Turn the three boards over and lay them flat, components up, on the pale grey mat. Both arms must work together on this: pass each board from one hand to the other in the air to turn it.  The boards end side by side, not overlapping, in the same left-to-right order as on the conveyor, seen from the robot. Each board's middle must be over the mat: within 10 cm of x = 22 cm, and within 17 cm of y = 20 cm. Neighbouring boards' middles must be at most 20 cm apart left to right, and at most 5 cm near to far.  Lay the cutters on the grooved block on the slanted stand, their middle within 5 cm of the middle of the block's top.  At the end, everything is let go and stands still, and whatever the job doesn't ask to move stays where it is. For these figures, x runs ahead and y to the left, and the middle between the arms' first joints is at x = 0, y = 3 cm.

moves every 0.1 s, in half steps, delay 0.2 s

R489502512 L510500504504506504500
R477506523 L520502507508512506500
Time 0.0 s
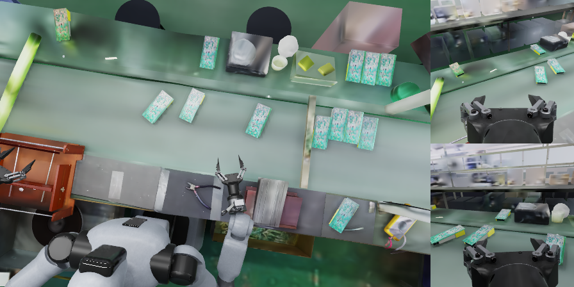C586 R510825263486527595599503514090e501832108 L317781263541556572586503449090e299756121

R454508542498500500500e543494524 L528504507514522511500
R439508553e558494537 L530504507517528515500e475546521
R413512562488506505500 L528502509517530515500e471558527
R401516569479516511500 L526496511519530515500
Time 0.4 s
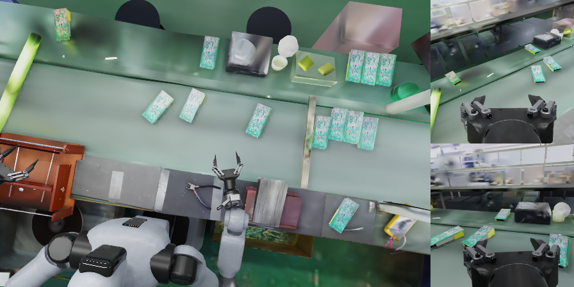C586 R504827270488528595599502512090e508833115 L321781265546554571577515438090e297759123

R381504573477518513500 L522498511519528515500
R379522570467522514500e596506727 L524502509519528515500e477542531
R363528568461526514500e535532778 L524504509519530515500e474544535
R351532569455530514500e452558810 L526498509519530513500
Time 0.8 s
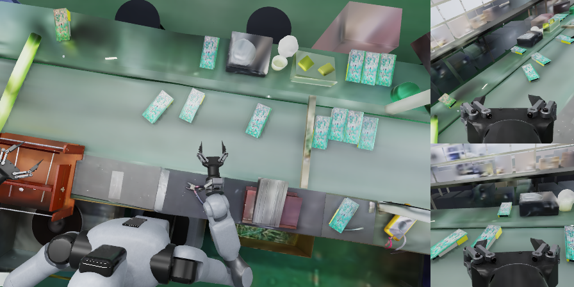C586 R490829281497539592599512498090e519836135 L326781266554550567562531427090e292766128

R335536568451530514500e464496843 L522500509517528515500
R317532568449530514500e573270904 L522502509519528517500
R319532558449530510500e570150898 L524502509519530515500
R362550544442540501500e512094853 L524502509517530515500
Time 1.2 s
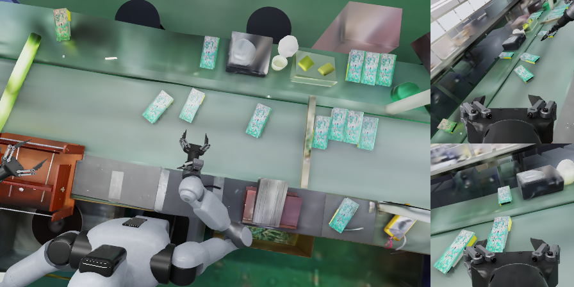C586 R463833295501557582594528480090e521832181 L332782268564548561537550422090e287771136

R398566541438554497500e434142793 L522502511517528515500
R420560548440562493500e375204734 L522502511519528515500
R431546555452558492500e346296663 L522502509519530517500
R425524561472540497500e356412591 L522502509517530517500
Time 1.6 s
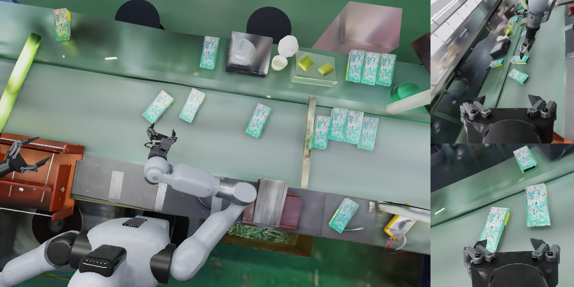C586 R432844298505583556585525455090e516799226 L337782270571548552514563424090e284773144

R430538537484520501500 L524500511517528515500
R441538525492510502500 L524502511519528515500
R461536512e455494514 L522502509514520511500
R474528509e472486509 L518502509508512506500e495490520
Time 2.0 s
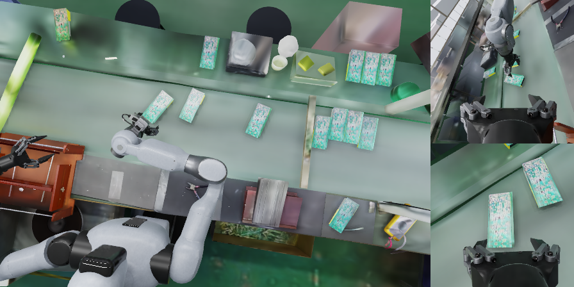C586 R417849306515589543576517437090e494780244 L342782271575550543490573433090e281773152

R494510510 L508500504504506504500e498490508
R500504504
hold
hold
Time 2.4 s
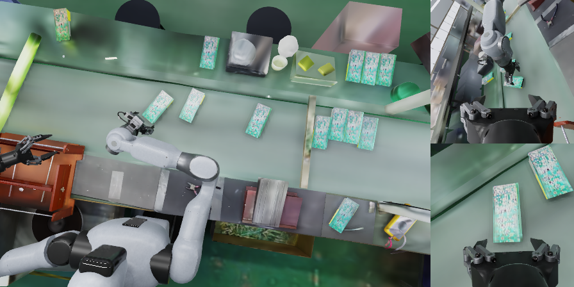C586 R414853307515590542575517437090e489780246 L344782272576550541484575436090e280772156

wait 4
R504510506
R505518512498498502500
R513530521496498504500
R519536527496500504500
R521528529
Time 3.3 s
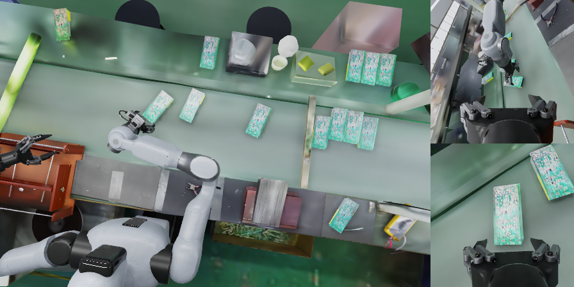C586 R415855310514590542576517437090e489781246 L344783272576551541484575436090e279772156

R521520527
R517510521
R515506515
R506502506
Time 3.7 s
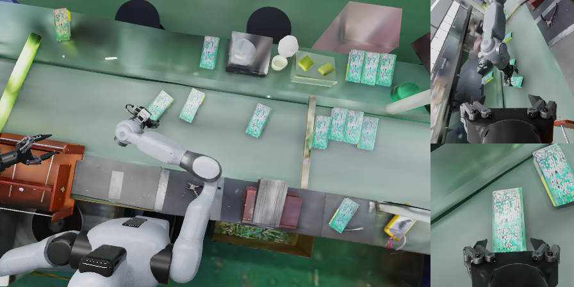C586 R419860316513590541575517437090e491783245 L344783272576551541484575436090e279772156

hold
hold
hold
hold
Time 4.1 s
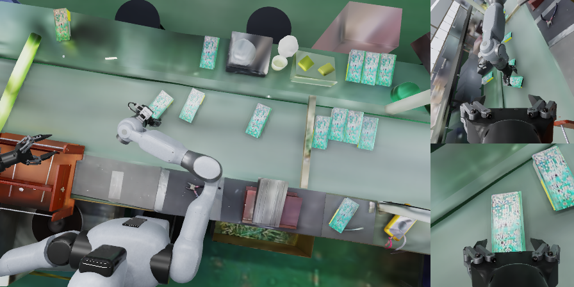C586 R420860317513590540575517437090e491783245 L344783272576551541484575436090e279772156

R498502500500500500462
R498502500500500500462
R498500500500500500472
R500500500500500500490
hold
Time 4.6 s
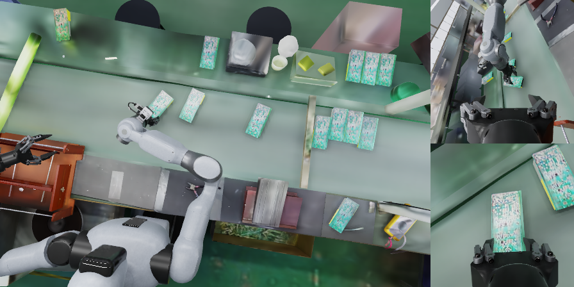C586 R420860317513591540575517437054e491784245 L344783272576551541484575436090e279772156

hold
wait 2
R500482498 L516500503
R502464494 L532500503
R509436486504496506500 L562502503
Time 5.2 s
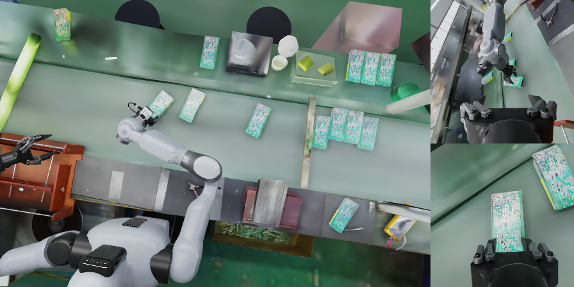C586 R420860316513591540575517436052e493783244 L345783273576551541484575436090e279772156

R515422479506492510500 L578502506
R521422471515482521500 L602504507
R518430467522472533500 L618506507
R524444461524468537500e640550406 L622510506516506499500
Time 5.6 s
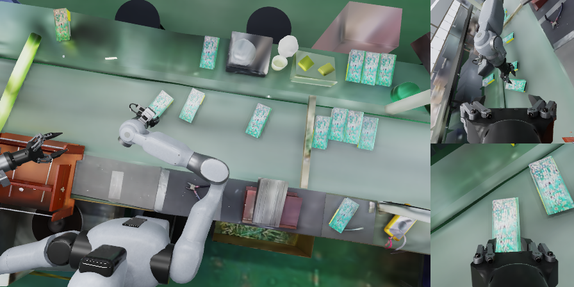C586 R422845313503589546577527443052e504781239 L359783275575551542485575436090e279772160

R518450457522468537500e623564396 L616512505530510497500
R518456455522470537500 L598516499538514496500
R524454459524470537500 L584516498544518494500
R528458455522470535500 L574518497544518492500
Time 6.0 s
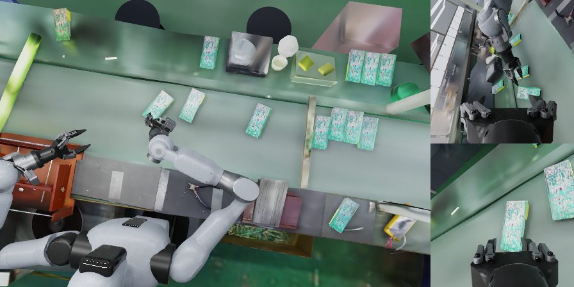C586 R426835308472578556577553464052e527787222 L378783278577542547484585450090e278771166

R530458457522472535500e568532371 L576520498543522490500
R532460457522472535500e552528376 L578522498541526490500
R532466457520472537500 L574524503540526492500
R536466460520474537500 L572526507538528492500
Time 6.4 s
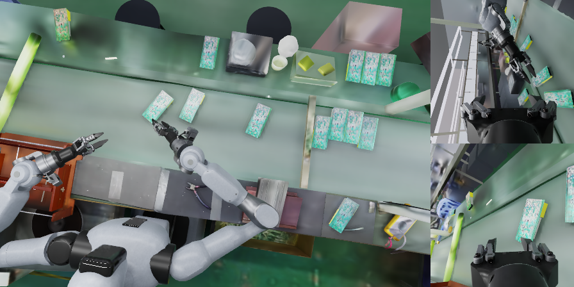C586 R431824299437552558562579496052e544793195 L396786279587518545485598490090e277771173

R540470464520474535500 L572528507536530492500
R540472464522474535500 L570532511532534491500
R542472464520474535500 L567534515532536491500
R542476462520474535500 L565538519530538493500
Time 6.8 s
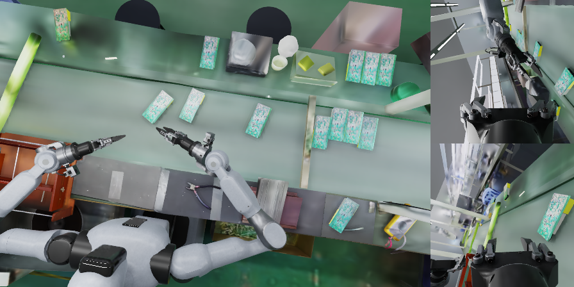C586 R437815290415521547535591523052e550795179 L412790280596501526492597522090e280771195

R542472466520474535500 L563540519528540495500
R536476462519476531500 L557540521522536497500e568496629
R534472460517478529500e497502512 L555540523518532499500e575488618
R517480469511486519500e501490512 L539534520512520503500
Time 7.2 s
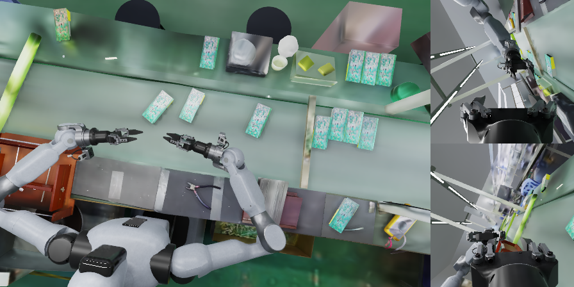C586 R443808281405495532509591540052e550797176 L424796281600494500505591541090e287774219

R501492482506494508500 L527522517506510500500
R495494488 L510510508
R496500494 L504506504
R496502498
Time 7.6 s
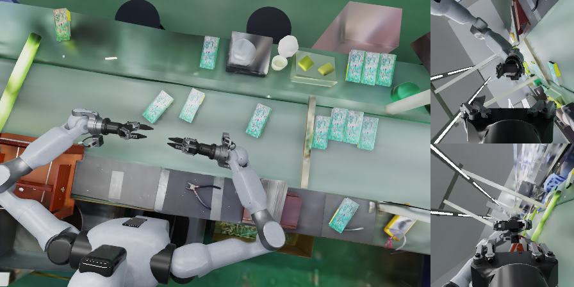C586 R446804276404482523494588547052e549797178 L432801283599495486511588547090e298773234

R496502498
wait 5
R499510512498502498506 L484490497494494500500
R501522526496506494506 L468482495490490498500
R488536541487518479515 L448470492478480495500
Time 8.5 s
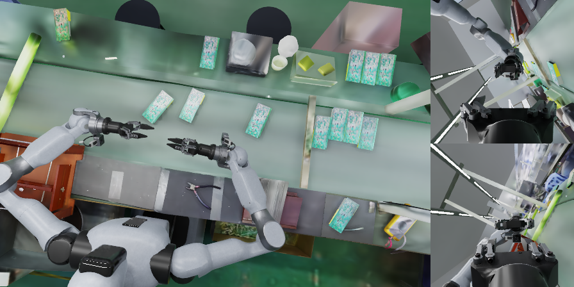C586 R445805276404482522494588546053e549797178 L431801284599495487511588546090e296773232

R476542547481526469512 L440466489466472494500e440482409
R464532532480528465517e515458489 L433466483460470496500e435482387
R463532530480530463511e512460495 L435466479458468498500
R461530522480528461516 L433464479458468500500
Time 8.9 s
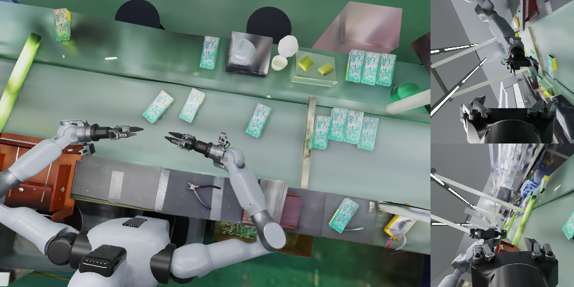C586 R442814285407501538516592535068e550795177 L420797284599491505507595530090e288771219

R459530522478528463511 L433464475458470502500
R457526522480530463510 L429464477458470504500
R453526522480528463505 L427464477458472506500
R453528520478528465500 L423466478457476512500
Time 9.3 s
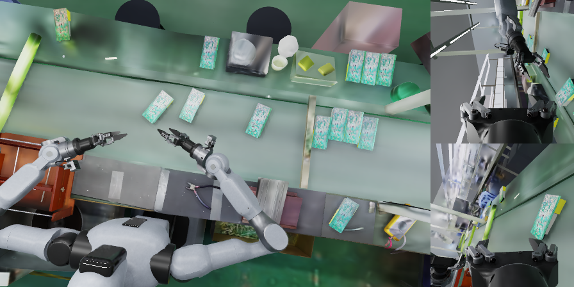C586 R436824293428538558552585508086e549791184 L403791282594502535501600493090e278772188

R455530524480530463500 L419466480459478514500
R455532524480528463500e424520635 L417466484459480518500
R455532524478528463500e403516642 L415472484459482522500
R461532530478532463500 L405472486461486524500
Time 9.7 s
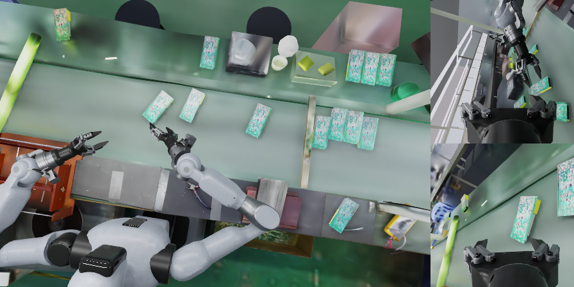C586 R428833298456566562572566481089e538792206 L386788278585526545494591459090e277775167

R460534532480532463500 L394474487461490524500
R466540532478532463500 L382472491479494515500
R471544531478532461500 L378474492496496504500
R472550535482530465500e362436580 L388486493
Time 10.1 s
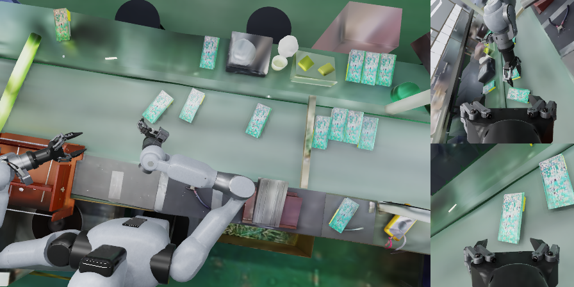C586 R421840302487581556579543456089e517791229 L368785274577550540484576437090e278776164

R472558535483526469500e369442560 L408490494
R493544532493516482500 L436492493
R495534520498506494500 L454494496
R502520510e492490504 L480496497e502488490
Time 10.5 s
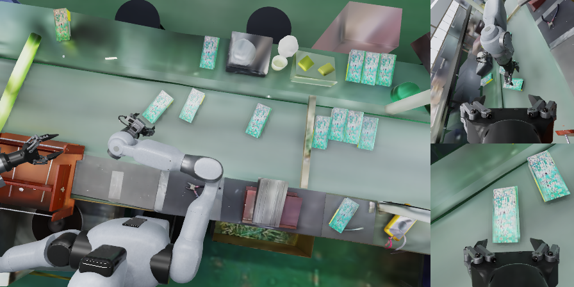C586 R415851306515588545576519438089e491782245 L348784272576551541484574435090e279777158

R498508504e496486504 L492496500e500488494
R504494508
R502496504
R502496504
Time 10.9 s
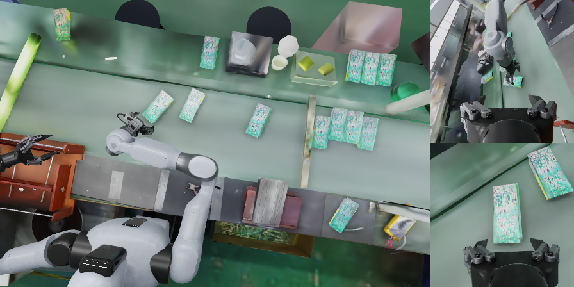C586 R414854308517588544576517437089e488781246 L344783272576551541485575435090e279776157

R502498504
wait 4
R502510504502500498500
R504522508
R505538514504502496500
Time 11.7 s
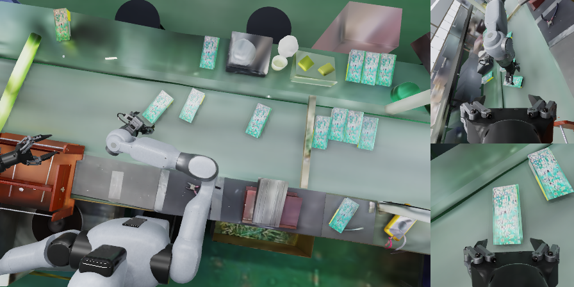C586 R414854309517588545575517437089e487781246 L344783272576551541485575435090e279776157

R509548520508502494500e484506503
R515546525504500496500e490504502
R525538531
R528524535
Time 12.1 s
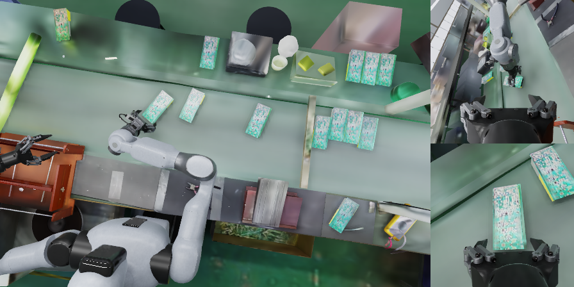C586 R416861312520585548576518437089e486783246 L344783272576551541485575435090e279776157

R531520531
R525508525
R519504517
R508502508
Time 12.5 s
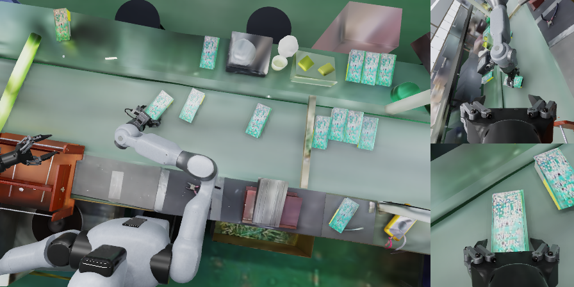C586 R421866320520585549576518437089e487784246 L344783272576551541485575435090e279776157

hold
hold
hold
hold
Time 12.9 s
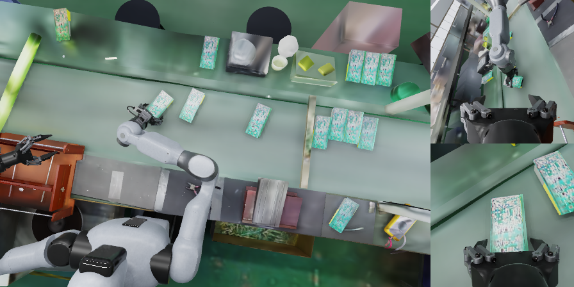C586 R422866321520585548576518437089e488784245 L344783272576551541485575435090e279776157

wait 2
R500500500500502500469
R500500500500500500469
R498500498500500498478
R500502498500500498486
R500502498500500500486
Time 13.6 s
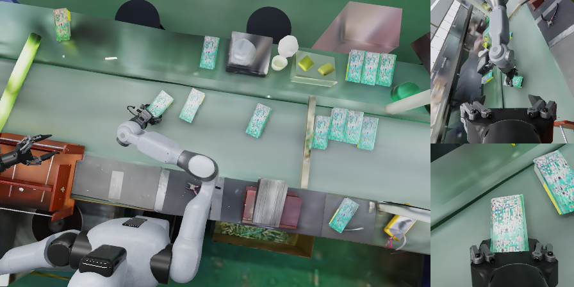C586 R422866321520585548575518437073e488784245 L344783272576551541485575435090e279776157

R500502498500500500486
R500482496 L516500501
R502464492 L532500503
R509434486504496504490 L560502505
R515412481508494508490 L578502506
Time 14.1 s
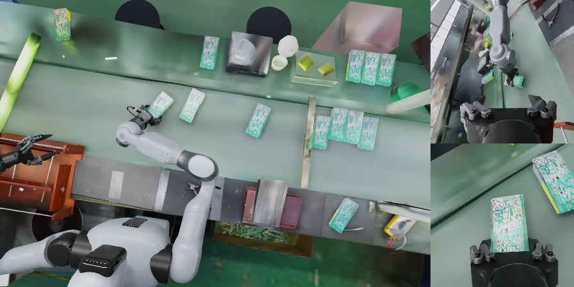C586 R422865320521585548576517437073e489783245 L346783272576550542486575435090e279776157

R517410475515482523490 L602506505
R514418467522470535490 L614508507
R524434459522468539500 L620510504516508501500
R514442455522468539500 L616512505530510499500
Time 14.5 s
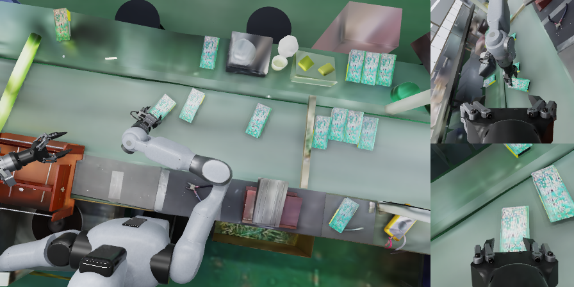C586 R427847316502582557578534448059e506779239 L365783275575550542486575435090e278775162

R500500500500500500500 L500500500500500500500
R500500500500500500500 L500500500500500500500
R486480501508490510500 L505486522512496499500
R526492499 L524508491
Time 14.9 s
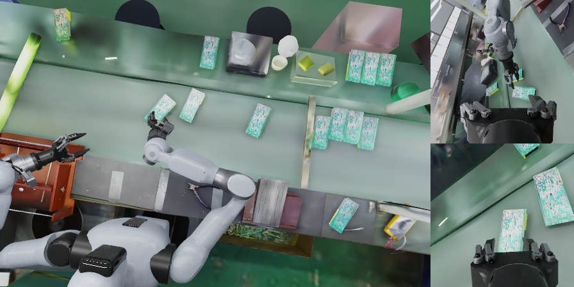C586 R427843312487578561579546458058e522781229 L374783276577546545485580443090e278775165

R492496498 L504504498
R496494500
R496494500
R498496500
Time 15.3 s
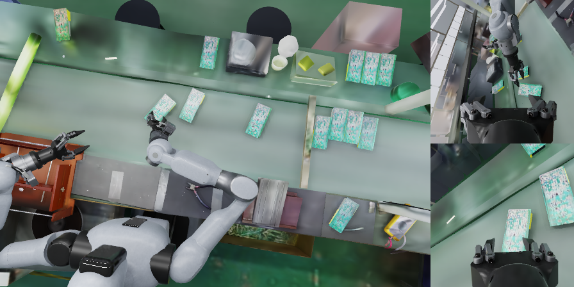C586 R429842312484576563578549461058e524781227 L375782277577544546485582445090e278775165

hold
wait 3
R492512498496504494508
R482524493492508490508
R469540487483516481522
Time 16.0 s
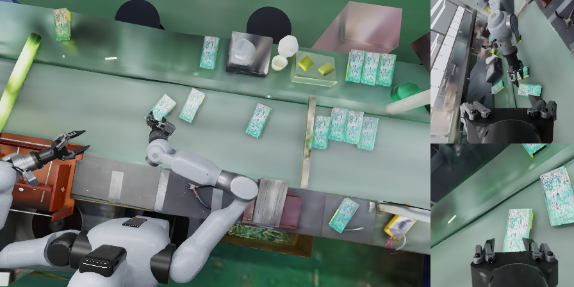C586 R428842311484577562578548460059e522781228 L376783277577545546485582445090e278775165

R469550485475524473518e387498573
R461550486475524471519e369494570
R466552488475524471511
R478538495483518479506
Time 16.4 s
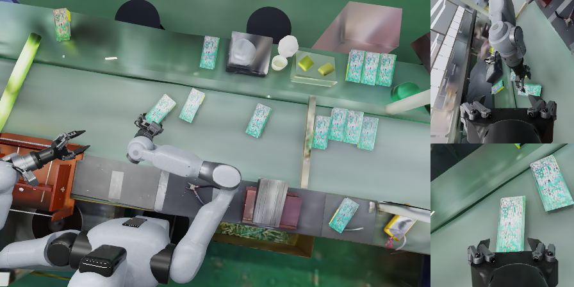C586 R421850307503585552578530445081e506780239 L376783277577545546485582445090e278775165

R486524501493512488500
R500514502496506494500
R500506502
R506502502
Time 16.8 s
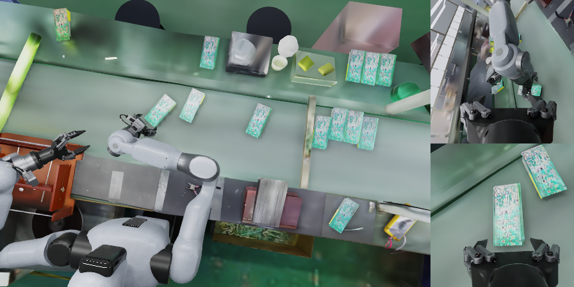C586 R416857305519589542574514435089e489780246 L376783277577545546485582445090e278775165

R506502500
R504502500
R504502500
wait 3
R506510504
R508520508
R511530517500502496500
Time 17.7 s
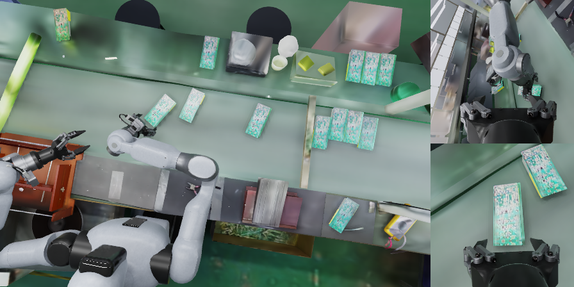C586 R417857306520589541574514435089e488780246 L376783277577545546485582445090e278775165

R515534521
R517530527
R525526531
R526516533
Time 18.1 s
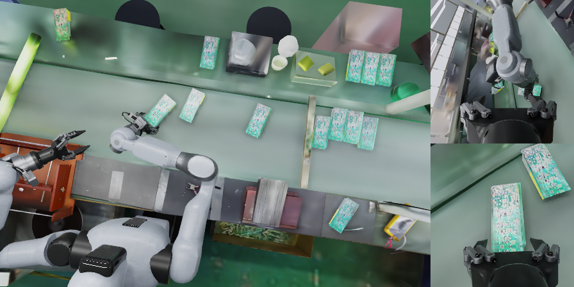C586 R419863309522589541574512434089e487782246 L376783277577545546485582445090e278775165

R525510529
R517504523
R513502517
R506500508
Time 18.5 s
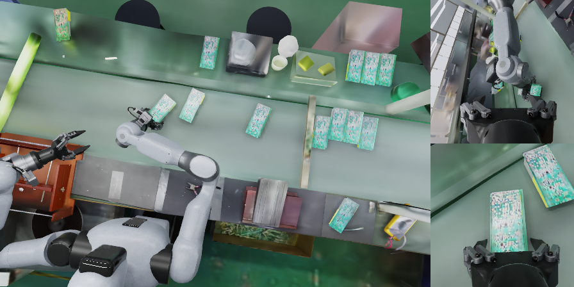C586 R424866315522589541574512434089e489784245 L376783277577545546485582445090e278775165

hold
hold
hold
hold
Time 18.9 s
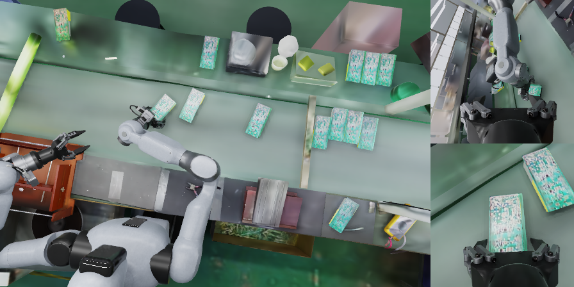C586 R425866316522589541574512434089e490784245 L376783277577545546485582445090e278775165

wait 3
R498500500500500500469
R500500500500500500469
R500500500500500500477
R500500498500500498485
R500500498500500498485
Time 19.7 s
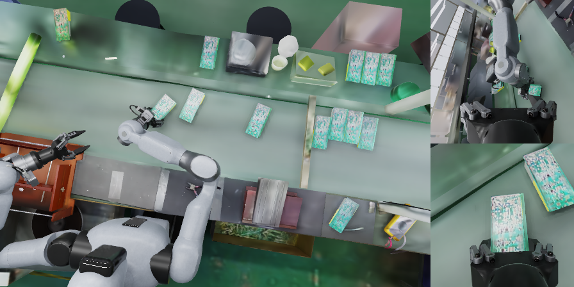C586 R425866316522589541574513434073e489784245 L376783277577545546485582445090e278775165

R500500498500500498485
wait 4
R502482498 L512498501
R502464494 L524498501
R504432490504494506490 L546498502
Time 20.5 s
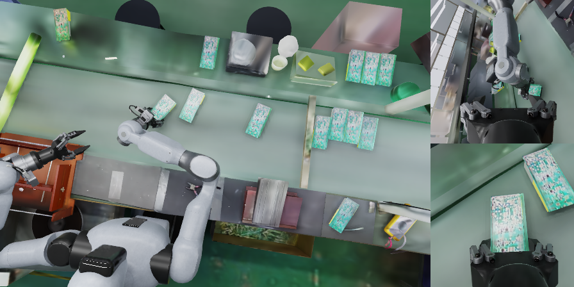C586 R426866315523589540574511434073e491783245 L376783277577545546485582445090e277775167

R509412482507490512490 L558500503
R515412479517480525490 L576502502
R511422472524470537490 L588504504502502500500
R518434467526468539490 L582506502522506499500
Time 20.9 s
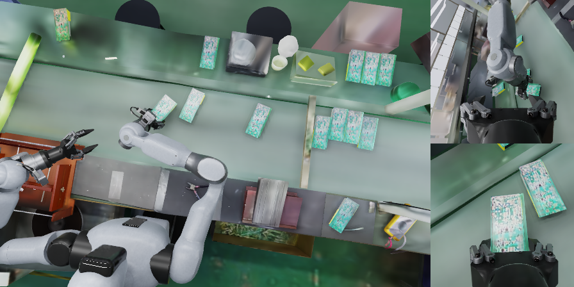C586 R428852312512588546577521440073e503779239 L387783279576545547486582445090e277773173

R512440463524468539490 L568510499538510498500
R512442461524468539490e620554379 L554516495540512498500
R518442463524468539490e606554367 L548516496538514498500
R520444461524470539490 L546518496538518496500
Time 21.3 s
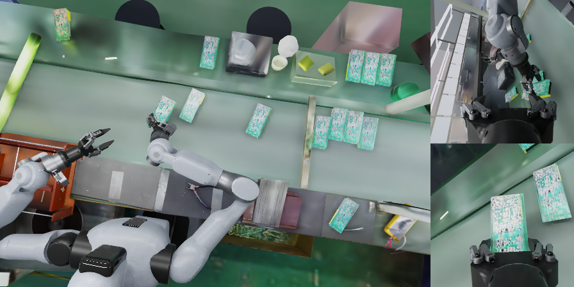C586 R431840306476577560578552465073e530783219 L401783281579531552485593467090e277772180

R524442463524470539490 L546520498536520496500
R526446463524470539490 L542524502534520496500
R530450465524472539490 L542522506534522496500
R532452463524472537490e529508401 L540528506530526495500
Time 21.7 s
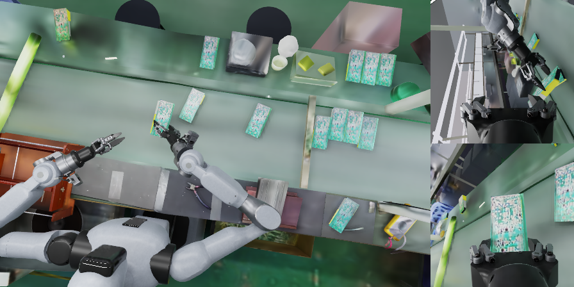C586 R434830299446557561567574490073e545788196 L410784280586516548485599495090e277771185

R536454466524472537490e518508423 L540528510530528495500
R538454468522472537490 L537532514528528497500
R538458468522474537490 L535532514526530497500
R536456468522474537490 L533534516524534497500
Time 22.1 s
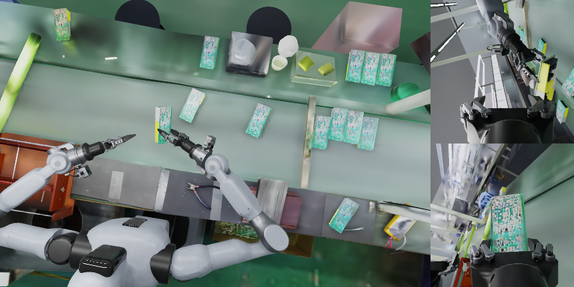C586 R439818289417524551538590521073e551790178 L421789280596501529491596526090e281772202

R536460464522472537490 L531536517522534499500e543496600
R532456463522474535490 L527538521520532501500e550490596
R530458461519476531490 L527538519518532503500
R513466471513486521490 L519530521510520502500
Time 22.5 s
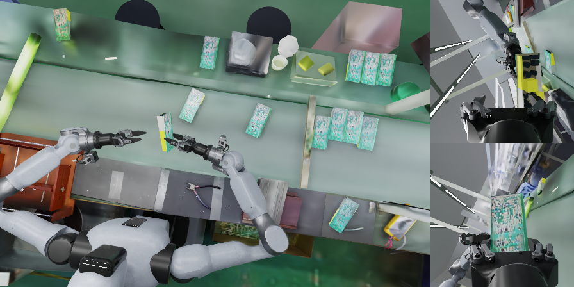C586 R444810281407496536511592539073e551792175 L428794280600496506502591541090e287773218

R501476484507494512490 L513524519504510502500
R495482488504496506490 L504514510
R498488496e502490506 L500506506e506490508
R500490498e502488504 L498502504e502490502
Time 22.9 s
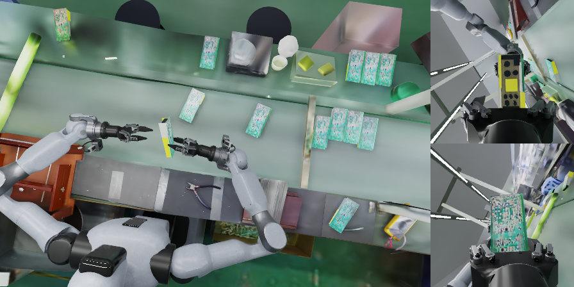C586 R446805275405482526495589546073e550795177 L432800282600497491507588547090e294773230

R502490498 L500498504
R502490498 L500496504
R502490500 L498496504
R500494500 L498498504
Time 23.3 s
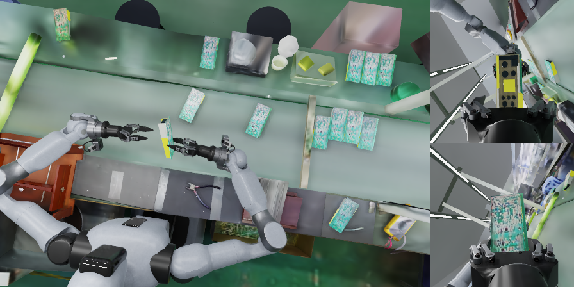C586 R446805275405481526495589546073e550793177 L432800282600497491507588547090e295772231

R500496500
R500496500
hold
hold
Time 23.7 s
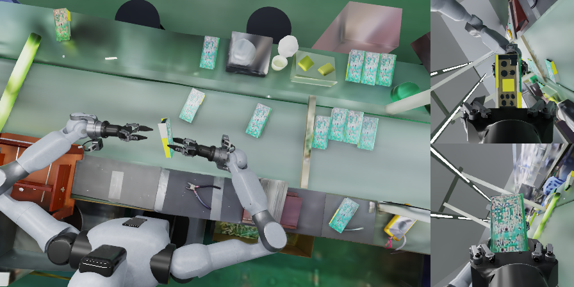C586 R446804275405481525494589546073e550793177 L432800283600497491507588547090e295772231

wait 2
L514502499
L528504495
L549504488
L559504487
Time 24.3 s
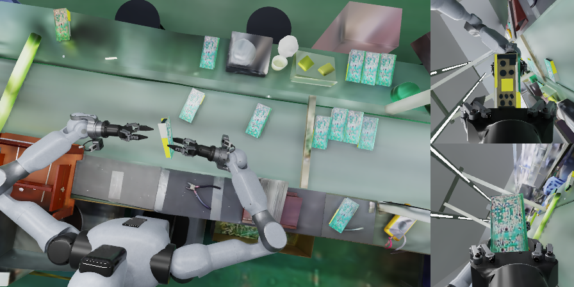C586 R446804275405481525494588546073e550793177 L434800283600497492506588547090e296772233

L561500485
Re504482508 L557498487
Re504480508 L545498490e525490525
L532500491e521486521
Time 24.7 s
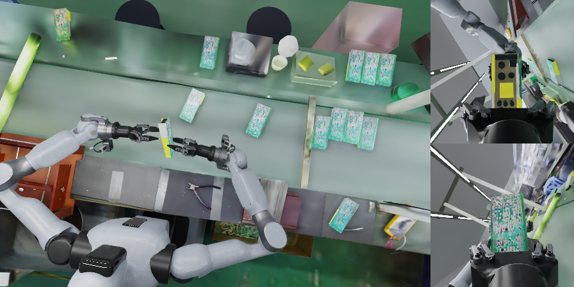C586 R446804275405480526494588547073e550793177 L445801282600497492506588547090e301772238

L514502495502500500460
L504500496502500500460
L502500496500500500469
L502500496500500500484
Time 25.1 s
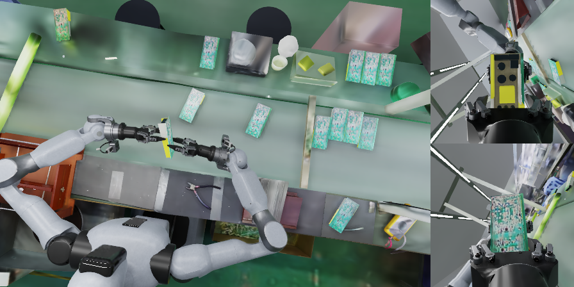C586 R446804275405481525494588546073e551791178 L449800281600497492507588547072e303771240

L502500496500502500484
L502500498500502500484
R500500500500500500514
R500500500500500500509
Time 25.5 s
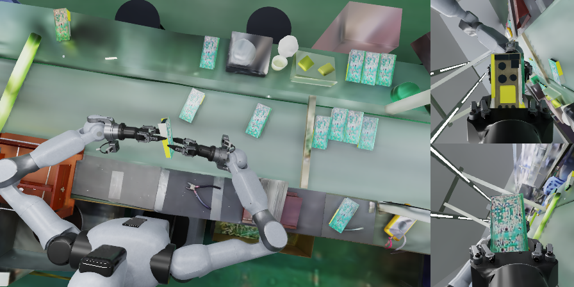C586 R446804275405481525494588546073e551791178 L449800281600497492507588547064e303771240

R500500500500500500507
hold
hold
hold
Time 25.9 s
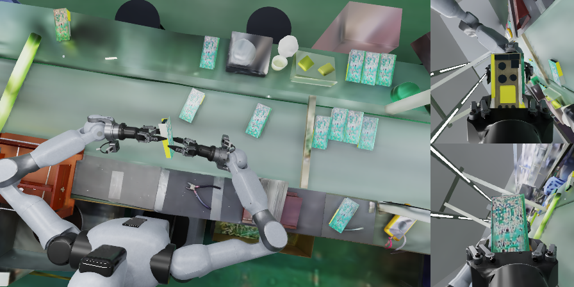C586 R446804275405480525494588546082e551791178 L449801280600497491507588547064e303771240

R516504499500500500508 L482504497
R532504497500500500508 L466508494
R543528518495510486506 L443524483500494508490
R544546534489518473500 L431536469497492514490
R532546538486522465500 L422544456495488530490
R516542535484524459500 L420548450494482544490
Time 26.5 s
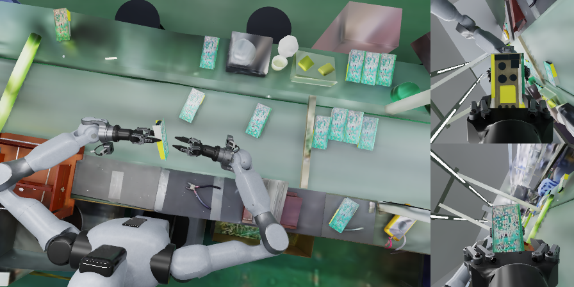C586 R453809278406490532505590543089e552788175 L439805278600502494501588547064e296770231

R505536530486524457500 L422538444496482546490
R501532530486522459500 L431538439494484548490
R497534530486522459500 L433540443492484550490
R497534530486524459500 L433540443492486550490
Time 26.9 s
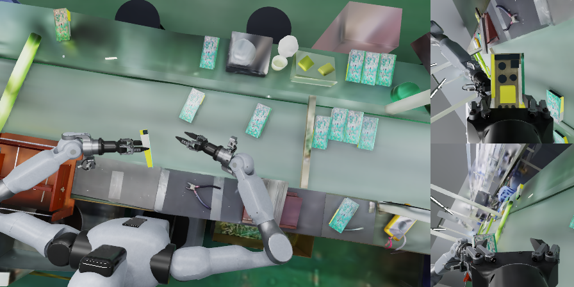C586 R456820287416524548540588527089e553783170 L421818269592538507463584540064e284768211

R495534530486524459500 L432540445492490550490
R491534530486522459500 L432540445490490550490
R491534530486522459500 L432542449488492549490
R491534530486522459500 L432542449488494549490
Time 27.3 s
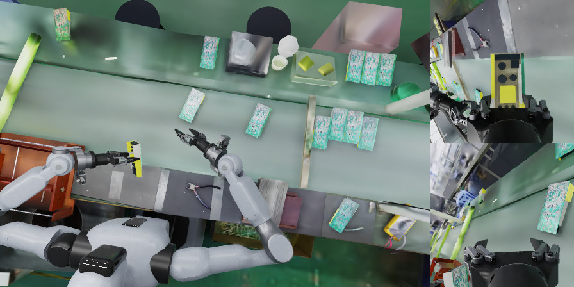C586 R458828293435550557566575509089e553781174 L408827259574567511433569529064e280769200

R491538530486522459500 L432544453486494551490
R491540530486524459500 L432544451484496551490
R493542528484524459500 L430546455482498551490
R495544530484522459500 L426548457480498551490
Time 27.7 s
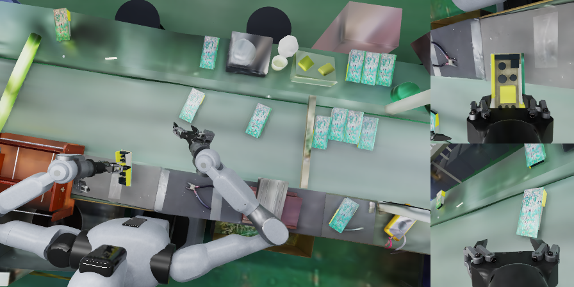C586 R458838300469575559587548485089e547782194 L391838248538592504409537517064e281766205

R501544532484524457500 L420550456480498549490
R503546532484526457500 L414552456480498545490
R505552530486522463500 L420546460485498527490
R511558531487520467500 L427540469491498512490
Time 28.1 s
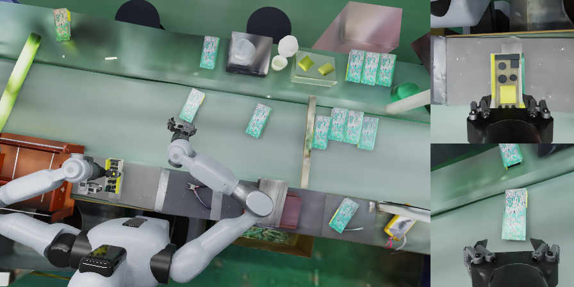C586 R458846305500585553592521467089e535781215 L376847240508599492401509513064e285761214

R515548523493514480500 L443528479
R511534515496506492500e475478523 L461520482e482510457
R512520507e494476508 L480510491e491498478
R508502506 L494502496
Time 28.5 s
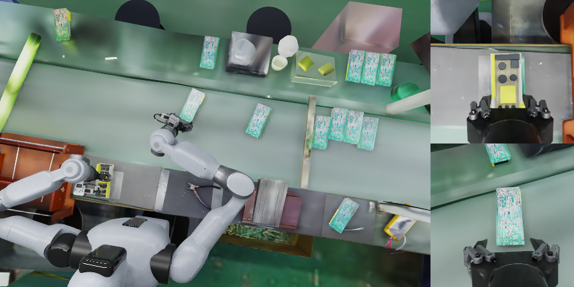C586 R458856309521587545590501456089e521782229 L363854235499599487401501512064e283764209

hold
hold
hold
R504512508 L498510498
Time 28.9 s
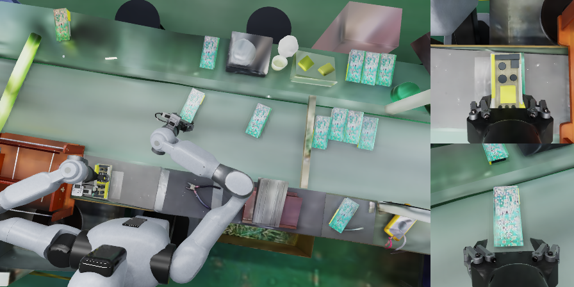C586 R460858310522587545589500455089e520779230 L362855235499599487401501511064e282763207

R507524514 L498518498
R515536523 L498528496
R519540531e490496508 L498532498
R522532539e488492509 L496530498
R528518543 L496524496
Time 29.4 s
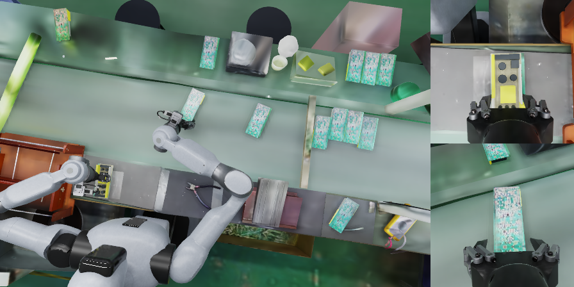C586 R461864315522587545590501455089e520780231 L362859235499599487401501512064e282764208

R522506535 L498518498e505486512
R517502525 L498514498e507484512
R505502512 L496506502
R502502504
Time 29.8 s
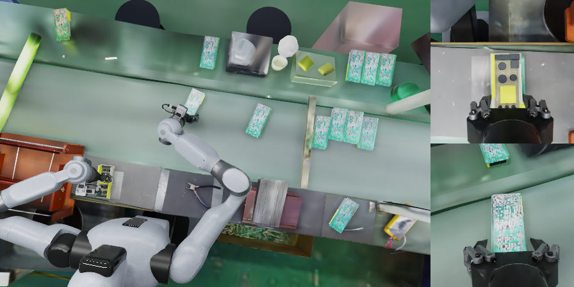C586 R465866321522587545589500455089e518780232 L362863234500599487401501512064e283763209

hold
hold
hold
R498500500502500500463 L498500502500500502520
R500500500502500498463 L498500502500502500520
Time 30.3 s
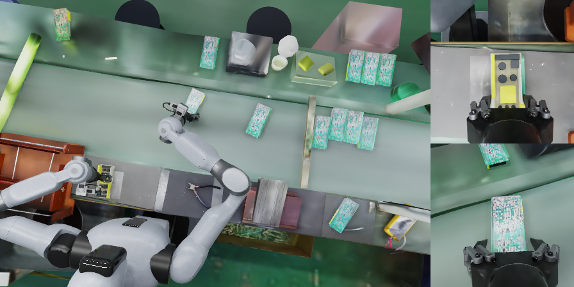C586 R466866322522586545589500455089e518780232 L362863234499599487401501512064e283762210

R498502496500500500472 L500500500500500500517
R500502498500500500485 L500502500500500500505
R500502498500500500485
R500502498500500500485
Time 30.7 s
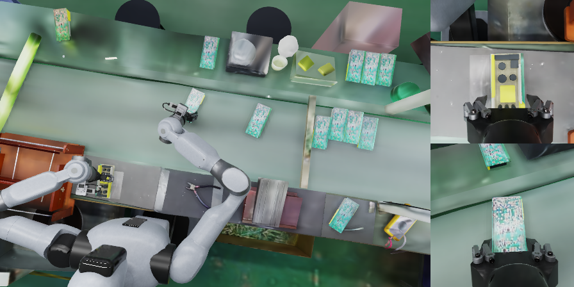C586 R466865322523586546589500455067e518780232 L362863234499599487401500512083e283762210

hold
R500484494 L500480500
R498466492 L500462500
R497434488502498504490 L518436511
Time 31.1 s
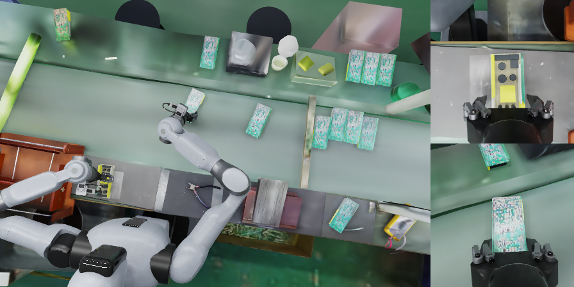C586 R466865321523586545589500455067e519779232 L361862234498599486401500512083e284761210

R493410486506496508490 L531420517
R491406478513486525490 L562418535508500494500
R485414471518476539490 L588424548511500488500e542424554
R494424466520474543490 L594436548517502471500e512464507
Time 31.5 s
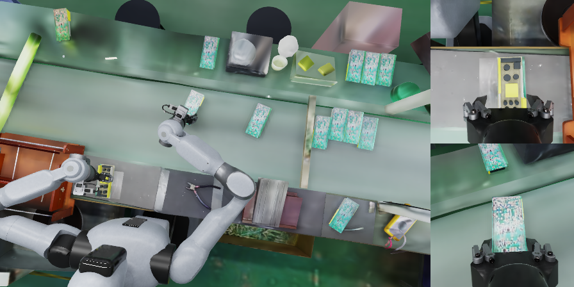C586 R464854317516587547591506458067e524776227 L366850235500599486401501512083e285758211

R486430465520474543490e584524382 L586448550526500457500
R488438461520474541490e569530383 L582458538524502451506
R488438461520474543490 L583460534522504449506
R490440461520474543490 L581462534520504449504
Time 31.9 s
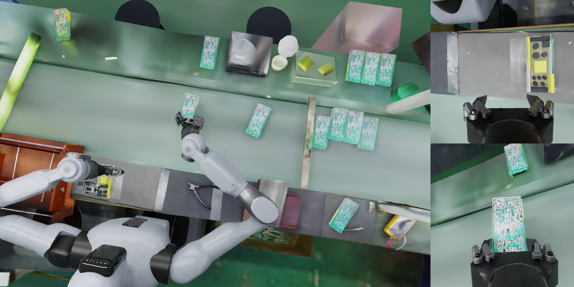C586 R461839309476578558589542481067e544777202 L387837246528596501405527515085e285756210

R492442462520476541490 L579462534518504449500
R494446460518476541490 L576462536516506449500
R492446458518476541490 L574464537514508449500
R496450460518478541490 L570464541512510449500
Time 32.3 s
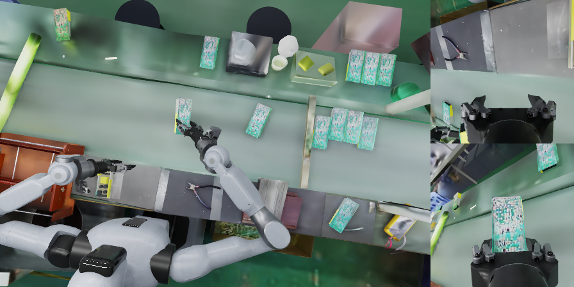C586 R457828300442556559572569506067e552779182 L405828255562577513422558525089e280764202

R496452460516476541490 L568462545510510448500
R494454460516476541490 L564460549508512448500
R496454464518478541490 L560460553508514450500
R492458460518476541490 L551456560506514452500
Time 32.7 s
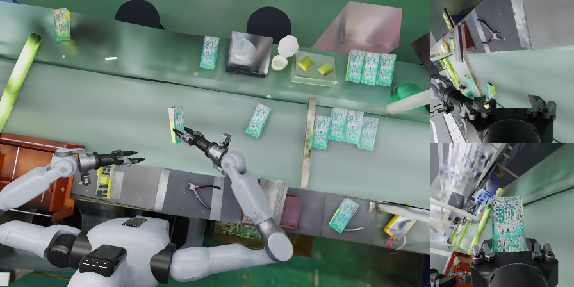C586 R453817290418527550544585527067e553781173 L421818263588545512454580538089e282765206

R490460459516476543490 L545452562506516452500
R482462459514478539490 L529452563506514462500
R478466459514482533490 L517454563503512470500
R477474471509488520490 L506460550503506482500e526510541
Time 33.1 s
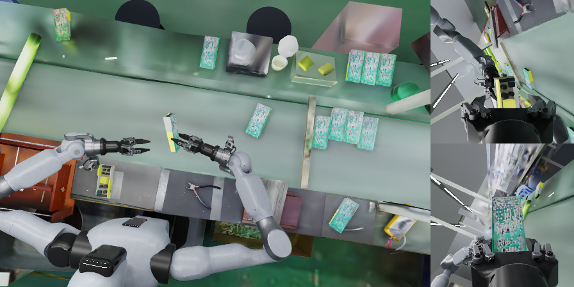C586 R450809281407498537515590541067e553784173 L430808273599515503485588545089e288762220

R479486485504494510490 L498476538500502492500e511510519
R488488493504498504490 L497484518
R494492498 L500494508
R500494502
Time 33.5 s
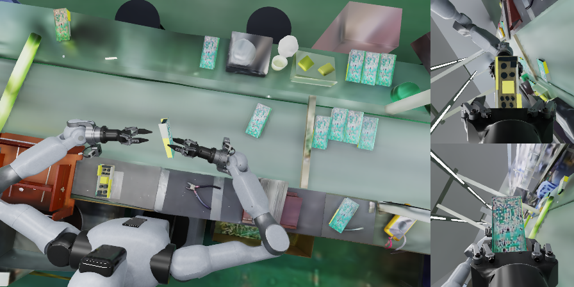C586 R446805275406484530499589546067e552787176 L432800281600503498498588547089e293763228

R500494502
R500494502
R500494502
R500494502
R502496502
R502496502
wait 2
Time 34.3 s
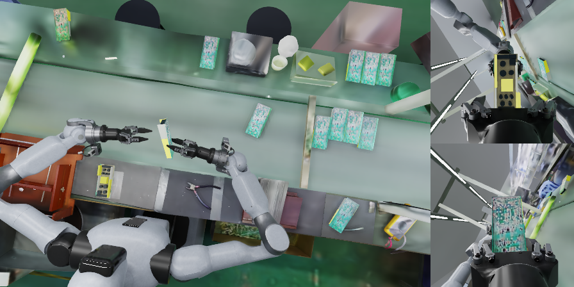C586 R446805275406483529499588547067e552788176 L432800281600503498498588547089e294763229

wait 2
L514502497
L526504495
L547506490
L558506491502502498500
L559504489
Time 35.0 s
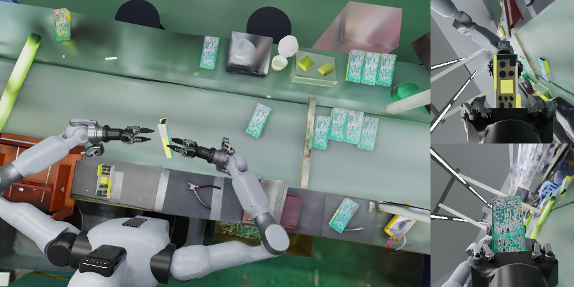C586 R446804275406483529499588547067e552788176 L435801281600503499498588547089e295763231

L554504495
L538502498
L526502497
Re500490506 L512502501500498500460
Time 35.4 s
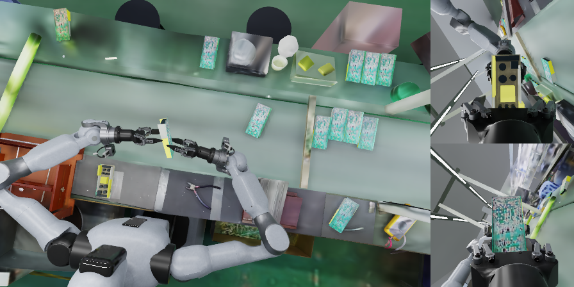C586 R446804275406483529499588547067e552787176 L447801280600502497499588547089e301763238

Re500490506 L504502500500498500460
L500500500500500500470
L500502500500500500484
L500502500500500500484
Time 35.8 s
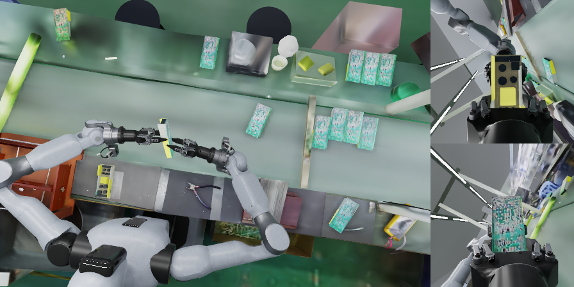C586 R446804275406483529499588547067e552786177 L449801280600502498499588547064e303763239

L500500500500500500484
R500500498500500500514
R500500498500500500509
R500500498500500500507
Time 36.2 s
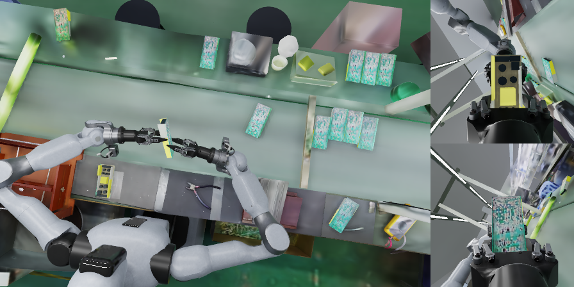C586 R446804275406483529499588547068e552786177 L449802280600502498499588547064e303763239

hold
hold
hold
R516502497500500500511 L484504497
R534502494500500500511 L470508493
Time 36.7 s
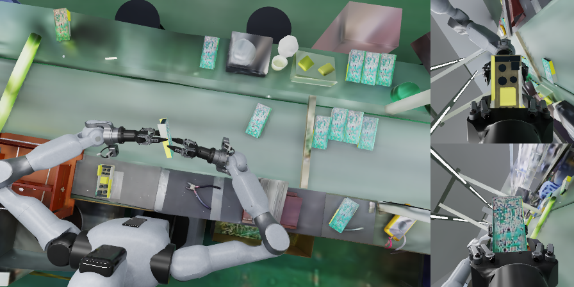C586 R446804275406483529499588547076e552786176 L449802280600502498499588547064e302763239

R566514499498504496511 L453522478498498508490
R586522504498508492505 L448532462495498516490
R608536513497522480500 L446540449493496532490
R619544518493532470500 L447546443490496544490
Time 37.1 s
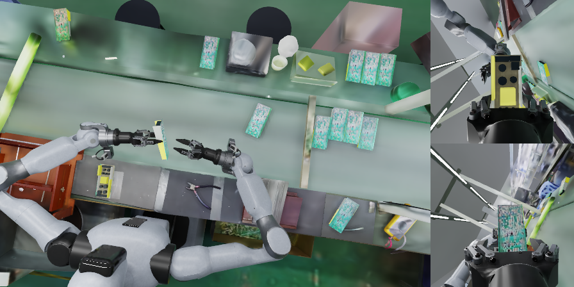C586 R454805274406484530500588547088e553784172 L442806277600507499495588546064e298763234

R619548516492536462500 L453538440488496545490
R609548515490536459500 L457540444488494547490
R601544515486534457500 L459538442490496548490
R595542514484532457500 L459540442490496548490
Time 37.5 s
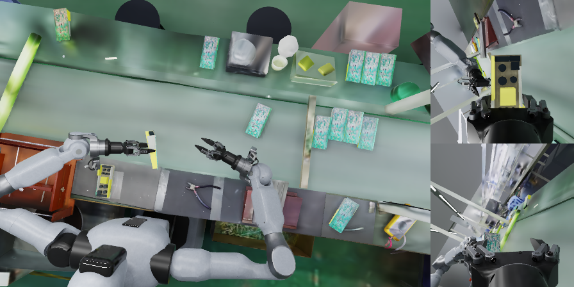C586 R479815277415508551531587539089e554776157 L430817268592539501464585538064e289760221

R589538516484530457500 L459542442490496548490
R585540516484528457500 L457542442490496550490
R579538518482528457500 L457544444490496550490
R577540518480528457500 L456546446490496550490
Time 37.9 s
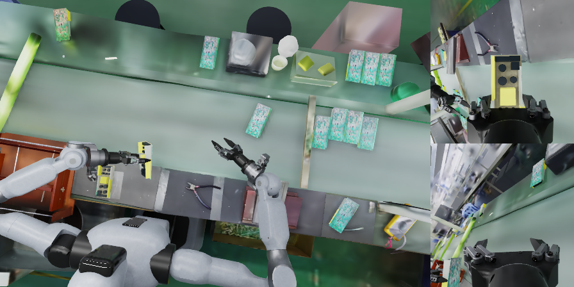C586 R500826281437540567565575517089e553771145 L420827257572569501433569528064e288755217

R571538517478526457500 L454548448490496550490e544450546
R569540517478524459500 L452548450490496550490e556448553
R559538519478522459500 L452546450488496549490
R559540517476524459500 L446548451488496551490
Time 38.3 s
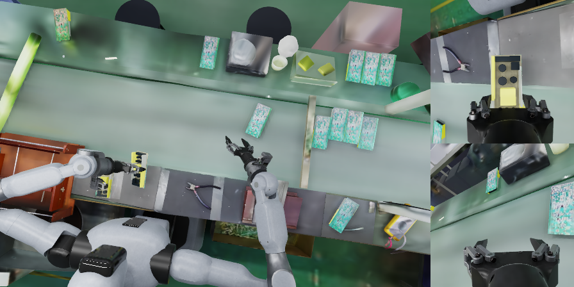C586 R518836284469567568586550489089e553771145 L410837247542591496411542519064e296744224

R555542519474522459500 L438550455490496550490
R559548521474522459500 L432552457490496546490
R555552523480518467500e498544582 L434548463493496528490e523506525
R553558518483514475500e493544568 L439540471495498514490e478528499
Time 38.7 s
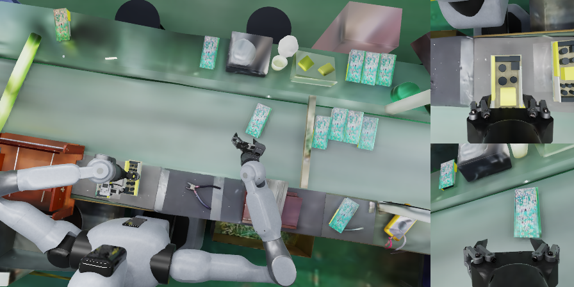C586 R532846287504583556593517467089e554775158 L399847237508599490401510514064e310734235

R537552512491508488500 L453528476496500506490
R522536509 L467518482
R512522503 L482508491
R504510500 L492502494
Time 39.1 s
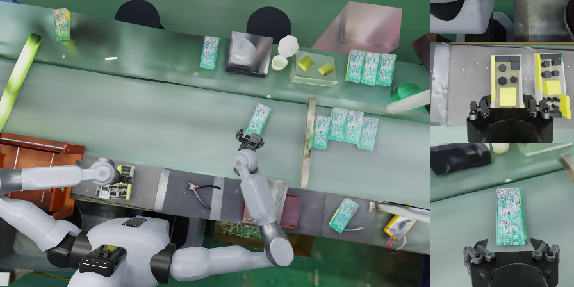C586 R541856290521586547591500459089e554781169 L388854232499599487401500512064e310736237

hold
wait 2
R504512504 L498508498
R508520508 L498514500
R513530515 L498522498
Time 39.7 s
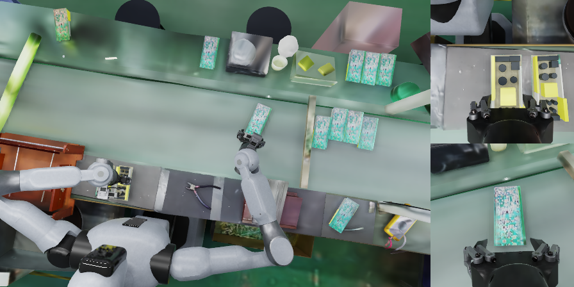C586 R542858291521586547591500458089e553782170 L386855232498599487401500513064e308737236

R515534521498500502500 L498526498
R519530529 L498526498
R522526535 L500524498
R520516535 L500522500
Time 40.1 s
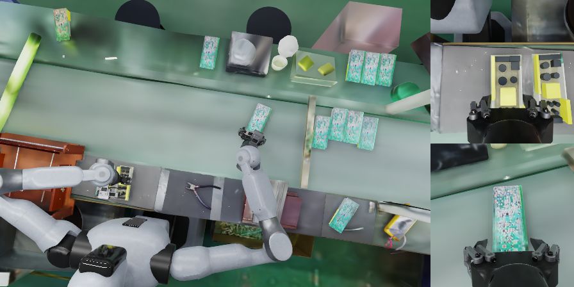C586 R544864295520586546591501459089e553784174 L386860231498599487401500513064e309739238

R519510531e495492532 L500518500
R515502525e497484526 L500514500
R513498517 L500510500
R506498508 L500506500
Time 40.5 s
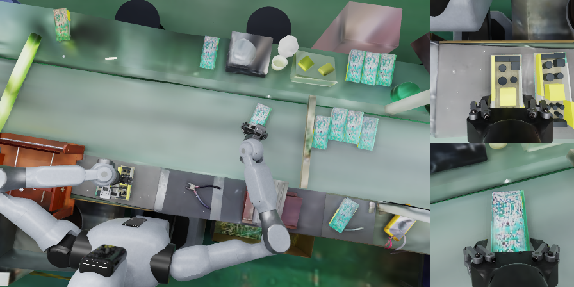C586 R547866301520586546591501459089e552785179 L386863231498599487401500513064e310740239

R502498504
hold
hold
hold
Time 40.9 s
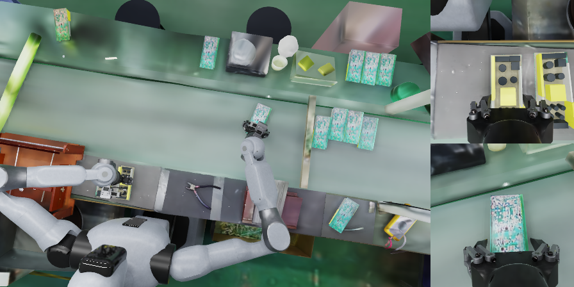C586 R548866302521586546591500458089e551784181 L386864231498599487401500513064e311741240

R500498500500500500469 L500502500500498500520
R500500500500500500469 L500500500500500500520
R500500500500500500477 L500500500500500500516
R500500500500500500485 L500500500500500500505
R500500500500500500485
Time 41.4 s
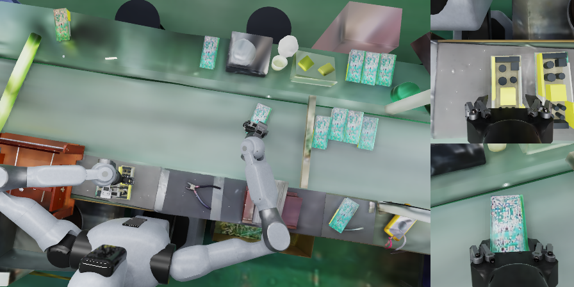C586 R548866303521586546591500458074e551784181 L386864231498599487401500512083e311741240

R500500500500500500485
hold
R496482498 L500484500
R492464496 L500468502
R476436493 L506444506
R462420490 L512430509
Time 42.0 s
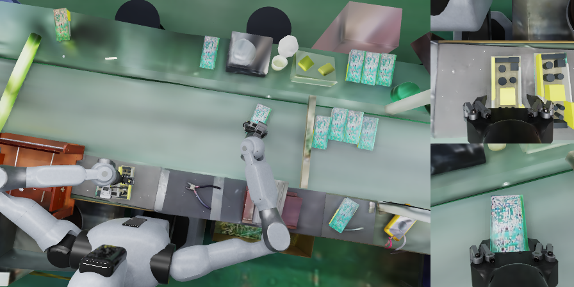C586 R548864301521587545591500458074e552783180 L386861231498599486401500512083e310739238

R433412487512494509490 L537420528504502494500
R415408482519490517490 L556418543504502490500
R409416478527484527490 L564430553509502472500e467508472
R405424480534480536490 L566442555514504457500e430544453
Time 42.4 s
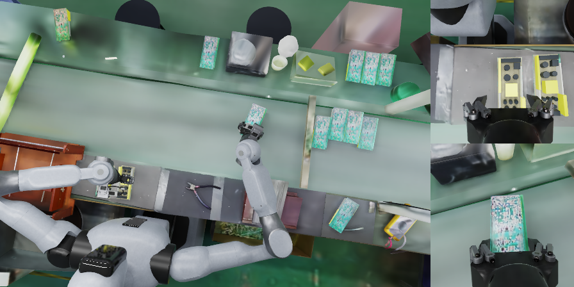C586 R536848298514585550592508461074e553779173 L392846235501599486401503513083e307736233

R413438472530480537490 L560452545512506453506
R411444472528478539490 L554458539510506452506
R409444474528476539490 L552462536510506452505
R413450472524476537490 L550462538510504452500
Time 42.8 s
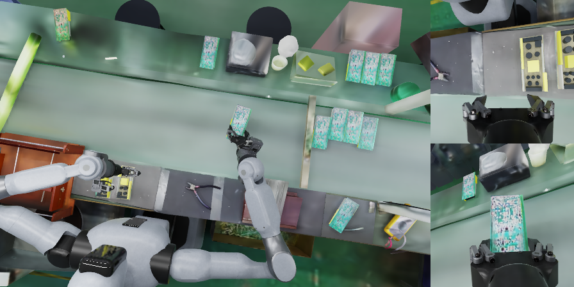C586 R518836295486573567590538478074e554775158 L404837244529596494406529518086e298741226

R409456472520474539490 L548460540510504452500
R409458472520474541490 L546462544510504452500
R413460474518474541490 L544462544510506452500
R415464474516472539490 L540462544508506454500
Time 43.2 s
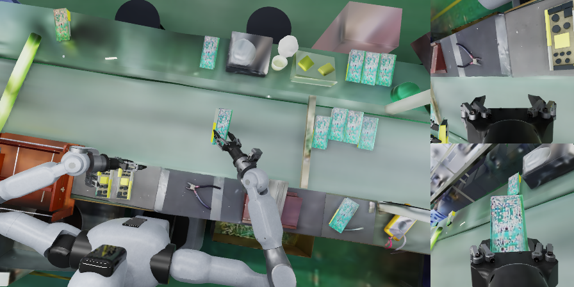C586 R496823289450548572573568507074e554772149 L417827254564577500426561527089e288754217

R413464478516470539490 L538460548508504454500
R413466476514468539490 L534460550510504454500
R413468478512466539490 L530458551510504454500
R415468480510466539490 L528458553508504454500
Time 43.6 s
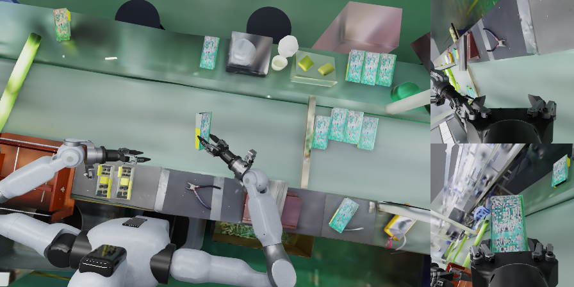C586 R479815284427524564551582527074e554774152 L425819262584554501449579535089e286761215

R415470478508466536490 L522456553508504454500
R415472478508464536490 L517456555510504454500
R421476482507472528490e487556565 L507458554508504462500
R429482487503480520490e486548549 L502460550505504472500
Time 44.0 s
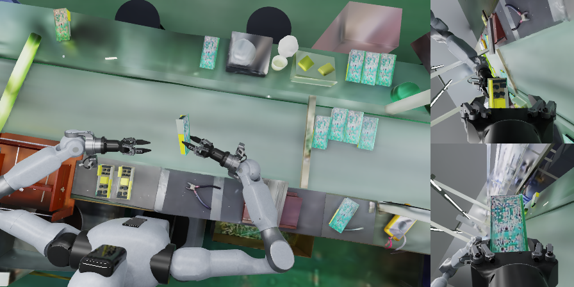C586 R460808278410497543517589543074e554781165 L431808272598521500481588543089e288764220

R450482490503488514490 L498468540505500484500
R462488492504492508490 L497478528504500492500
R484494497 L497488512
R494494500 L500496504
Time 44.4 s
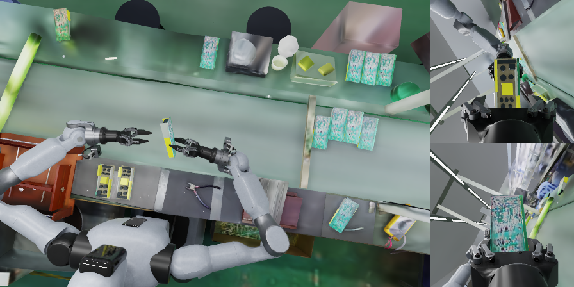C586 R447805275406484530500589546074e552790175 L431800280600504498497588547089e292765226

R500496500
R500496500
R500496500
R500496500
R500496500
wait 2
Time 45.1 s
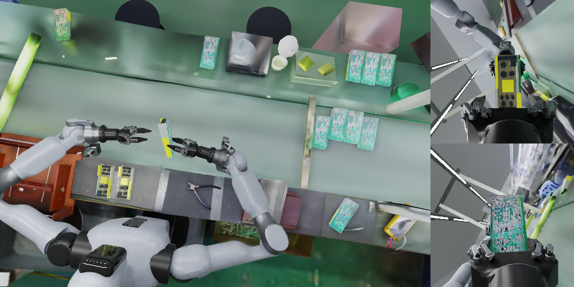C586 R446804275406483529498588547074e551790176 L431799281600503498498588547089e292765227

hold
L514502501
L528504499
L546504496
L556504495
L560502495
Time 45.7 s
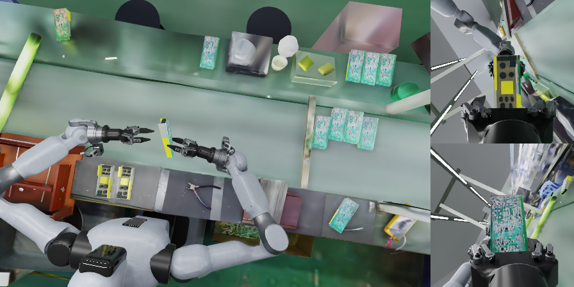C586 R446804275406483529498588547074e551790176 L435800281600503498498588547089e294765230

L556502497
Re502486504 L540500498
Re502484504 L526500499
L514500503498498498460
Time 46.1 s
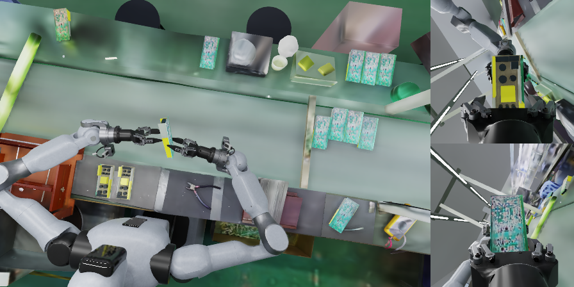C586 R446804275406482529498588547074e551790176 L446800280600503498498588547089e300765236

L504500502498500498460
L500502502500500500469
L500500502500500500484
L500500502500500500484
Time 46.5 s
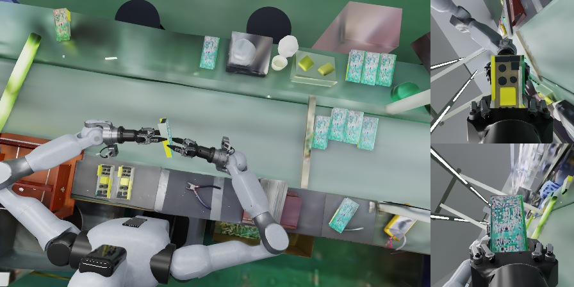C586 R446804275406482529498588547074e552789176 L449800280600502498499588547064e301766238

L500498502500500500484
R502500500500500500514
R500500500500500500509
R500500500500500498507
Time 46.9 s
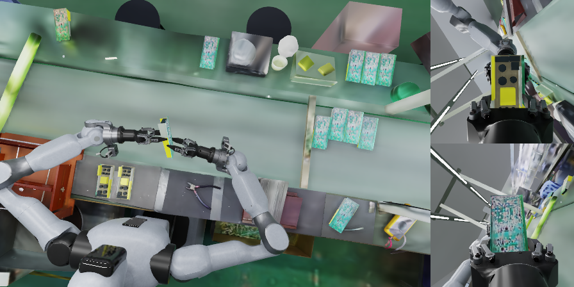C586 R446804275406482529498588547074e552789176 L449800280600502498499588547064e302766238

hold
hold
hold
R516504493 L486506493
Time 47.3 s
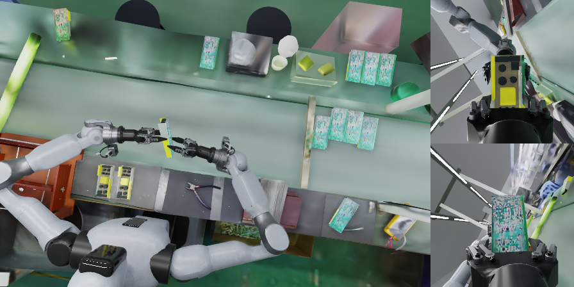C586 R446804275406483529498588547082e552788176 L449800280600503498499588547064e301765238

R533504487 L471510487
R557516475504500490500 L462532464497498514490
R570530463511498482500 L462550446493496526490
R568536463521496469500 L469550432490496540490
R556538465528492457500 L475552431488496549490
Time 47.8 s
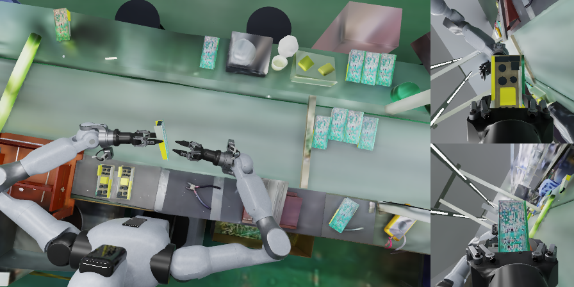C586 R455807269404488526503586551082e553785171 L442807275599512500489589545064e296764232

R550530466532488455500 L481542429490496550490
R548530466534488458500 L483544431490496552490
R544536466534486458500 L483546431488496551490
R542538460532482457500 L485548433488498551490e523464525
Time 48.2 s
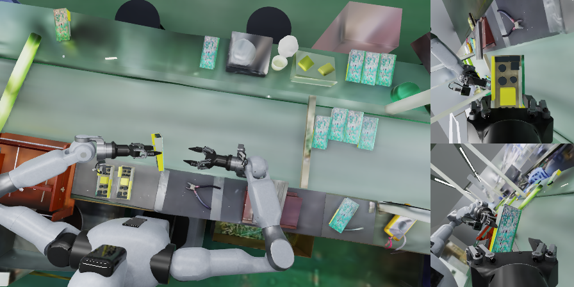C586 R464815262402511519521571567082e554780164 L437818265589545503457583535064e292759225

R536538458532480459486 L483550435490496552490e540458540
R536542458532478461486 L483546439490496552490
R534546454530474461479 L479550439490498554490
R532548451530474461486 L477552443490496554490
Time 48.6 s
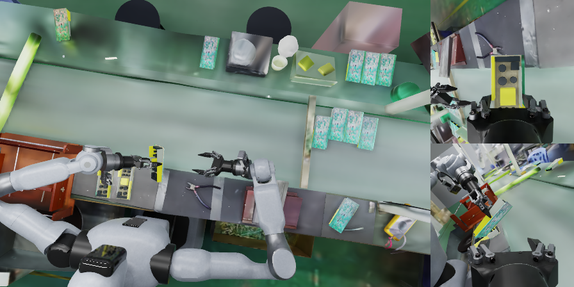C586 R474827252409541511529542586071e554776158 L432830250562579499424560523064e301749232

R528552449530470463480 L473554445490496554490
R527554445528466465486 L468554446488496553490
R523558445526464467485 L462554452488494553490e617468558
R519562443524462467491 L456556454490494554490e620486552
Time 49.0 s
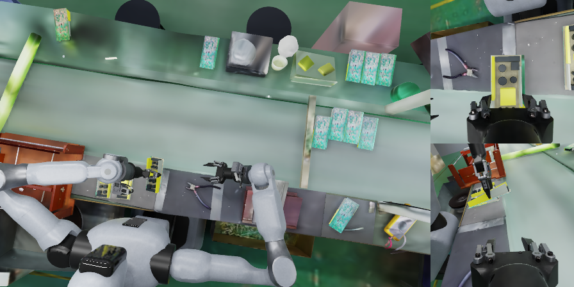C586 R481837243421561504519518596052e554774153 L427840240532595493407532517064e318738243

R507562442515466473495 L452552456492496536490
R499560444509472480500 L448548464495500520490
R494548458504484490500 L449536474498500510490
R489532469502494498500 L461524482
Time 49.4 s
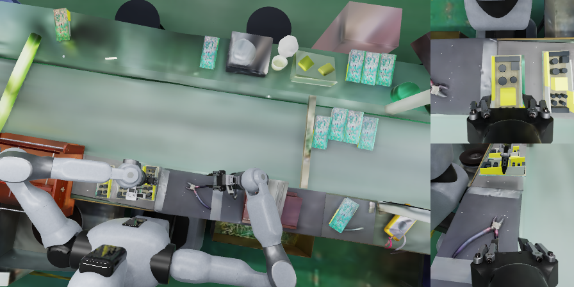C586 R485851232436577497497501600040e554773150 L418850231502599488401504512064e336734252

R495516484 L478510493
R498506494 L490504496
R500500500
hold
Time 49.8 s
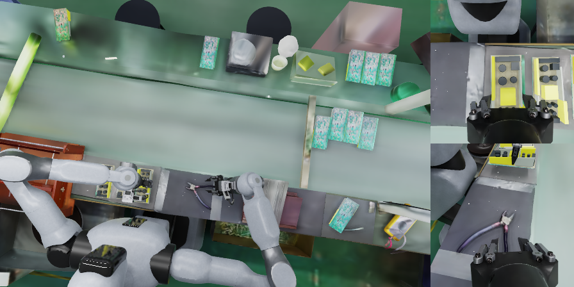C586 R483856227438579495492500600040e554772148 L411854228499599487401501512064e334735252

hold
R490506498 L498512498
R480510497500502500500 L498520498
R476520493 L498528498
R474530493498502500500 L500532498
R480532493 L500530500
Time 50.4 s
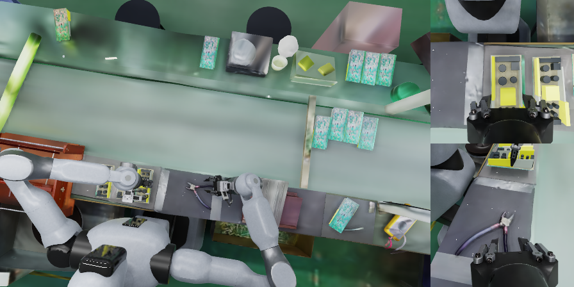C586 R481858226438579496493499600040e554772149 L411858228499599487401501512064e335737253

R486528493 L498524500
R492522498 L500518502
R494516498 L500514500
R498508500 L502508502
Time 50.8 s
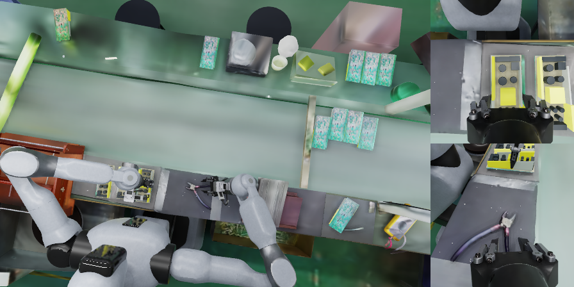C586 R478864225438579496494500600040e554773150 L411863228499599487401501512064e336739254

R500504500
hold
hold
hold
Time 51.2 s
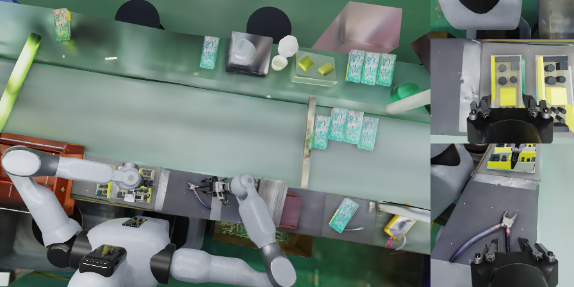C586 R477865225438579496494500600040e554773151 L411864228499599487401501512064e337740255

hold
R500500500500500500460 L500500500498500502520
R500500500500500500460 L500500500498500502520
R500500500500500500472 L500500500500500500517
R500500502500500500491 L498500498500500500505
R500500500500500500490
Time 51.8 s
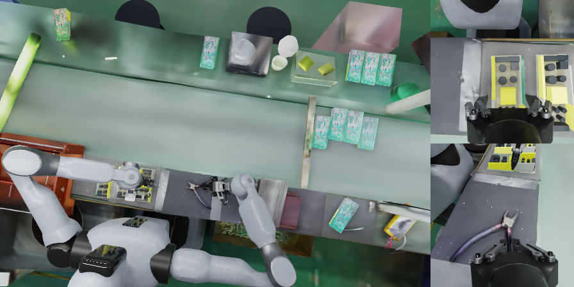C586 R478865225438579496494501600010e554773151 L411864228499599487401500512081e337740255

R500500500500500500490
hold
R502480502 L500486500
R506462502 L500474502
R520434503504504502490 L504458508
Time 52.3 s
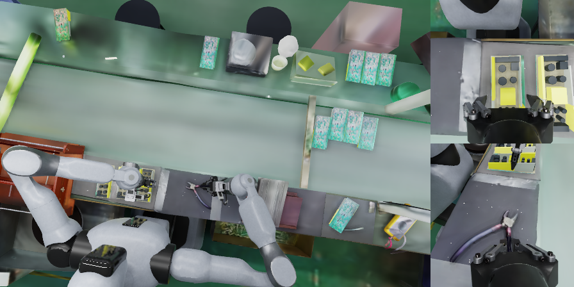C586 R478864225438579495493501600010e554773149 L411863228498599486401500512083e337739254

R530418499504510502490 L502448510
R558410493510526502490 L503440516
R579410486514540505490 L505438520
R601424479514550505490 L507444526
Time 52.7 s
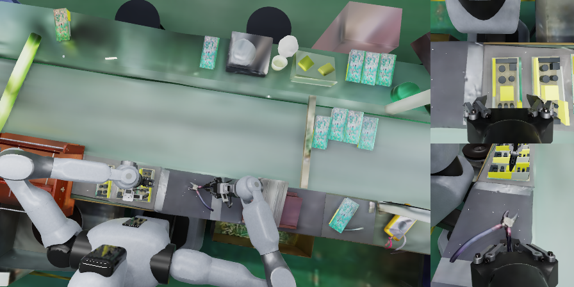C586 R483852225437578500500499600010e551769141 L411855229498599486401500512083e334736252

R605434477516552505490e418420368 L507452528
R613448471516552507490e411418388 L505466522
R620460466512552505490 L505476518
R626470466512554507490 L504488510
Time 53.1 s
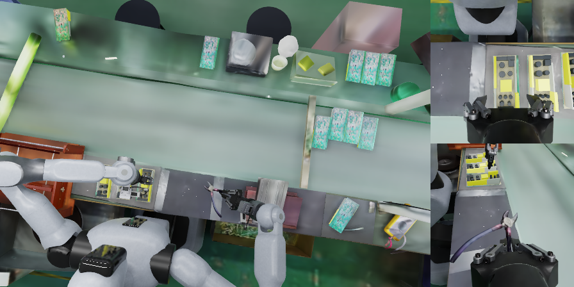C586 R506835220440572535538488592010e536755112 L412844233498599486401500512083e331731248

R626474468514554507490 L502494506
R630484468514556507490e436474453
R628488468516556507490e448476466
R626504464512550507490
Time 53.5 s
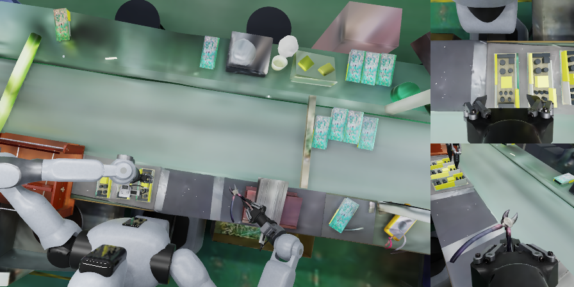C586 R531829215456565562571483568010e522748098 L412843234499599486401500512083e330730247

R622510466512546507490
R603514475508532504490
R583520480504518502490
R556518491504508500491
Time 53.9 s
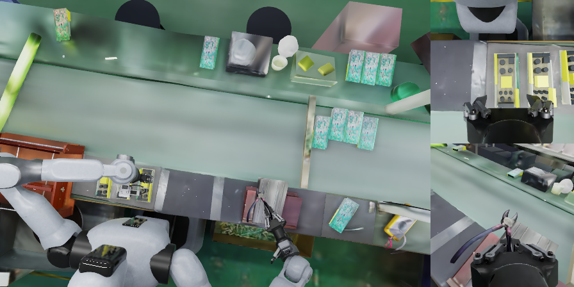C586 R553831209474558577588482544010e517747094 L412842234499599486401500512083e330730247

R538516494e521504515
R518506499e513496513
R506502498
hold
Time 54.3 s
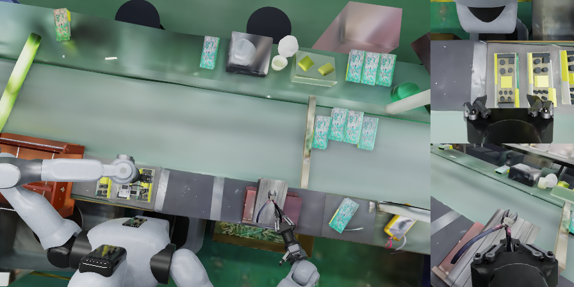C586 R564835207478557579590482539010e520749096 L412842234499599486401500512083e330730247

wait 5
R504508502500498500490
R506518502500496500490
R504528506498494500490
R504532506498494500490
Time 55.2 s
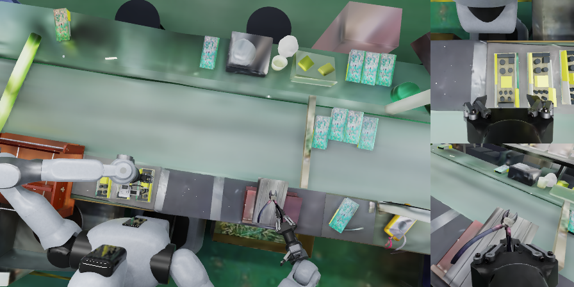C586 R564835207478557579590481539010e521749097 L412842234499599486401500512083e330730247

R502530508
R502526508
R502518508
R500514508
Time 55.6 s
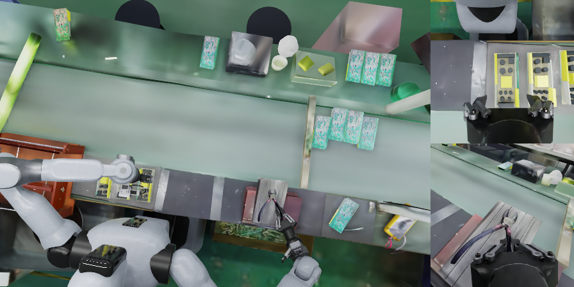C586 R565842208475557578589482542010e525751100 L412842234499599486401500512083e330730247

R500506504
hold
hold
hold
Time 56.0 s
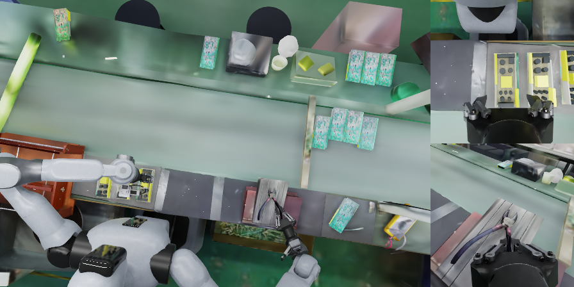C586 R565844208475557578589482542010e526752100 L412842234499599486401500512083e330730247

R500500502502500500522
R500500502500500500522
R500502500500500500519
R498500502500500500506
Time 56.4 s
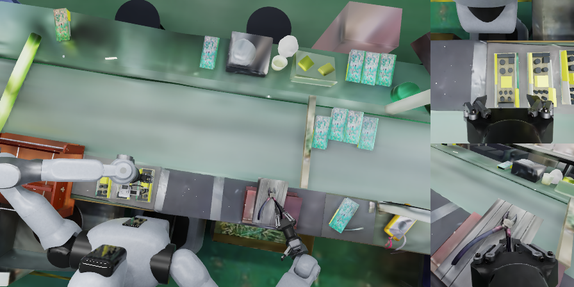C586 R565843209475557578589481542019e526752100 L412842234499599486401500512083e330730247

R498502500
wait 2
R498488496
R498476492
R499454484500500500519
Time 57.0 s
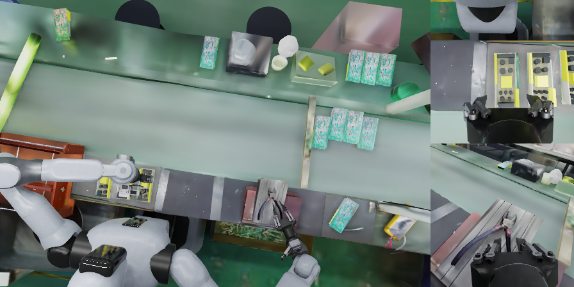C586 R565843209475557578589482542031e526752100 L412842234499599486401500512083e330730247

R497440480500500500519
R499436480500500498513
R499440482
R499456486
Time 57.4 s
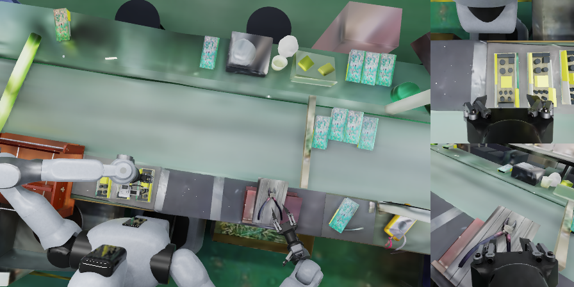C586 R565834205475557578589482542048e522749097 L412842234499599486401500512083e330730247

R500470490
R498484496
R500492498
hold
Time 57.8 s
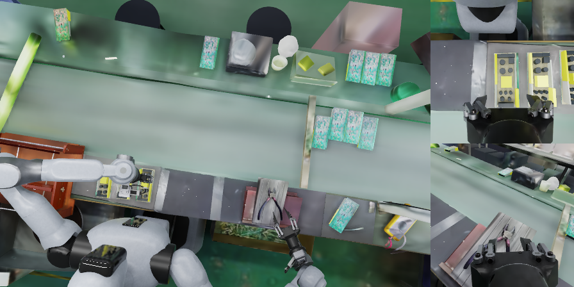C586 R564826203475557578589481542049e518746095 L412842234499599486401500512083e330730247

hold
hold
hold
hold
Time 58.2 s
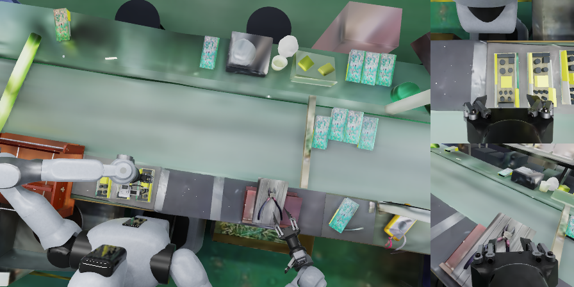C586 R564826203475557578589481542049e518746095 L412842234499599486401500512083e330730247

hold
hold
hold
hold
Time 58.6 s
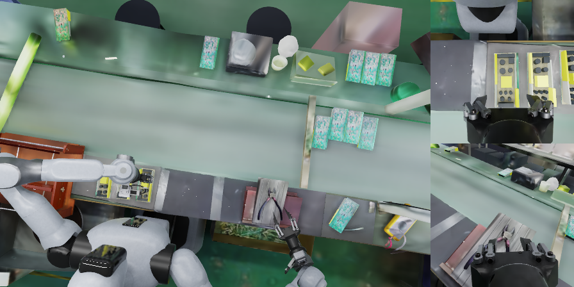C586 R564826203475557578589481542049e518746095 L412842234499599486401500512083e330730247

hold
hold
hold
hold
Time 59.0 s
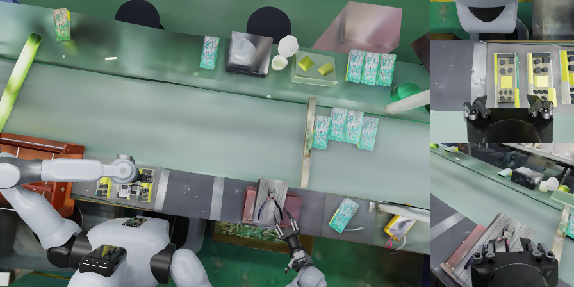C586 R564826203475557578589481542049e517746095 L412842234499599486401500512083e330730247

done
